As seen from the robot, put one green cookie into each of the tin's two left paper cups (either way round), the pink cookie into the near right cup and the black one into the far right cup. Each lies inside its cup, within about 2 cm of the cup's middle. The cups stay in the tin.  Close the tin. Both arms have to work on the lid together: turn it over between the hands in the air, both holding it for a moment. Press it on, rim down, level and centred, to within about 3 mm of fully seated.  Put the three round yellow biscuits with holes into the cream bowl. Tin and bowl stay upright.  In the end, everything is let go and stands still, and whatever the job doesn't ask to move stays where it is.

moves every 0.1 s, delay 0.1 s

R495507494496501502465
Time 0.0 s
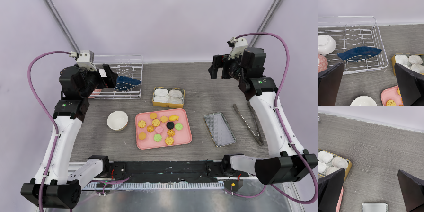C560 R567635380479537591598500522090 L439630369521523595597486482090

R490514488493503505465
R475528474485504509474
R462540461479504513500
R452545449473505514500
R450547443469506514500
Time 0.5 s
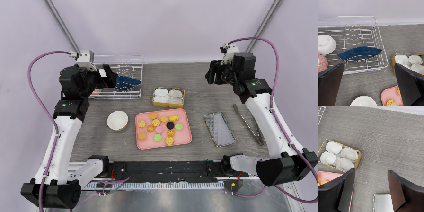C560 R555646372474551582597512523055 L439630369521523595597486482090

R450546444467508511500
R451549445465510507500
R451553448465512502500
R451554451466514497500
R451550454471515492500
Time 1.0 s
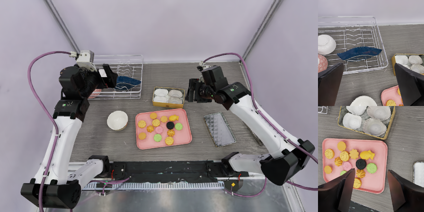C560 R532664350471578555596526513055 L439630369521523595597486482090

R451543457477515489500
R450541460484515487500
R450542462488514485500
R451544463493512485500
R451545465496510485500
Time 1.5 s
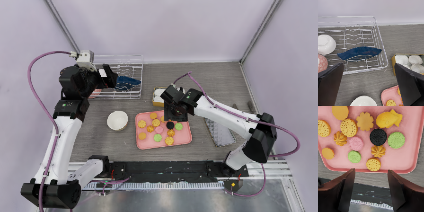C560 R508684331489593534599511502055 L439630369521523595597486482090

R459541471499508488500
R465536478501506491500
R482525488502504494500
R492516496503503496500
R498505503504503498500
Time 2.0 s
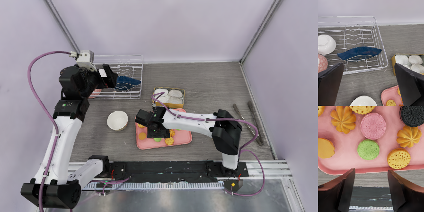C560 R495700319500596529600499501055 L439630369521523595597486482090

R500501506504502499500
R502501506504502498500
R504501506503502497500
R504501505503502497500
R505501505503502497500
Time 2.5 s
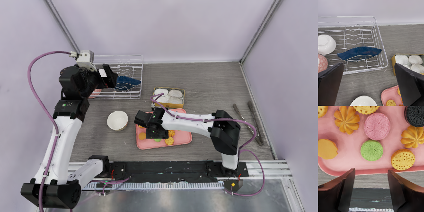C560 R494700320499595530600501500055 L439630369521523595597486482090

R504500504502502497500
R504500503502501498500
R503499502
R502498500
R501498500
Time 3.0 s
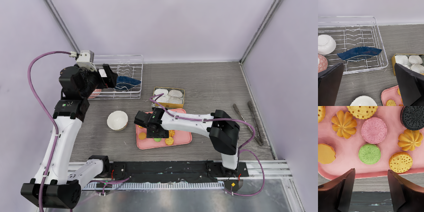C560 R495701321502595533600498499055 L439630369521523595597486482090

hold
hold
R499498500
R499498500
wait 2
R496501505
R492503511
R491508510500500502500
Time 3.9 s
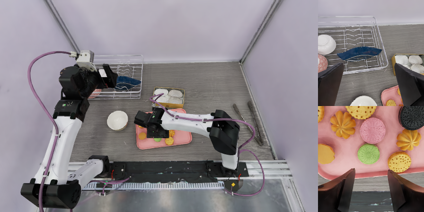C560 R494700321501594533600499499055 L439630369521523595597486482090

R493514508
R498520505
R498525504500500501500
R501529502
R504532501
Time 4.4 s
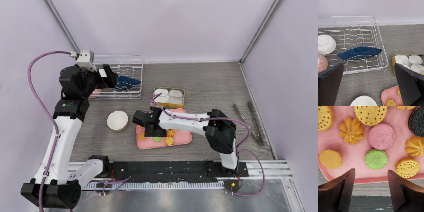C560 R492704323500594533600500498055 L439630369521523595597486482090

R505527500499500498500
R505522500
R504516501
R505513501
R505510501
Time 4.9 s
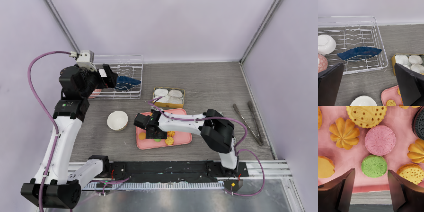C560 R492709323501594533600499498055 L439630369521523595597486482090

R505510501
R505510500
R505510500
R505508501
R503505501
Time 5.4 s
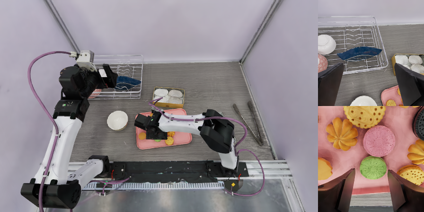C560 R493711322502594533600499498055 L439630369521523595597486482090

R501503501
hold
hold
hold
hold
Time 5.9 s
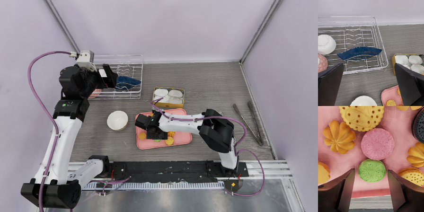C560 R493712323502594533600499498055 L439630369521523595597486482090

hold
R500499499499499499460
R500499499499499499460
R500499499499500499460
R500498499499500500460
R506491497498500497460
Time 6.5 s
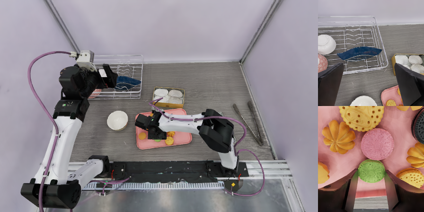C560 R494712323502594533600499498043 L439630369521523595597486482090

R511484494497500495460
R510463496497499496490
R506444498
R500439524499499504490
R498441547501500508490
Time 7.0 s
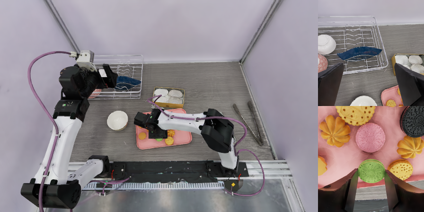C560 R494703323506595531600494500043 L439630369521523595597486482090

R504456568501501509490
R507468576501502509490
R506483574499501507490
R505495571498501505490
R504500568498500504490
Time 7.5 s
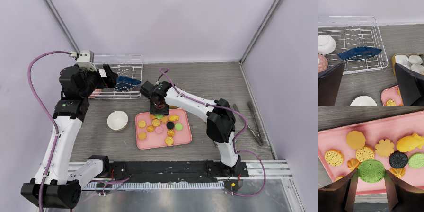C560 R497691354499594533600504492043 L439630369521523595597486482090

R504499568498501504490
R502498561500501505490
R499499555501501506490
R499503533501500504490
R496503519501500504490
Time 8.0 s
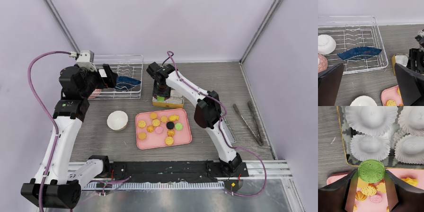C560 R499695380497594534599508486043 L439630369521523595597486482090

R496500505500499503490
R494494502501499504490
R493493502501499504490
R494493503501499504490
R494493503502499504490
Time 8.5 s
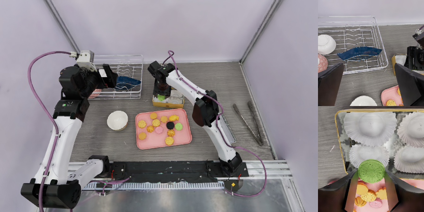C560 R499697381497594533599507487043 L439630369521523595597486482090

R494492503502499504490
R494493503502500503490
R495493503502500503490
R496493504502500502490
R497494503
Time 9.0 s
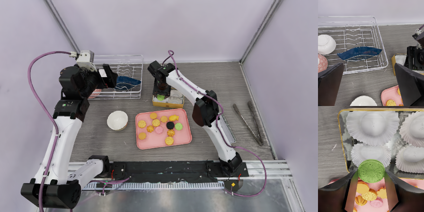C560 R498696381496594533599509488043 L439630369521523595597486482090

R498495502
hold
R501502499
R501502499
R501502499
R501502499
R501502499
R501502499
R501502499
R501502499
R501502499
R501502499
R501502499
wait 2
R497507503501500501490
R494512506503500502490
R494520506503500502490
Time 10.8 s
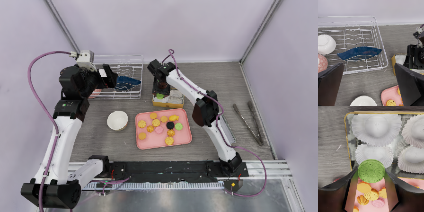C560 R498696382494594534599510488043 L439630369521523595597486482090

R494523506503500503490
R495519506503500503490
R495514506504500503490
R496507505504500503490
R498504503503500502490
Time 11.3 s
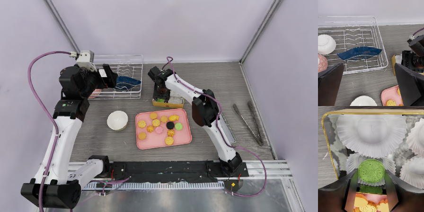C560 R498708381496595532599508487043 L439630369521523595597486482090

R498497503503500502490
R497492503503500503490
R497490503503500503490
R497490503503500502490
R497489503503500502490
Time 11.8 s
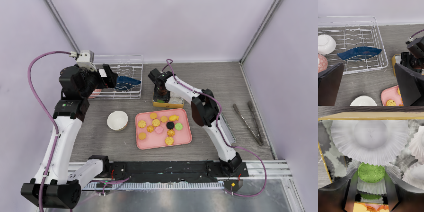C560 R498710381496595532599508487043 L439630369521523595597486482090

R498489503503500502490
R498489503503500502490
R498490503503500502490
R498490502502500502490
R498489502
R499492501
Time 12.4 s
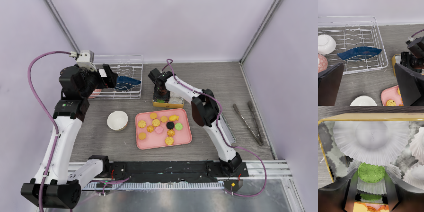C560 R498709381495594533599509488043 L439630369521523595597486482090

R499495501
hold
hold
hold
hold
R500501500500500500514 L504508495496499498467
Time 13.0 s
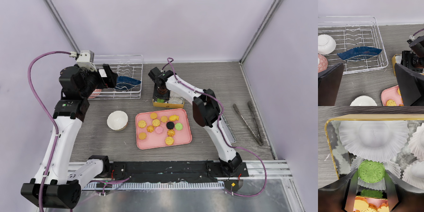C560 R498707382494594534599510488043 L439630369521523595597486482090

R500502500500500500509 L509517490492498495467
R505495494497500498509 L523533477483498491477
R510488489495499495500 L536545465476499488500
R506464491499493495500 L547552455469499487500
R501443496503487496500 L549555450464499487500
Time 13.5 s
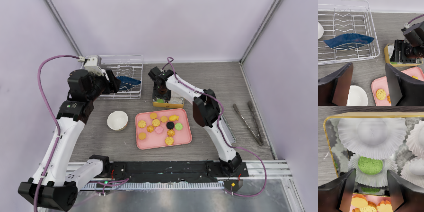C560 R498704381495594533599509488053 L450640362527538588595475482057

R512429501511478497500 L549557450461497491500
R527425503516473498500 L548557452459495494500
R551439492515471495500 L548555455461494500500
R561441491516471496500 L547547458464492504500
R561453494513478498500 L548542461470491510500
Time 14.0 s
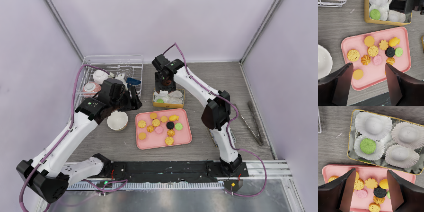C560 R509677378485589544598508516053 L473663343533574558593464494057

R554466495510484498500 L548540464475491513500
R535484497505490498500 L549543465480491517500
R522499497500495498500 L547544466485492519500
R508507500498497499500 L547544469491493519500
R503511500497497499500 L548545471495495518500
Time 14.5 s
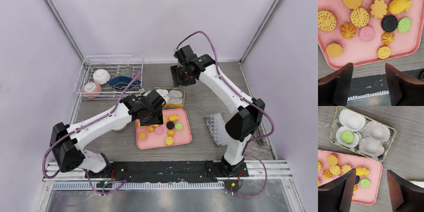C560 R525664377481584552596505526053 L496683328515593533599484501057

R501510499498498499500 L541540477498496515500
R501510499498498499500 L535536482501498511500
R501510500 L519525490502498508500
R501508500 L508515496503499505500
R500505501 L504504502504498502500
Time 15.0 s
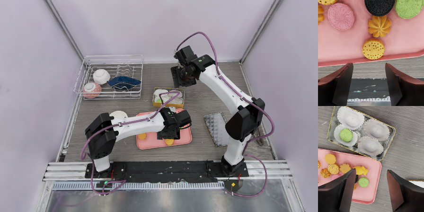C560 R525665376482585550596505527053 L508699318501596527600499500057

R500504502 L502498505504498501500
R499501503 L501498505504498501500
R499501502 L500498504503499502500
R499502501 L499498504503499502500
R499502501 L499498504503499502500
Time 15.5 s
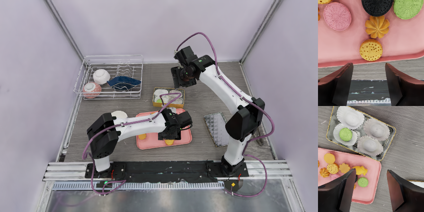C560 R525666377481585550596505528053 L509699319502596528600498501057

R500502500 L499498503503499502500
L499498502
L499498501
L499498500
hold
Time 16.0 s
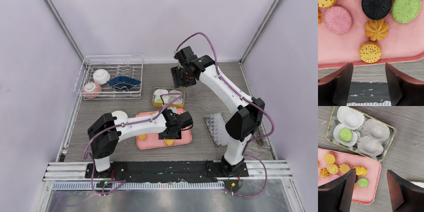C560 R525666377481585550596505528053 L509699320501595531600499502057

L498500499
L499501499
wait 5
L504505500500500499500
L508510500501500497500
L509518500
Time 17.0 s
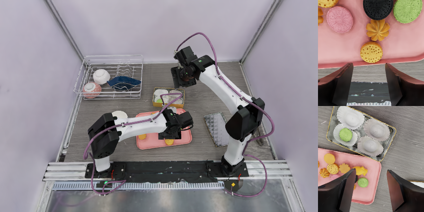C560 R525666377481585550596505528053 L509699320499595531600500502057

L508524500501500497500
L503529499
L498531498499500501500
L496526498
L495520497499500501500
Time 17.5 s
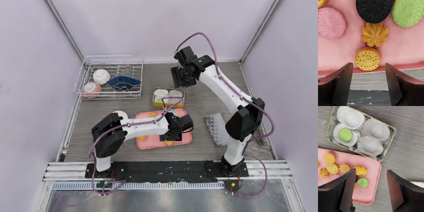C560 R525666377481585550596505528053 L511707320500595531600499502057

L495514497
L496510498
L497508498
L496508498
L496508497
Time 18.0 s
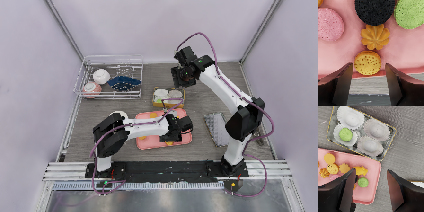C560 R525666377481585550596505528053 L511708319500595531600499502057

L496508497
L496507498
L498504498
hold
hold
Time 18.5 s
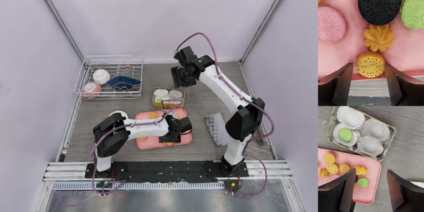C560 R525666377481585550596505528053 L509710319499595530600500502057

hold
hold
hold
L500500499500500500460
L500499499500500500460
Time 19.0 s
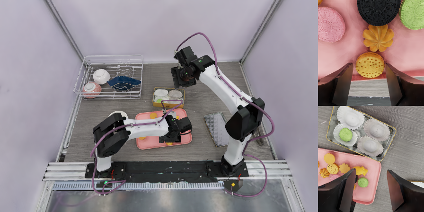C560 R525666377481585550596505528053 L510710319500595531600500502047

L500499499500500500460
L500499500500500500460
L494491497498501503460
L487484494497502506490
L487462496497506505490
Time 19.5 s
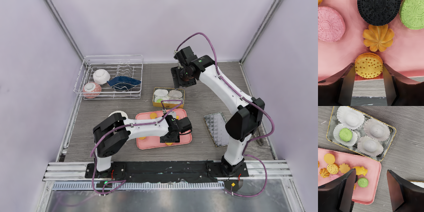C560 R525666377481585550596505528053 L509710319498595530600501502047

L488440500496511504490
L476433513498516499490
L461434524499520494490
R494503496500499500500 L436449531499521495490
R488506491500498500500 L421465533498522498490
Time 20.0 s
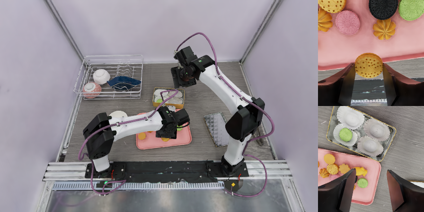C560 R525666377481585550596505528053 L499692324504596529599499489047

R477516476499494499500 L419480529497524501490
R467521463499490498500 L421487527496526501490
R456525448498485497500 L423488528497526499490
R453521443498482497500 L424488529499526498490
R453517444499481498500 L426490530500523498490
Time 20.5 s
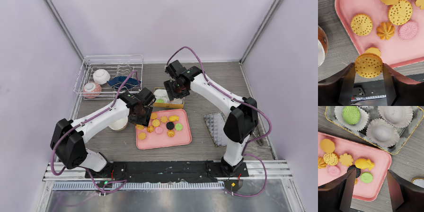C560 R515682361482591537591502542053 L466688336506597523596500473047

R454519446499481498500 L428492530501521498490
R456525449499482499500 L438496527502516498490
R457531451498483498500 L446499524502512498490
R464535460498487498500 L466503515502508498490
R470538468498490498500 L480507509501504498490
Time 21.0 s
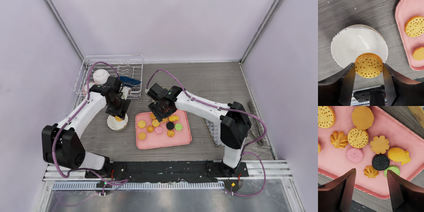C560 R499693340478594527577500563053 L440687346508597522594500466047

R483532479498494498500 L493506506501504498490
R492523487498498499500 L498504505501503497490
R495510494 L500501506502502497490
R495503497 L500500506502502497490
R495500497 L500500505502502497490
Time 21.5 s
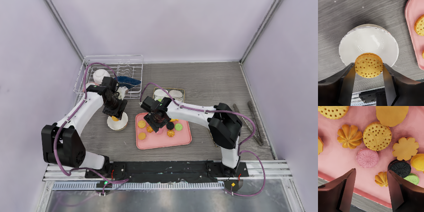C560 R497703335480595523574499567053 L439689346508597521594500465047

R495500497 L500500505502502497490
R496500496 L500500505501502498490
R497500496 L501499503
R497500496 L501499502
R498500496 L501499502
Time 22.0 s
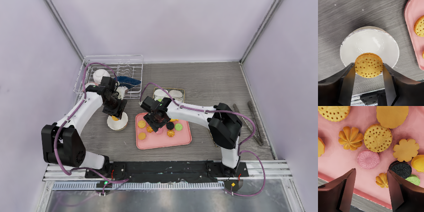C560 R496703334480595524574499567053 L439689347510597522593498463047

R498500497 L500498502
L500498502
L500498502
L500498502
L500498502
L500498502
L500498502
L500497502
L500497502
L500498501
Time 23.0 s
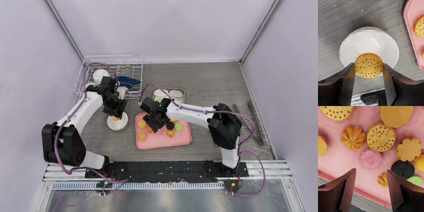C560 R496703334479595523574500567053 L439689347511597522593498462047

hold
hold
hold
R498504501501500501505 L501506503502500500490
R495508502502500501505 L503513508504500500490
R495514502502500502505 L504522508504500500490
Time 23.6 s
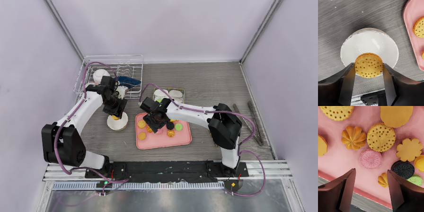C560 R495703334479595524574500567056 L439689349511596524593499462047

R496518501 L503531505
R499520500501500500500 L501537498
R499519500 L501537496498500500490
R500515500501500500500 L500530493498500500490
R501512499500500499500 L500523492497500501490
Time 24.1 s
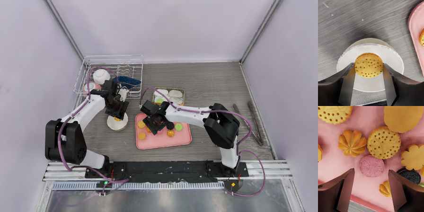C560 R495710333479595523574500567057 L439699349511596524593499462047

R501507500 L500516493
R500504501 L500511494
R500502501 L500510494
L500509492
L500509492
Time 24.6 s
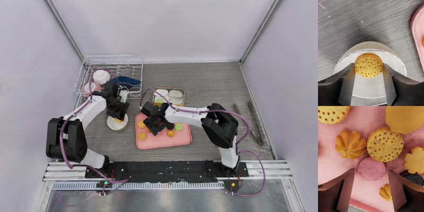C560 R495711333479595523574500567057 L439700349511596524593499462047

L500509492
L500508493
L501505496
L501502498
hold
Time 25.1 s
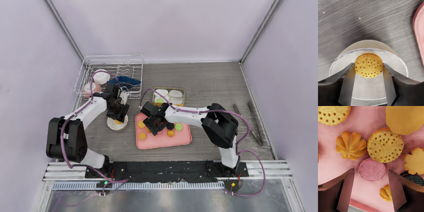C560 R495711333479595523574500567057 L439703347511597522593498462047

hold
hold
hold
R500500500501500500460 L500500500500500500514
R500499500501500500460 L500500500500500500511
R500499500501500500460 L500500500500500500511
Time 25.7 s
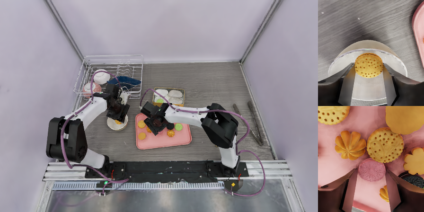C560 R495712333479595523574500567043 L439703347511597522593498462057

R500498500500500500460
R507491496498502497460
R514484492496503494460
R518461495495512493490
R519439499494520493490
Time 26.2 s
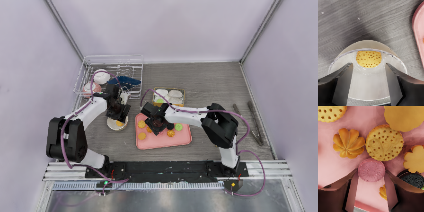C560 R498711332484596521575498566043 L439703347511597522593498462058

R523434527497530497490 L499493492497501500500
R531440550498537499490 L498485485494503501500
R548460568497544498490 L504465487495512500500
R556475576496547496490 L512444494499521498500
R553492573495544495490 L538447507507533496500
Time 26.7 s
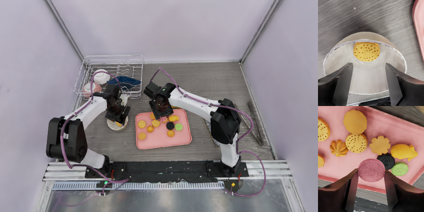C560 R505691352491596526596501529043 L440699344510598516591497458058

R549501568494539495490 L561462510511541494500
R540504559495530497490 L576488500508546494500
R534503553498523499490 L578503497506546494500
R525504534499514499490 L565514502506537494500
R517504519499507499490 L554521505505530494500
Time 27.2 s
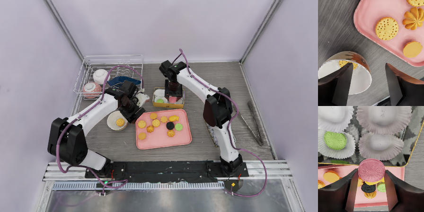C560 R518695377503597524600499490043 L464694344522596515558499419058

R510501506499503499490 L533521503503519495500
R506497503 L516521498499511497500
R504495502 L506513497498506498500
R504495502 L504505499499504498500
R504495502 L505500501500504497500
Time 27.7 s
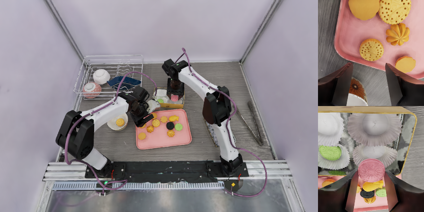C560 R519697378504597523599499489043 L470701344525596513547499412058

R504495502 L505500500500504497500
R504495502 L504500499499503497500
R503495501 L504500499499503497500
R504497501 L503500498499503498500
R504498500 L502500499
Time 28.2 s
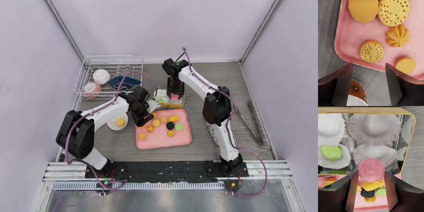C560 R519695379504597523599499489043 L471701344527596512545499411058

R502499500
hold
hold
hold
hold
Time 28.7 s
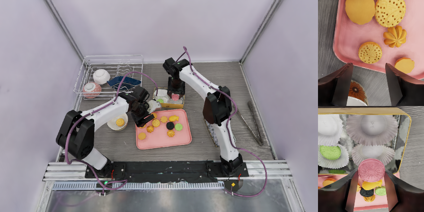C560 R520695379504597523599498488043 L472701344528595512543498410058

hold
R498506502501500501490 L501504502501499500500
R496511504502500502490 L504508504502499499500
R496518504 L504514504
R497524503 L504517504
R498524502 L503518503
R498522501501500501490 L502518502
R499517500 L501514501501499500500
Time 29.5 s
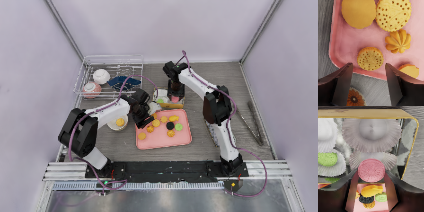C560 R520703379505597522599498488043 L471708344528595511543498410058

R500512499501500501490 L501510500500499500500
R500508499 L502504501
R499503500 L502501501
R498501501
hold
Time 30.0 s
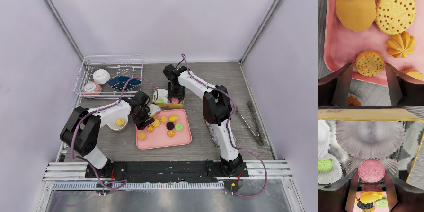C560 R521706378505597522599498488043 L471710344528595511543498410058

hold
hold
hold
R499497500
R499495501
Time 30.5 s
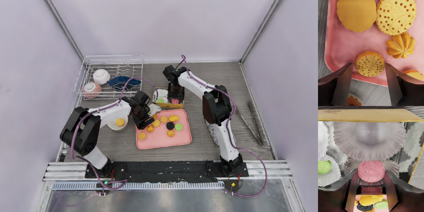C560 R521707378505597522599497488043 L472710344528595512544498410058

R499494501501500501514 L500500499500500500460
R499493501501500501510 L499500500500500500460
R499493501501500501509 L499499500500500500460
R499494501 L500499501500500500460
R501486497499498500500 L495492494497500502460
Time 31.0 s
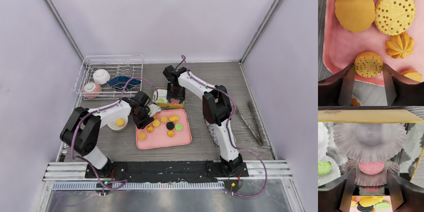C560 R521707378505597522599498488052 L472710343528595511544498410047

R503479493497495499500 L491486488494500504490
R498466489499481500500 L488464486494501505490
R492456486501467502500 L487443488494501505490
R489465473504455504500 L473431499498503503490
R488479463507449506500 L458430507502504501490
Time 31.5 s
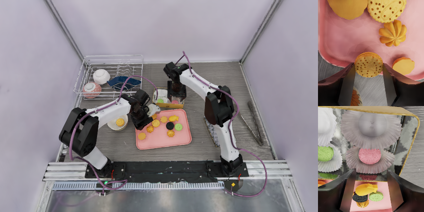C560 R521697377500597525600499505052 L470701341524597506543494410047

R490499449506445504500 L436449508502504501490
R490512447505445503500 L425466507501503501490
R489518452506447504500 L432481506501502501490
R491521452506449504500 L444489507503502500490
R493520453505457504500 L465496503502502500490
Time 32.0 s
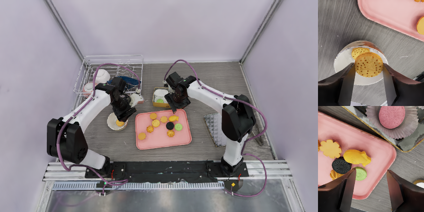C560 R524698353484596523581500559052 L445690346522597510549497413047

R493517455505464504500 L480501499501502499490
R493513465503476503500 L492502495
R495512473500485502500 L497500495500503498490
R494510486499491501500 L499496499502502498490
R494509493499494501500 L499495500502502498490
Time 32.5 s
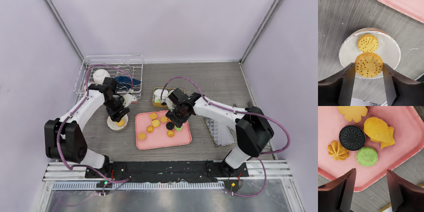C560 R525700339476595521563498578052 L440691346522597509549497413047

R494509496498495501500 L498495500
R494508496498495501500 L498495499
R494507496498495501500 L498495499
R495507496498495500500 L499496499
R495507496498496500500 L500498498
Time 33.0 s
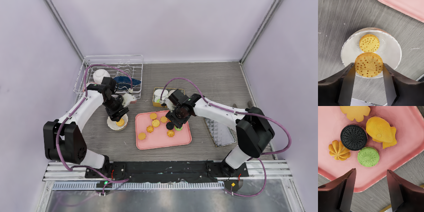C560 R524701339475595521561498579052 L440690346523597511548498412047

R497507497498497500500 L500500498
R499507497 L500501498
R500507498 L500501498
R501505499 L499501498
R501503500 L500501498
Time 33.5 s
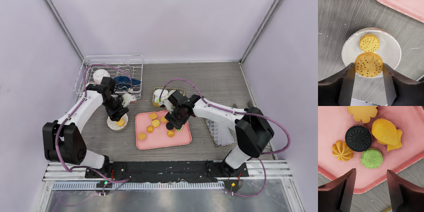C560 R523702338474595519559500581052 L440690346524597511547498412047

hold
hold
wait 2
R498500505505500506505 L503509504502500500490
R496500509509501512505 L506517509504500500490
R497505507508501510500 L506526508504500500490
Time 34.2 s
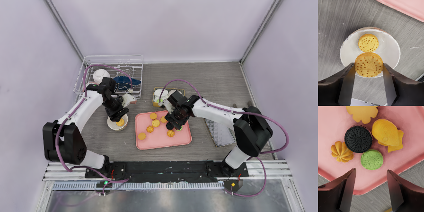C560 R524705337473594519558500581056 L440692345524597509547497412047

R496502508508501508500 L505530510504500500490
R494504512507501507500 L505527506502500500490
R496511509505501505500 L504522503500500500490
R501512505503501502500 L504514504
R502511503501501501500 L504508506
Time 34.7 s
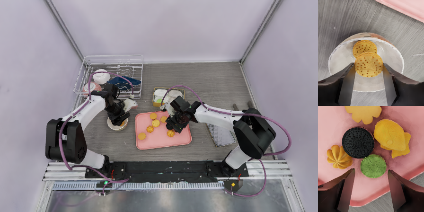C560 R524710337468592523558500581056 L440700344524597509547497412047

R501506504 L504505507
R502504504 L504504506
R502502504 L504504505
R501501504 L504504505
R502501504 L503504504
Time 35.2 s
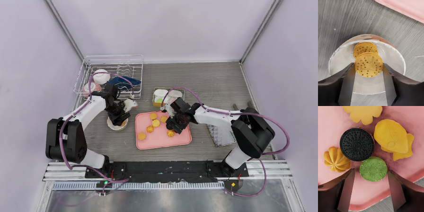C560 R524711337468592523558500581056 L440701345524597509547497412047

R502500503 L502502503
R502501503 L501500502
hold
hold
hold
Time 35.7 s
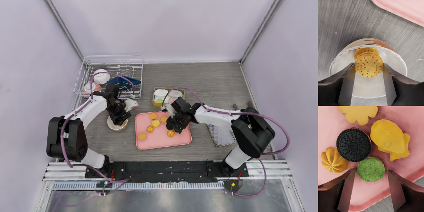C560 R524711338468592524559500581056 L441702345524597510547497412047

hold
hold
R500500500500500500460 L500500500500500501514
R500499500500500500460 L500500500500500501511
R500499500500500500460 L498494495498499501510
R500499500500500500460 L496489489495499502500
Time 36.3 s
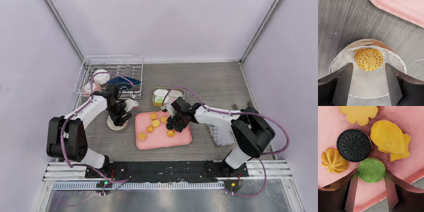C560 R524712338468592524559500581044 L441702345524597510547497412058

R506493495498502497460 L496474489495495502500
R511487491496504495460 L496459492496492503500
R511466494498511495490 L502454503500490502500
R507444499501518495490 L508456508504490502500
R492434529507528499490 L510472504503494502500
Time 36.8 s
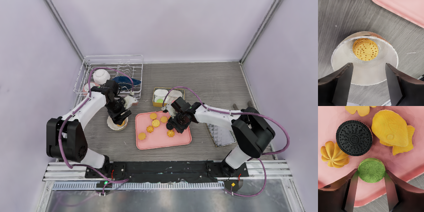C560 R526708336473594521563501578044 L442693346523597508553495415057

R479434556512534503490 L510484501503497502500
R473453571513539503490 L505490500502498501500
R474475575510541502490 L500490502503498501500
R479491574508542501490 L498490503503498501500
R480493574509542502490 L497490503503499501500
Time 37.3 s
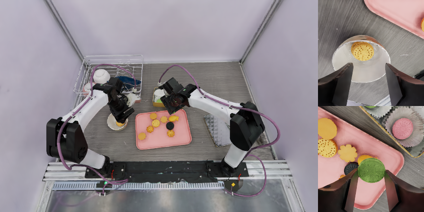C560 R513692361480588542587496549044 L446691345522597508555495416057

R478490573510539503490 L497490503503499501500
R476489572511535504490 L497490503503499501500
R479492564509528504490 L498490503503500501500
R483497555508521504490 L498491503
R492501536505514502490 L499494502
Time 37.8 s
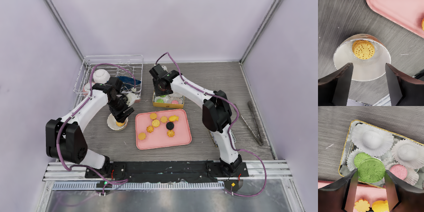C560 R500694388491583556599499517044 L445689345521597510555497417057

R497501522504509500490 L499498501
R502497511503506499490
R502492507503505499490
R503489506504505500490
R503488506504505500490
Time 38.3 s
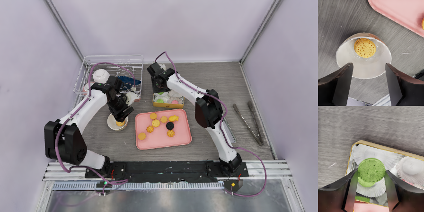C560 R498697393493582556599500514044 L445688345521597511555498417057

R504489505504505499490
R504489505504505499490
R503490505503504500490
R501491503503503500490
R501494501
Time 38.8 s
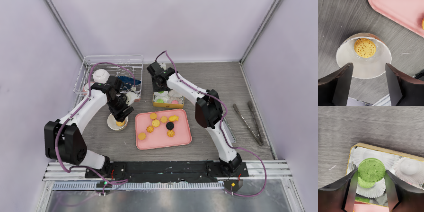C560 R499695394495581559599499510044 L445688345521597511555498417057

R501497500
R500498499
R499498498
R498498499
R499498499
R498498499
R499498499
R499498499
R499498499
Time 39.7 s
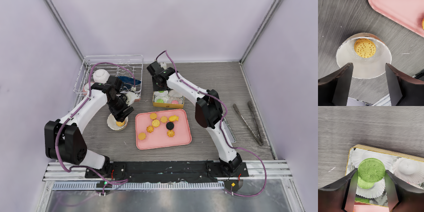C560 R499695394496581559600498509044 L445688346521597511555497416057

R499498499
R499498499
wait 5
R498503503501499501490
R496507505502499503490
R496515505502500503490
R495522504502499502490
R496523504
R496522504502499502490
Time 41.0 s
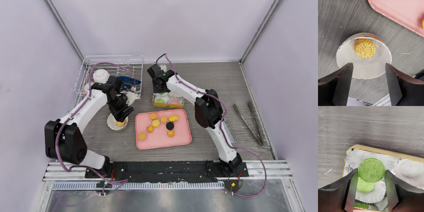C560 R499701394497581559600498509044 L445688346521597511555497416057

R497518502501499502490
R498513501500499501490
R497508502
R498506502
R498506501
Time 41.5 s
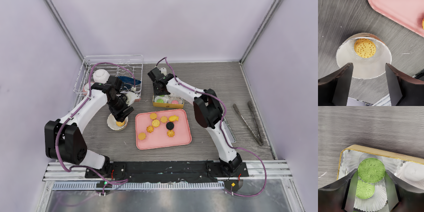C560 R500705394497581559600498509044 L445688346521597511555497416057

R498506501
R498506501
R498506501
R498506501
R499505500
R499505500
R500505500
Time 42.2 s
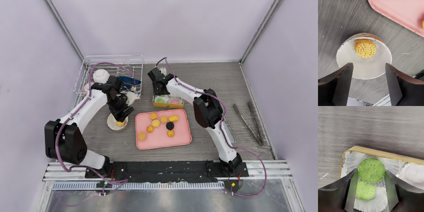C560 R499705394495580559600499509044 L445688346521597511555498416057

R501504500
R501504500
R501504500
R501504500
R501504500
R501504500
R501503500
R501503500
R501503500
R501503500
R501503500
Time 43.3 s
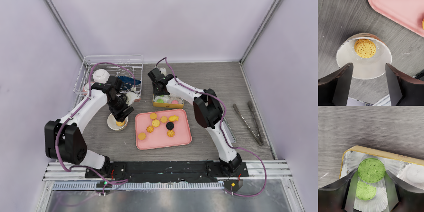C560 R499706394495581559600499510044 L445688346521597511555498416057

hold
hold
hold
hold
R501499500500501500514
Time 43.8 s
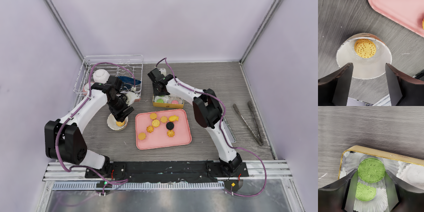C560 R499706394495581559600499510044 L445688346521597511555498416057

R500499500500501500509
R500499500500501500509
hold
hold
hold
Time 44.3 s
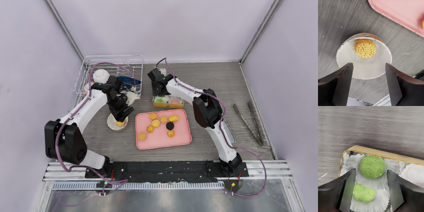C560 R499706394495581559600499510053 L445688346521597511555498416057

R506494494497501498500
R511489488495502496500
R510464490495506498500
R508441493497509501500
R521431487501514506500 L508500502501492500500
R539438476503517509500 L515501504501485500500
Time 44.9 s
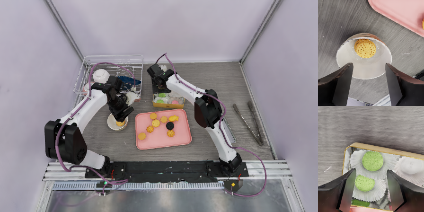C560 R499693394496581558600501505053 L445688346521597511555497417057

R565463455499520506500 L536502506503473499500
R575463449500521507500 L553503507504465499500
R573463452503520508500 L569505507506458498500
R569468453504519507500 L576506509507452497500
R559477460503515506500 L577511509507453497500
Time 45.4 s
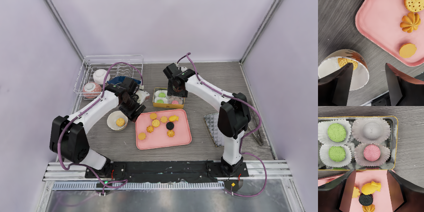C560 R527685373506585552598503483053 L466690345519597517576497435057

R551485465502511504500 L576514510508456497500
R536489476503507503500 L564518510507466498500
R525492482502504502500 L552521508506474498500
R512493490503502502500 L529519507505484500500
R505494495502501502500 L512517505504490501500
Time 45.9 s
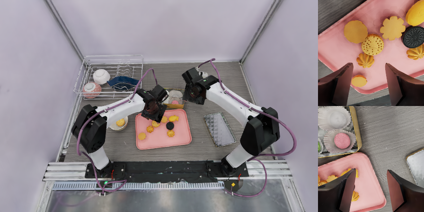C560 R542681364510585551596505473053 L491699344514596524592496462057

R502496496 L503509506504494502500
R501495497 L499504506504496502500
R501495497 L497503504504497503500
R501495497 L497503503504497503500
R500495498 L496503503504497503500
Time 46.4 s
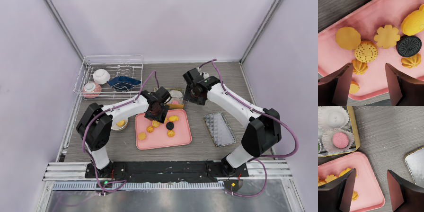C560 R542682363510585551596505473053 L493701345514596525593496464057

R500495499 L496502503503497503500
R499497500 L496503502503498503500
L496503501502498502500
L497503500
L497503498
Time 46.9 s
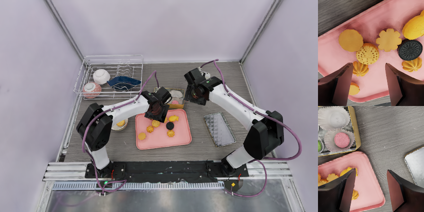C560 R542680363509584553596507473053 L493701346511595529594499467057

L497502498
L499501498
hold
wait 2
L501505503501500499500
L502511506502500497500
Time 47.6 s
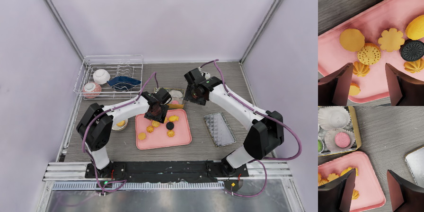C560 R542680363509584553596507473053 L492702346510595528594499467057

L501519505
L500523504501500499500
L499521503499500500500
L498517502
L498511502
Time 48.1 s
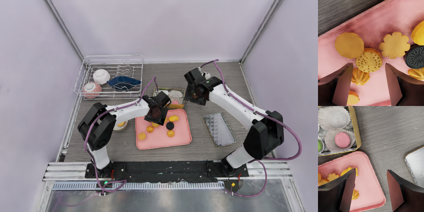C560 R542680363509584553596507473053 L492709345511595529594499467057

L499506501
L500503502
L500502502
L499502502
L499502501
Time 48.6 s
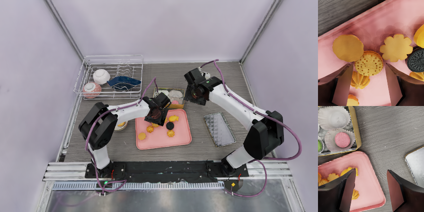C560 R542680363509584553596507473053 L492710345511595529594499467057

L499502500
L499502500
hold
hold
hold
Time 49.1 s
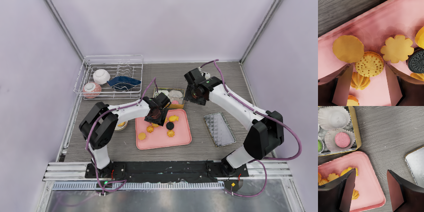C560 R542680363509584553596507473053 L491710345511595529595499468057

hold
hold
hold
L500500500499500501460
L500499500500500501460
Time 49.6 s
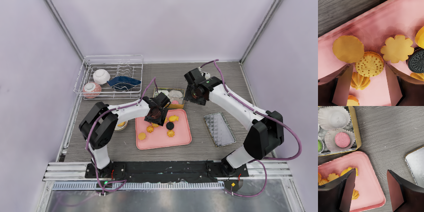C560 R542680363509584553596507473053 L491710345511595528594499467047

L500499500500500501460
L500498501500500501460
L494491495497500503460
L489483489495501505490
L487461489494503505490
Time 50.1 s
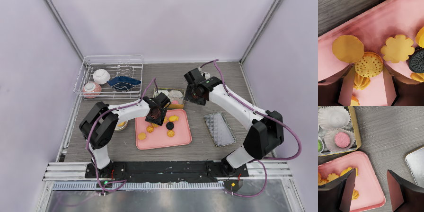C560 R542680363509585553596507473053 L490710344509596526594500467047

L488439493495506503490
R494502497 L471432501499508499490
R488504493501499499500 L450433504501509496490
R473510483500495499500 L425450501501509496490
R460515474500491498500 L414467498500509498490
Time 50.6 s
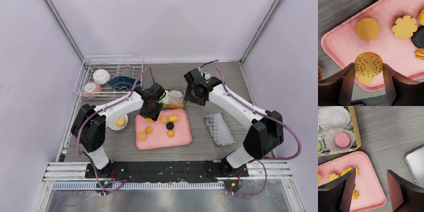C560 R540681362508585552596507473053 L478691347511596525593499463047

R448521466499486497500 L412485493498509500490
R444524464499483496500 L416492493497509501490
R446529466499483496500 L429497496499507500490
R448531468500484496500 L441499498501505499490
R459532475501488497500 L463504494501503499490
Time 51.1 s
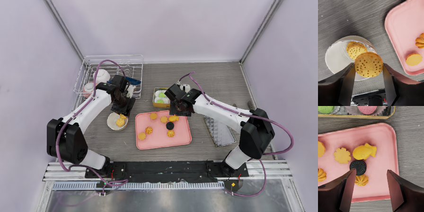C560 R519692346499588548600503498053 L444689348509597522593500464047

R468531481501491498500 L479506493500502499490
R484525490501495498500 L494503495
R494519495501498497500 L501499499503502498490
R499509499 L503497501504501497490
R500503500 L503496500503501498490
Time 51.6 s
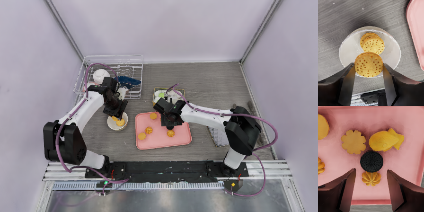C560 R512702340498589546600499507053 L438691347509598520593499463047

L503496500503501498490
L503495500503501498490
L503495500503500498490
L502496500
L502498500
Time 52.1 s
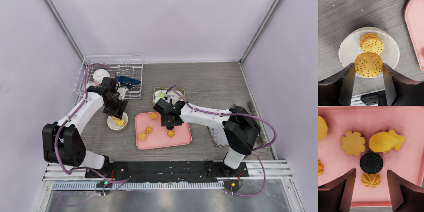C560 R512702340498588547600499506053 L439690347510597523593499462047

hold
L500502499
hold
hold
hold
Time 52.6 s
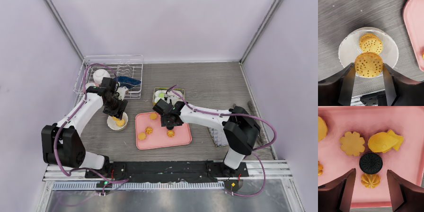C560 R512702340499588548600498506053 L439690346511597523593499462047

hold
R496505501501500502508 L501507505502500500490
R493511503502500503508 L501513510504500499490
R494519502502500503506 L501522509503500499490
R495523502 L500526507
R498522501500500500500 L500524502499500500490
R500518500 L499521499497500501490
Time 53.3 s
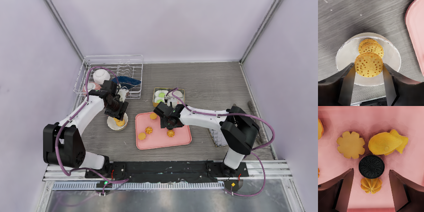C560 R512709340498588548600499506060 L439696347511596525593499462047

R498509501 L499514500
R498505501 L499509500
R497502502 L499506500
R498501501 L499505500
R499502501 L499505500
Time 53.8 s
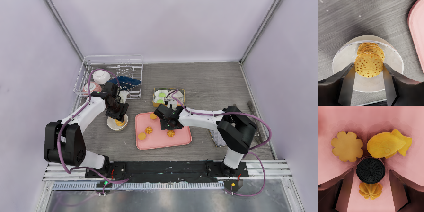C560 R512711340498588548600499506060 L439698347511596524593499462047

L499505499
L499505499
L499503500
hold
hold
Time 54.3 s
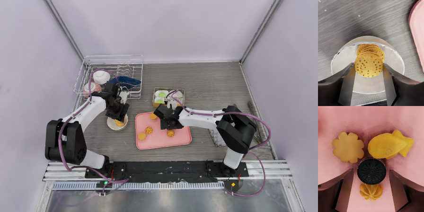C560 R512711340498588548600499506060 L439700347511597522593498462047

hold
hold
hold
R500499500499500499460 L499500500500500500514
R500499500499500499460 L499500500500500500510
R500499500499500499460 L499500500500500500510
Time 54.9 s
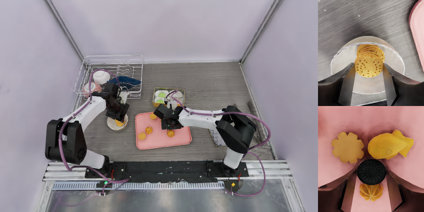C560 R512711340498588548600499506045 L439700347511597522593498462057

R500498500499500499460
R506492495497500496460
R513485491495500494460
R514462495496501494490 L499493493497501500500
R511441501497501496490 L499487487494502500500
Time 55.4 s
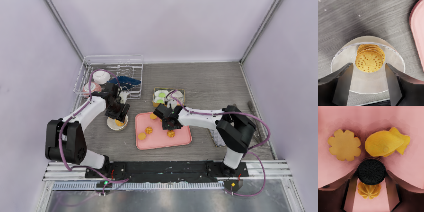C560 R514710338503589545600494506045 L439700347511597522593498462057

R507435533500503501490 L502466488496505498500
R508439559502503504490 L505446493499508496500
R518458579501506503490 L530439501506513492500
R523479584498506501490 L554443502511517489500
R521498578496504499490 L575461494510522488500
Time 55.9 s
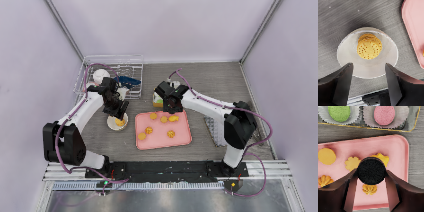C560 R516690363504587550600498495045 L443687347515596523589497455057

R519504574495503499490 L587474489509525487500
R514502565497501501490 L584482488507522488500
R509499560500501503490 L582483491508518488500
R506501538 L572485494507514489500
R503504522500498503490 L564487496505510490500
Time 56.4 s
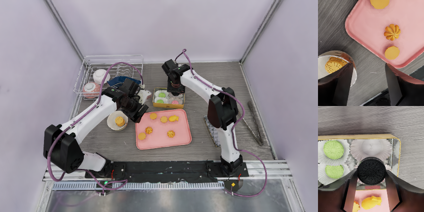C560 R522694390510587548599497486045 L471684341530593522569494428057

R500501508499497502490 L547489498503506493500
R498497504500497503490 L536489499502503494500
R497494504500498503490 L525488501502501495500
R498493504501498503490 L517488502502500495500
R498493504501498503490 L513488503502500495500
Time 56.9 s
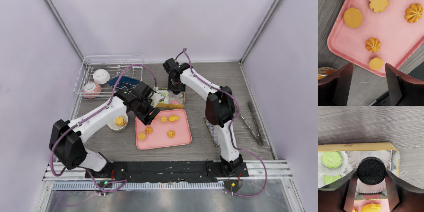C560 R522696391510588546599496486045 L481684339534592520564492424057

R498494503500498503490 L512489503502500496500
R498494504501498503490 L512489503503500496500
R499494504501498503490 L512489503502500496500
R500495503 L511490503502500496500
R499496502 L508492502502500497500
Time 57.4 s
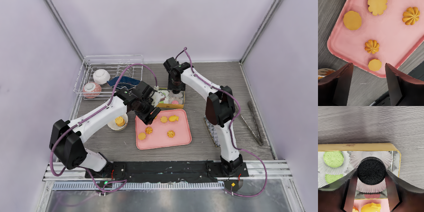C560 R522696392508589546599498488045 L483682340536591521564492424057

R498496502 L504497500
R498496501 L502500498
R498496501
R499496501
R499496500
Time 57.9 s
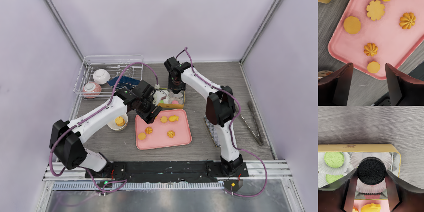C560 R522695392507588546599499488045 L484681340537590522565492424057

R500497499
R500497499
R500497499
R500497499
R500497499
R500497499
R500497499
R500497499
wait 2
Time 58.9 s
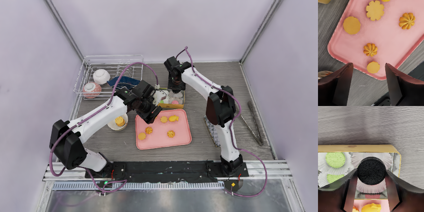C560 R522694393506588547599499488045 L485681340537590522564492424057

hold
R501502499
R501502499
R501502499
R501502499
R501502499
R501502499
R501502499
R501502499
R498503499
R495504499501500500490
R495507500
R497509501
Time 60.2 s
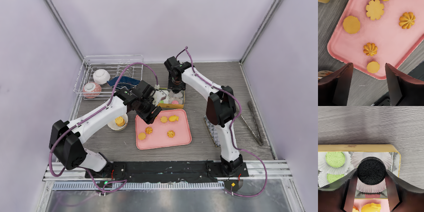C560 R522696392507588546599499488045 L484681340537590522564492424057

R496511503
R494512505503500501490
R495514505503500501490
R495515504503500501490
R495515504
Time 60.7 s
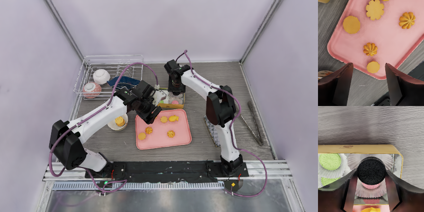C560 R523701391507589546599498488045 L484681340537590522564492424057

R495515504
R496511503502500501490
R496508503
R496508502
R496508502
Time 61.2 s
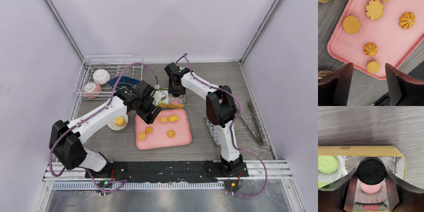C560 R523703391506588547599499488045 L484681340537590522564492424057

R496508502
R496508502
R497508502
R497508502
R498508501
R498508500
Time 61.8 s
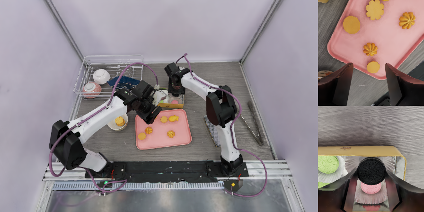C560 R522703392506587548599500488045 L484681340537590522564492424057

R499508499
R500508498
R500508498
R500508498
R501503496497500498490
R502498495496500498490
R503497498497501498490
R504495500497501499490
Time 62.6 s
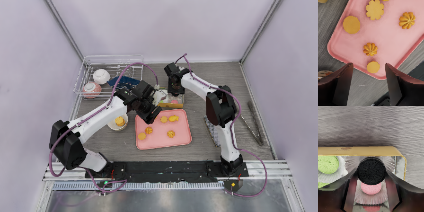C560 R522703392506587549599500489045 L484681340537590522564492424057

R504495502
R504494505
R503495505
R502496505500501500490
R502500504
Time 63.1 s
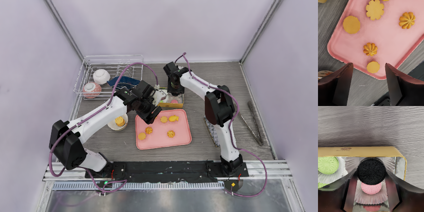C560 R521703393507588547599499488045 L484681340537590522564492424057

R503503503
R504505503
R504507501
R504507501
R505506501
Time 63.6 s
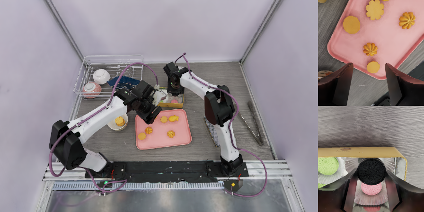C560 R521704393507588548599499488045 L484681340537590522564492424057

R505504501
R505503501
R505503501
R505503501
R505503501
R505503501
R505503501499501500514
R505503500499501500510
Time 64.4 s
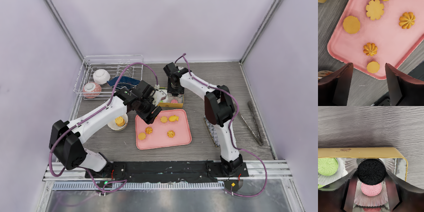C560 R521704393506587548599499488045 L484681340537590522564492424057

R504503500499501500509
R504500501
R502497502
R501497501
R502490497498500501500
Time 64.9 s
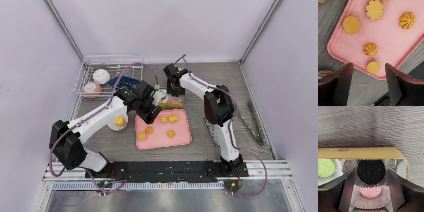C560 R522706393507588547599498488054 L484681340537590522564492424057

R502483493496500501500
R497460495498500508500
R492436498500500516500
R501416494506500526500
R513399487511500533500
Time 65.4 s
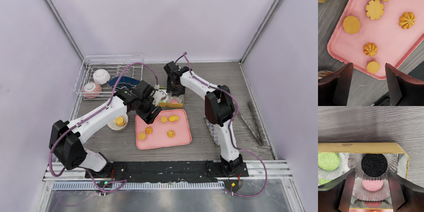C560 R520701392500590543599506488054 L484681340537590522564492424057

R529390475517500537500
R535388472523499538500
R537400468527496536500 L509500504501500499500
R536413464529493532500 L519499508502500497500
R537424460531490527500 L542501513504503494500
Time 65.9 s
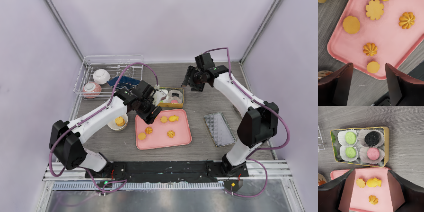C560 R539668378470574560588546487054 L485681340538590522564492423057

R537427457533487523500 L563502520506505492500
R537427454536485517500 L582502525508509490500
R536427452537484512500 L592499528510511487500
R535431452535484506500 L595499528511513486500
R535436452532485503500 L594500526511514485500
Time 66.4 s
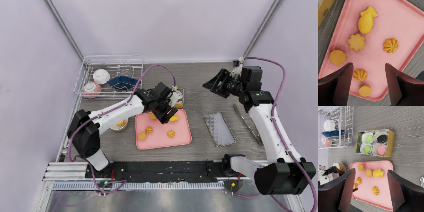C560 R559646361455541579575565509054 L511686344547586521552492415057

R532447460526488499500 L594501524511515485500
R529459464519491497500 L593503523511516485500
R519469475512494496500 L591505522510516486500
R515471484509498495500 L590508521510516487500
R504477489508497495500 L587511521509515489500
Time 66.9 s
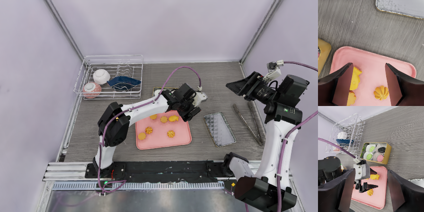C560 R576633353457525587575563520054 L543692350561577518536493407057

R498483492506496496500 L584514519508514490500
R495488494505496497500 L572515517507511491500
R494488494505496497500 L559517514506508493500
R495488495505496497500 L537516509504505496500
R495488495505496497500 L524513507503503497500
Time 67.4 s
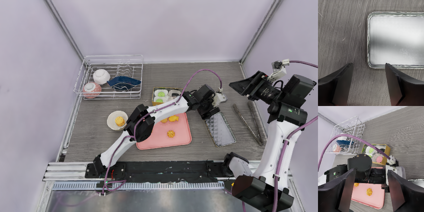C560 R576631352457524587576562521054 L570700356570569516524498403057

R496489495505496497500 L510508504
R497491496504498497500 L506502504
R498495497502499498500 L506497504
R499498498 L506497504502501498500
L506497504502501498500
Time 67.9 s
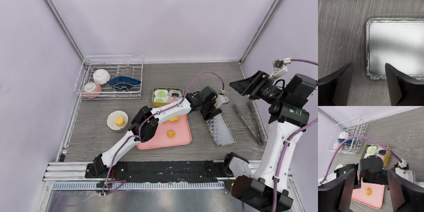C560 R575628351455521586577559526054 L571702356570569515523498403057

L505498503
L503500502
L502502501
hold
hold
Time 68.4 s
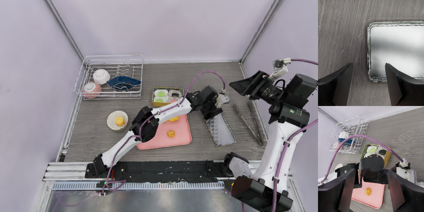C560 R575628351454521586577558526054 L572702357571568516522499403057

hold
L500498500
L500498500
L500498500
L500498500
hold
L500498500
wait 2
L502503503500498499477
L505507506501495498477
L505516505501496498483
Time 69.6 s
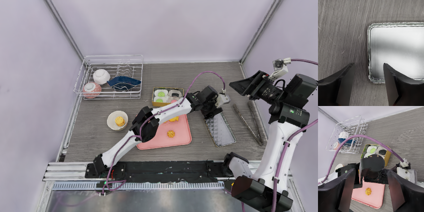C560 R575628351454521586577558526054 L573702358572567516522500403035

L503526503500497499500
L498533500498497502500
L494534498497497505500
L495527498497497504500
L495522499498497504500
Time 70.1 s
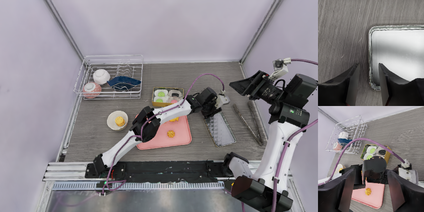C560 R575628351455522587577558526054 L574706358573566517523500403034

L495519499498497503500
L495518499498497503500
L495518498498497504500
L495516499498497503500
L496514499498497503500
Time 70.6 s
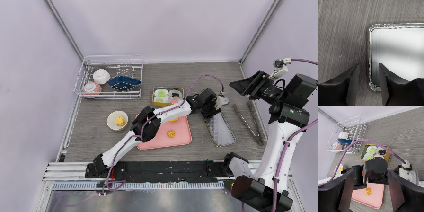C560 R575628351455522587577558526054 L574707358573566517523499403034

L496513499498498503500
L498509500
L498504500
L498503499
L499503499
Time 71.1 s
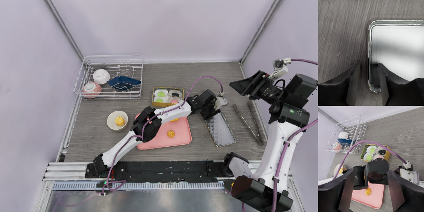C560 R575628351455522587577558526054 L574710358572567517525498403034

L499503500
L499503500
L498503499
L497503499
L497503499
L497503499
L497503499
L497502499
L497502499
L497502499
L498502499
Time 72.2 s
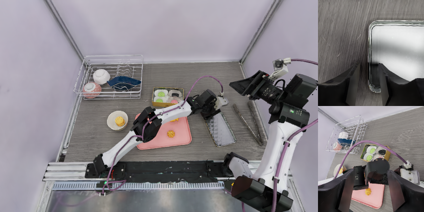C560 R575628351455522587577558526054 L574710358572567518525498403034

L498502499
L498502499
L499502499
L499502499
R500500500500500500535 L499502499500500500466
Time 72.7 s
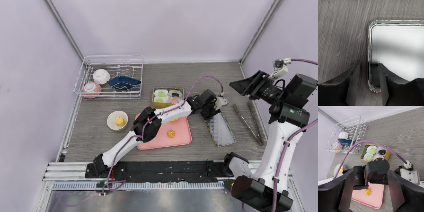C560 R575628351455522587577558526054 L573710358572568517525498403034

R500500500500500500535 L499502499500500500466
R500500500500500500526 L498502501501500501478
L498502502
L498502502
L498501502
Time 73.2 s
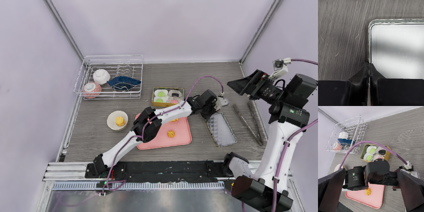C560 R575628351455522587577558526089 L574709357572568517525498403002

L497494501
L497488501500500501499
L502457508504499493499
L507426515508499485499
L497394523516498472499
L489363530523498459499
L479341538531498448499
L481320548538497439499
L481319544542499437499
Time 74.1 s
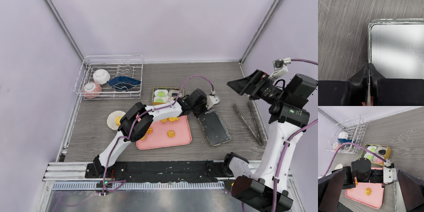C560 R575628351455522587577558526089 L560696362580554528531504405002

L475329532543501440499
L470340522545503445499
L465345518546503448499
R494501494505494498500 L462349517545503453499
R489502488511489497500 L458352515544502457499
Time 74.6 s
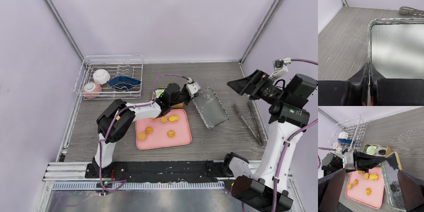C560 R575629351455522586577559526089 L547670374590505542541520411002

R484513475520482493500 L460363511539502464499
R482519463529478488500 L463375507534502470499
R481527467533481485500 L471393500528502477499
R478530476534483484500 L478408495523503482499
R475521501526489488500 L485419490519503485499
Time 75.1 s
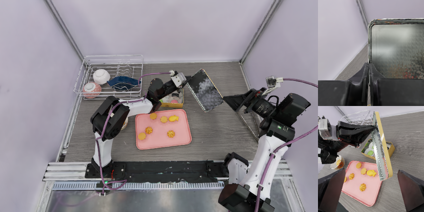C560 R570643341443507582575546548089 L537652383587478544549530418002

R474507521517494493500 L489424488517504486499
R474496523509494497500 L490426487517503486499
R479499517503495500500 L490426487517503486499
R490502509 L493426484517504486499
R495503503 L495426481516505486499
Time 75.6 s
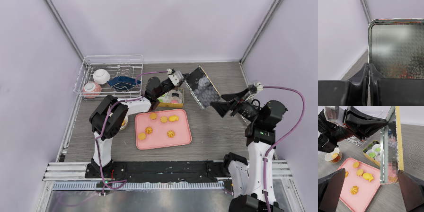C560 R561645345434500575570534562089 L534652385586477545550532420002

R498504501 L495427482515505486499
R498505500497500501500 L495432484514504486499
R498508499495500502500 L496441486512504487498
R498509499494499502500 L497453490510503488498
R497509498494499502500 L498465494507501490497
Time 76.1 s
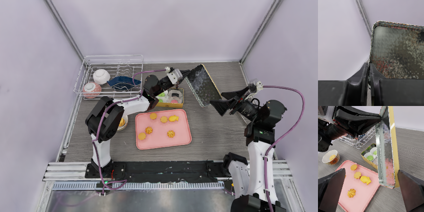C560 R561644346435498576572531563089 L534640382587469539548537421004

R497509497494498502500 L498476496505501492496
R497508498495498502500 L498483498503500494496
R498507498496499502500 L497487499502499495495
R498505498497499501500 L498491501501498496494
R498505499497499501500 L498495502500498497494
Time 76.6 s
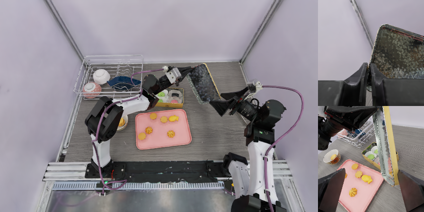C560 R560645345434499575571533562089 L534635380586463535548538421007

R499505499497499501500 L498497502
R499504499 L499499503
R500503499 L499500503
R500502500 L499500503
L499501503
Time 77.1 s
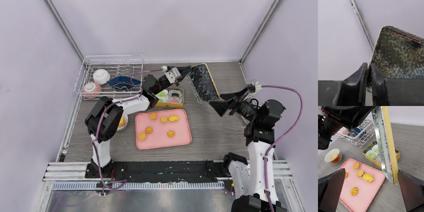C560 R560646345434500575571535562089 L534634380586461534549538421007

L499500503
L499501503
L500501502
hold
hold
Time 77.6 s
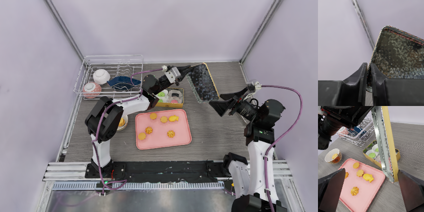C560 R560646345434500575571535561089 L534634381585461536550537422008

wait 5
L500502500
R500498499 L500502500
R501497498 L500502500
R502493497 L500502500
R502488495 L500502500
R501483493 L500502500
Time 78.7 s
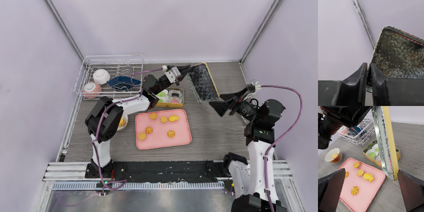C560 R560646345434501575570536562089 L534634381584461537551536422008

R501478493 L500502500
R501473493504500499500 L501502500
R500470493505501498500 L501504499
R500468493506501498500 L502507500
R500466493506501498500 L502510500499501503493
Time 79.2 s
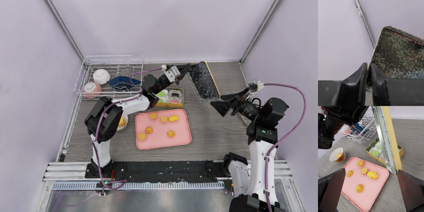C560 R560644343433504574569542559089 L533631381583458537553536423008

R501465495508501497500 L503512500498502504493
R503461497510502496500 L504517499498502505500
R506458500511504495500 L504522502497502507500
R507457501512505495500 L504524503497501507500
R507457501512505495500 L504523504497501507500
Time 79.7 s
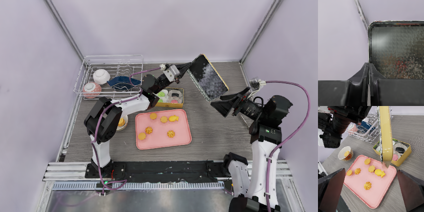C560 R559639340430505571565545561089 L533628380582456536553536423002

R508459502512505494500 L503521505497500506499
R512462504512505495500 L501519505498500505499
R516465507511506495500 L501516504498499503499
R518471510511506494500 L500513503
R517472510512505494500 L500512503
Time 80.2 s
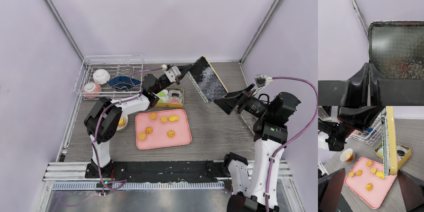C560 R561635340431504572565546560089 L534631380584459535550537422002

R514473509513504493500 L500510503
R513475509513504492500 L500507503
R513474509514504491500 L500506503
R514473510515505491500 L500504503
R513474509516505490500 L500502502
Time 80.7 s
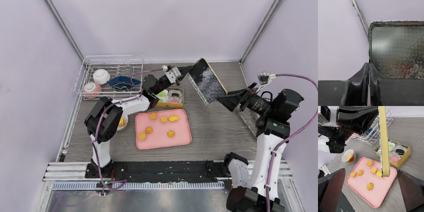C560 R564635342430505572564550558089 L534634380585461536550537421002

R512474508516505490500
R511474509516505490500 L499497501
R510474508516505490500 L499497501
R509473507516505490500 L499497501
R509474506516505490500 L499497500
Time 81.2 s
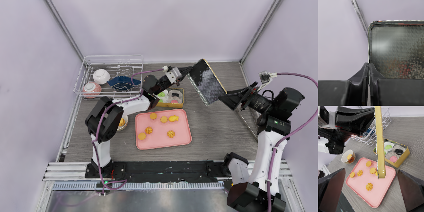C560 R565636344430505572563551558089 L534634380585461536550536421002

R509474506516505490500 L499497500
R509475506515505490500 L499497500
R507476506514505491500 L499497500
R505480505512504492500 L500497499
R504487504509503494500 L500497499
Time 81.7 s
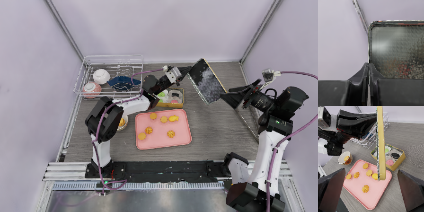C560 R566631344432502573567542561089 L534634380585461537550536422002

R503494503505502496500 L500497499
R503498503503502498500 L500498499
R502500502
R501502501
R500503500
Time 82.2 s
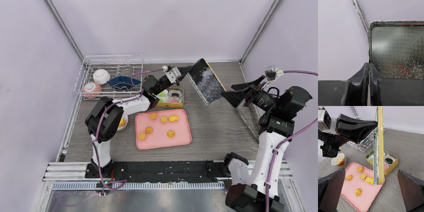C560 R567628345433500575570535562089 L534634380584461536551536422002

R500504500
R500504499
R500504500
R500504500
R499504499
R499504499
R499503499
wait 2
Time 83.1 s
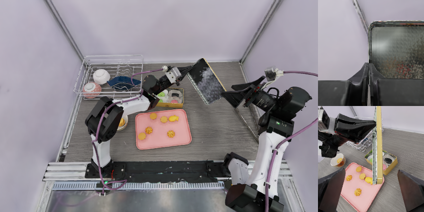C560 R567629345434500575570536562089 L534634380584461536551536422002

hold
R500505500499499501476
R500509501499499501476
R500518501499499501482
R499522501
R497524500501498500500
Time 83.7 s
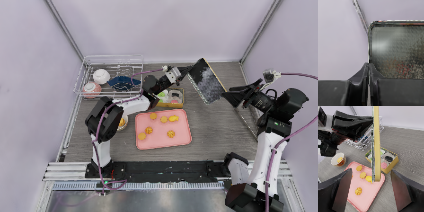C560 R568635346434501575569539561066 L534634380584461536551536422002

R495523500503498499500
R492521499504498499500
R490521499504498499500
R488517499504498499500
R489514501504499499500
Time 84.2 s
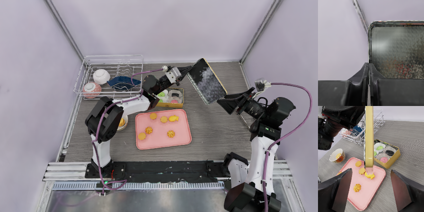C560 R565646344432501574567541562066 L534634380584461536551536422002

R491510502504500499500
R492507505504501499500
R493503506504501499500
R493502507503501499500
R494502507
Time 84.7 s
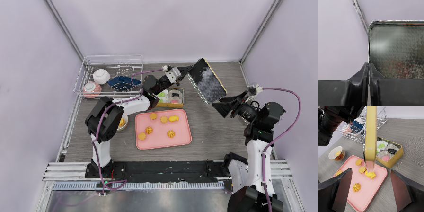C560 R562651345431500573567540563066 L534634380584461536551536422002

R495502507
R495501508
R495500509
R496499507
R498498505
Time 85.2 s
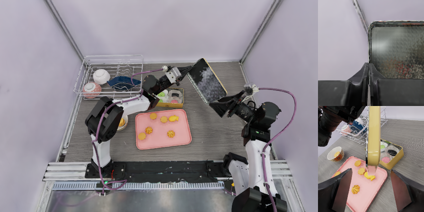C560 R559651346431499573567538564066 L534634380584461536551536422002

R500498504
R500499504
R499499503
R499499503
R499499502
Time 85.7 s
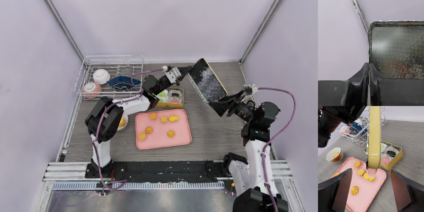C560 R559651346432499573568538563066 L534634380584461536551536422002

R500499502
hold
hold
hold
hold
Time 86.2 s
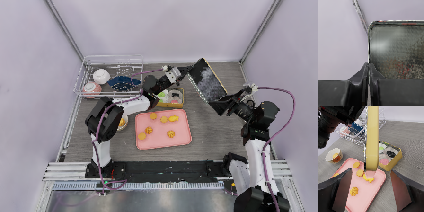C560 R559651347432499574568538563066 L534634380584461536551536422002

hold
hold
hold
R500499500498498500460
R500498500496497501460
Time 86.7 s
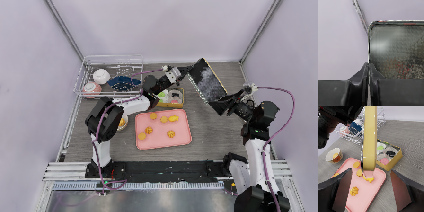C560 R560652347432499574568539563055 L534634380584461536551536422002

R501497500496497501460
R501493500499498500472
R500493499500499500477
R501495500500500500487
R501496499500500500487
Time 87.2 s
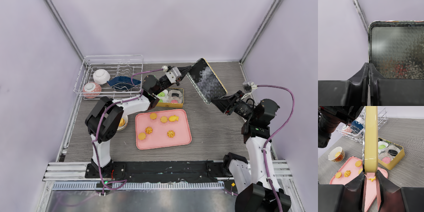C560 R559652348431500572566541563014 L534634381584461537551536422002

R501496500500500500487
R501496499
R501496499
R501496499
R501496500
R501496500
R501497500
R501497500
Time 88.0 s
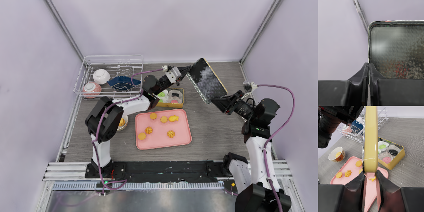C560 R559651347431501572566542563014 L534634381584461537551536422002

R501498500
R501498500
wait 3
L500500500500501501534
L500500500500501501534
L500500500500500501528
hold
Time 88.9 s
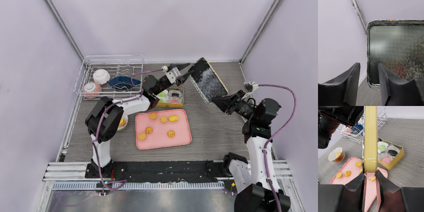C560 R560651347431501572566541563014 L534633380585461535550537421035

L499500502
L499500502
L499500502
L494501498498499501500
L489502494497499502500
L470514487489496509500
L454527484482493516500
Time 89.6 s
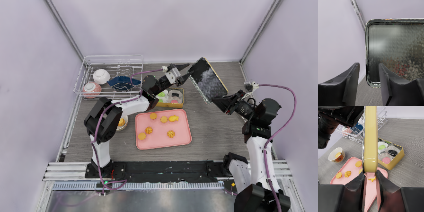C560 R560651347431501572566541563014 L532634378586464536549536421035

R499501508506501494490 L441545487472489526500
R499503515511502488490 L438556493466486533500
R495506524519500478490 L443564497462485537500
R494509532525499471490 L446575498459485539500
R492509535531497466490 L450575497457487539500
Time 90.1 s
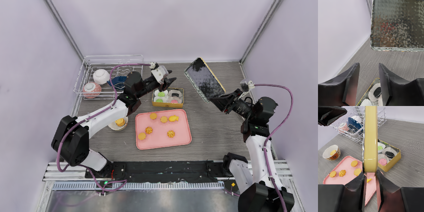C560 R557652351429502570568526568014 L511641372584504554551525418035

R491510535534496464490 L449562495459488538500
R491508532536494463490 L449550493461489535500
R491506531537493463490 L450545491461491534500
R491505530537492464490 L453550494461492533500
R490506529537491464490 L454555497460493532500
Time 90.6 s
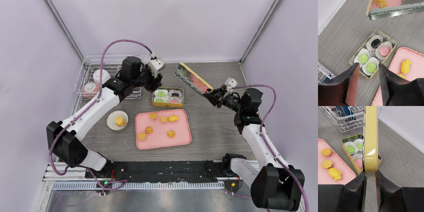C560 R552658362423507563560475576014 L495649373567553552556510418035

R490507527538490465490 L458552501465495527500
R490507526538490466490 L463543504471496521500
R489507525538489467490 L473532507481498514500
R488507525539488467490 L483523510488499508500
R487507525539487468490 L492517507493500505500
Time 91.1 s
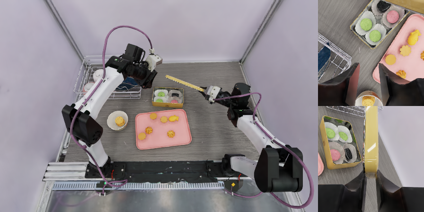C560 R547663371418514556532430563014 L483659378549579537561500421035

R487508525539486469490 L497513505496501503500
R486510524539485470490 L500511504497501502500
R485511524540484470490 L501511504497501502500
R485514525538484473490 L501510504498501502500
R484516525536485475490 L501510505
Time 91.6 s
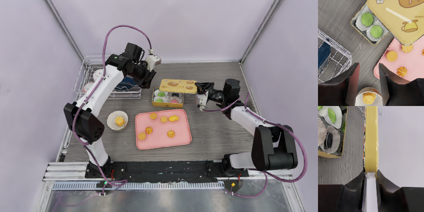C560 R543668382416521549494405531014 L482660378547580536562499421035

R484522524525489484490 L501510504
R484528521516492491490 L501507503
R487528512507495496490 L500502502
R492526505502497498490
R495512500 L500498501
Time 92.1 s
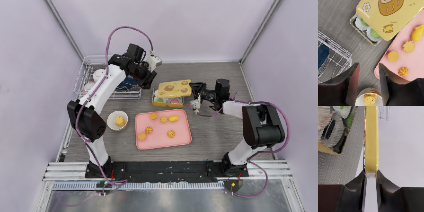C560 R539680389414525545480403516014 L483663379547582534561498421035

R497505498 L500499500
R497505497
R497507497
R497508496
R497508496
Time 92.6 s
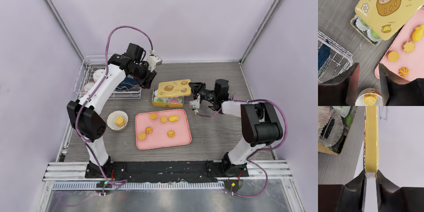C560 R539679390414524546480403513014 L483662379546582534561499421035

R498508496
R499508496
R500507497
R500506497
R500504498
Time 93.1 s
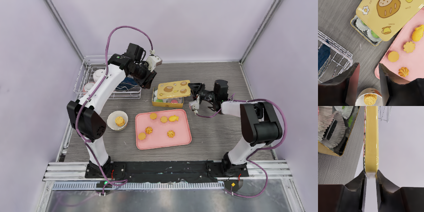C560 R539681389414525545479403513014 L483662379546582534561499421035

R500502498
hold
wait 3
R497497504501502500490
R495495508502504501490
R489495510503506501490
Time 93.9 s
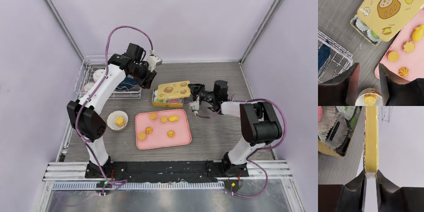C560 R538682389414525545479403513014 L483662379546582534561499421035

R485495512504507502490
R482497511504507502490
R481499510504505502490
R487504508503504502490
R492508507502503502490
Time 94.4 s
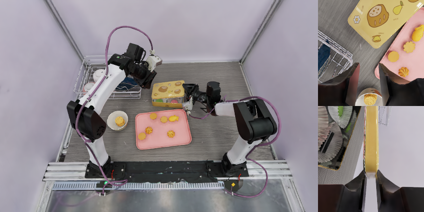C560 R529683390415523547479403510014 L483662379546582534561499421035

R499512506501503502490
R501515505501502502490
R502513504500502502490
R502509504
R502501503500502502490
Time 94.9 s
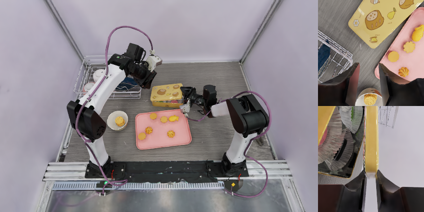C560 R528691390415524547479403511014 L483662379546582534561499421035

R502498503
R504498501
R507497500500503502490
R507496498501503502490
R507494497
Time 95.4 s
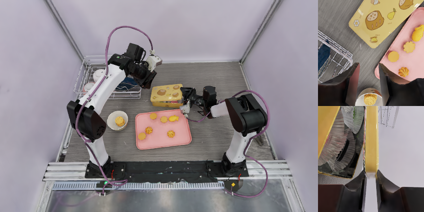C560 R529691390415523547479403510014 L483662379546582534561499421035

R505493498504501501490
R505493500506500501490
R504493501507500501490
R504494501509499500490
R504499502507499500490
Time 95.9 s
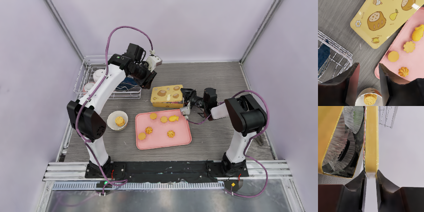C560 R529691388415521548479402506014 L483663379546582534561499421035

R505503501506500500490
R505501502504500500490
R506499502
R506499502
R506499502
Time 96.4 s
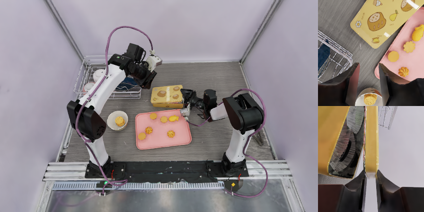C560 R529692388414520548479402502014 L483663379546582534561499421035

R505499502
R505499502
R505499502
R503499502
R502499501
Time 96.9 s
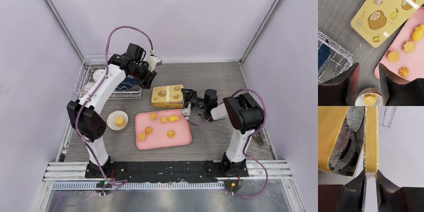C560 R530692388414519548479402502014 L483663379546582534561499421035

hold
hold
R500499501501500500514 L497505503498493502471
R500500501501500500512 L494511506496486504471
R502502501501500500511 L491523511492474508480
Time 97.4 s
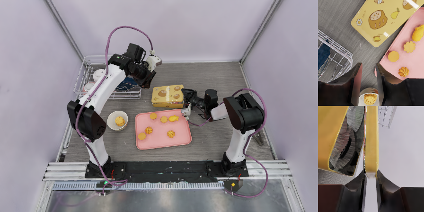C560 R530691389414519548479402501025 L482663379544582535564499423003

R503504501502500501500 L489534516489465510500
R504508500501499500500 L489544520488457513500
R503511498 L491547520489453514500
R505508496499498500500 L492543518493452515500
R507504495 L492538518497451515500
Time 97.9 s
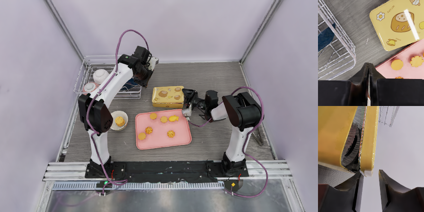C560 R532695389415519549479402501025 L478676386516591539591502458001

R512501496 L492537518502452514500
R515499496 L493539518506452515500
R514498498 L495545515507458514500
R511498498500499500500 L499548514509463513500
R504497498 L499543506505475511500
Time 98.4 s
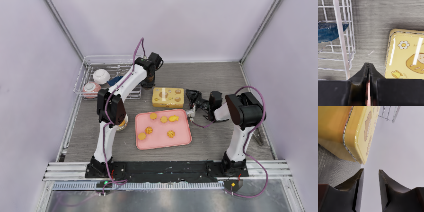C560 R539696389415519550479402501025 L478692393482589542598516507001

R500497497 L500535501503485508500
R498498497 L503520499501492506500
R498498497 L507511497500496505500
R498498497 L511510496499498505500
R498498497 L514509496499499505500
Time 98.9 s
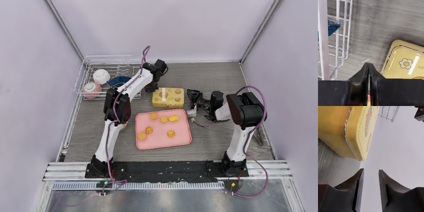C560 R539696389415518549479402500025 L480699393475588541596519518001

R498498497 L512507496499499505500
R499498498 L508506497499499505500
R499497499 L502506497499499505500
R499497499 L498507497498499506500
L497508496498499506500
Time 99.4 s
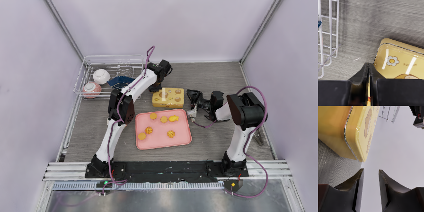C560 R539695388414519548479402501025 L485698393476588542597518518001

L497507496498499506500
L497508496498499506500
L497508496499499506500
L498507497499499505500
L498504497499500504500
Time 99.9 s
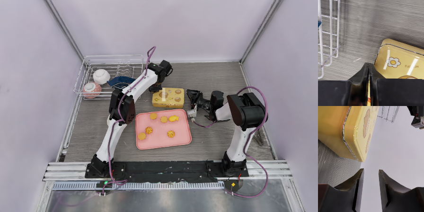C560 R539695388414519548479402501025 L484700393472587541596522519001

L500502498499500502505
L501500499500500500505
hold
hold
hold
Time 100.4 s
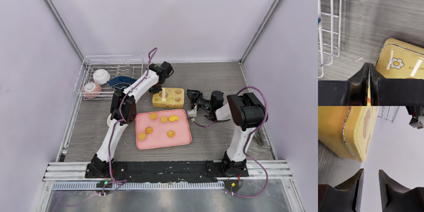C560 R539695388414519548479402501025 L484700392470587540595524519002

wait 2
R501498498498500500500 L496493498498501500500
R502497496496499500500 L490485496496502500500
R507489495496498500500 L501473497497509498500
R513482494496498500500 L514461500498516494500
R520478496 L531460504501526489500
R524476497498499500500 L541465505502533487500
R522480500500500500500 L543477498500537487500
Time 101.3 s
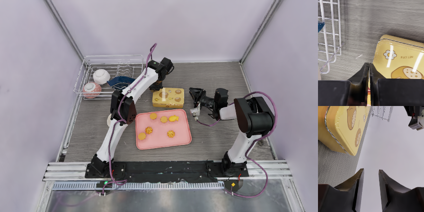C560 R543687386414519548479402502025 L488694393481588543598520504002

R520483504501501500500 L543480496500538487500
R512490505 L540481495501538486500
R506494505 L538480497502538486500
R503495505 L539481498503538485500
R502494505 L541481500504537485500
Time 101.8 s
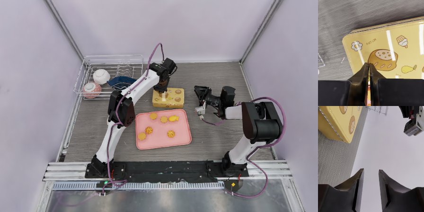C560 R548684386415519549479402503025 L500694390508591541593508465002

R502494506 L541490500504533486500
R502494506 L539497500504529487500
R502494505 L527502500504519491500
R502497503 L517505501504511494500
L509504503503506495500
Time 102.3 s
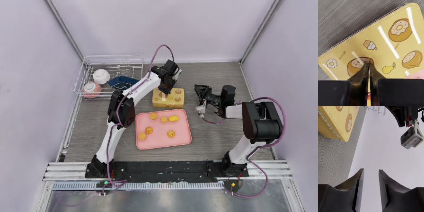C560 R548682387415519549479402501025 L509698388525590537582501442002

L507503504503505496500
L505507502502505497500
L504511500501505497500
L503511498499504498500
L502511498498504499500
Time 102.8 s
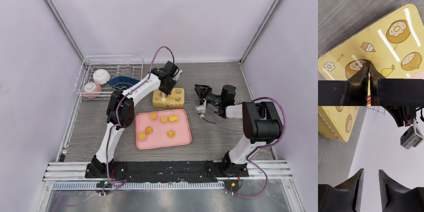C560 R548682387415519549479402501025 L510698389527588540582501442002

L499505493496504501500
L495499489494504502500
L495483488495504501500
L494467488496504501500
L495451492501504497500
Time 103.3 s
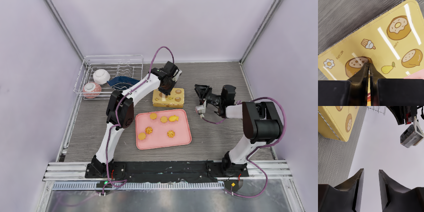C560 R548682387415519549479402501025 L508696387525590536582501442002

L495439496507504493500
L490440490508504492500
L486437485509504491500
L488447486507503492500
L491460492506503493500
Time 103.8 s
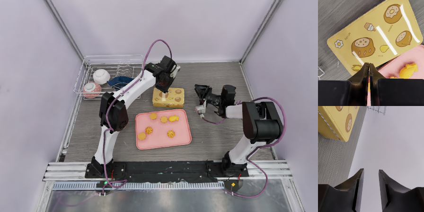C560 R548682387415519549479402501025 L505680382528587541581501442002

L497476498504503495500
L498490500502503496500
L500492501502504497500
L500490502502503496500
L501487503503503496500
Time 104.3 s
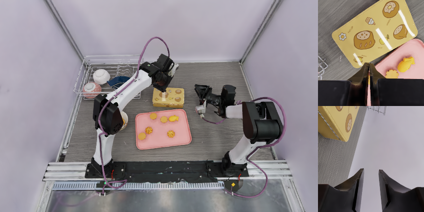C560 R548682387415519549479402501025 L504677381529586542581501442002

L501487503503503496500
L501487502503503496500
L501488502502503497500
L500491502502501498500
L499496503
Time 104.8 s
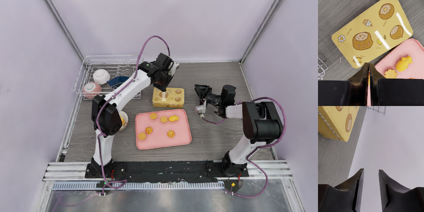C560 R548682387415519549479402501025 L504674380534584542579499439002

L499499503
L499500502
hold
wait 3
L500500501500500500540
L500500501500500500540
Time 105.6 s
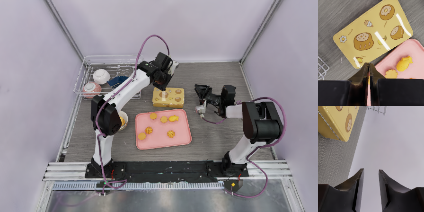C560 R548682387415519549479402501025 L504674381534584543579499439013

L500500501500500500536
L500500501500500500510
L500500501500500500506
hold
hold
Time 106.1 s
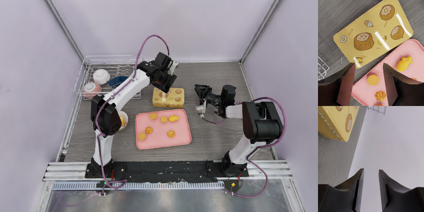C560 R548682387415519549479402501025 L504674381534584543579499439050

hold
hold
hold
hold
L500502499
hold
L500502499
hold
hold
L500502500
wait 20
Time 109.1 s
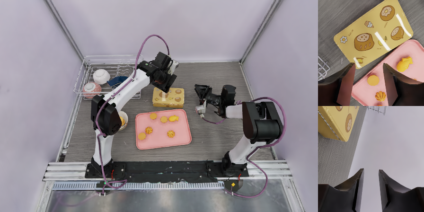C560 R548682387415519549479402501025 L504674381534584543579499439050

hold
hold
hold
hold
hold
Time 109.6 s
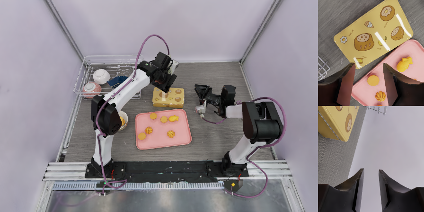C560 R548682387415519549479402501025 L504674381534584543579499439050

done
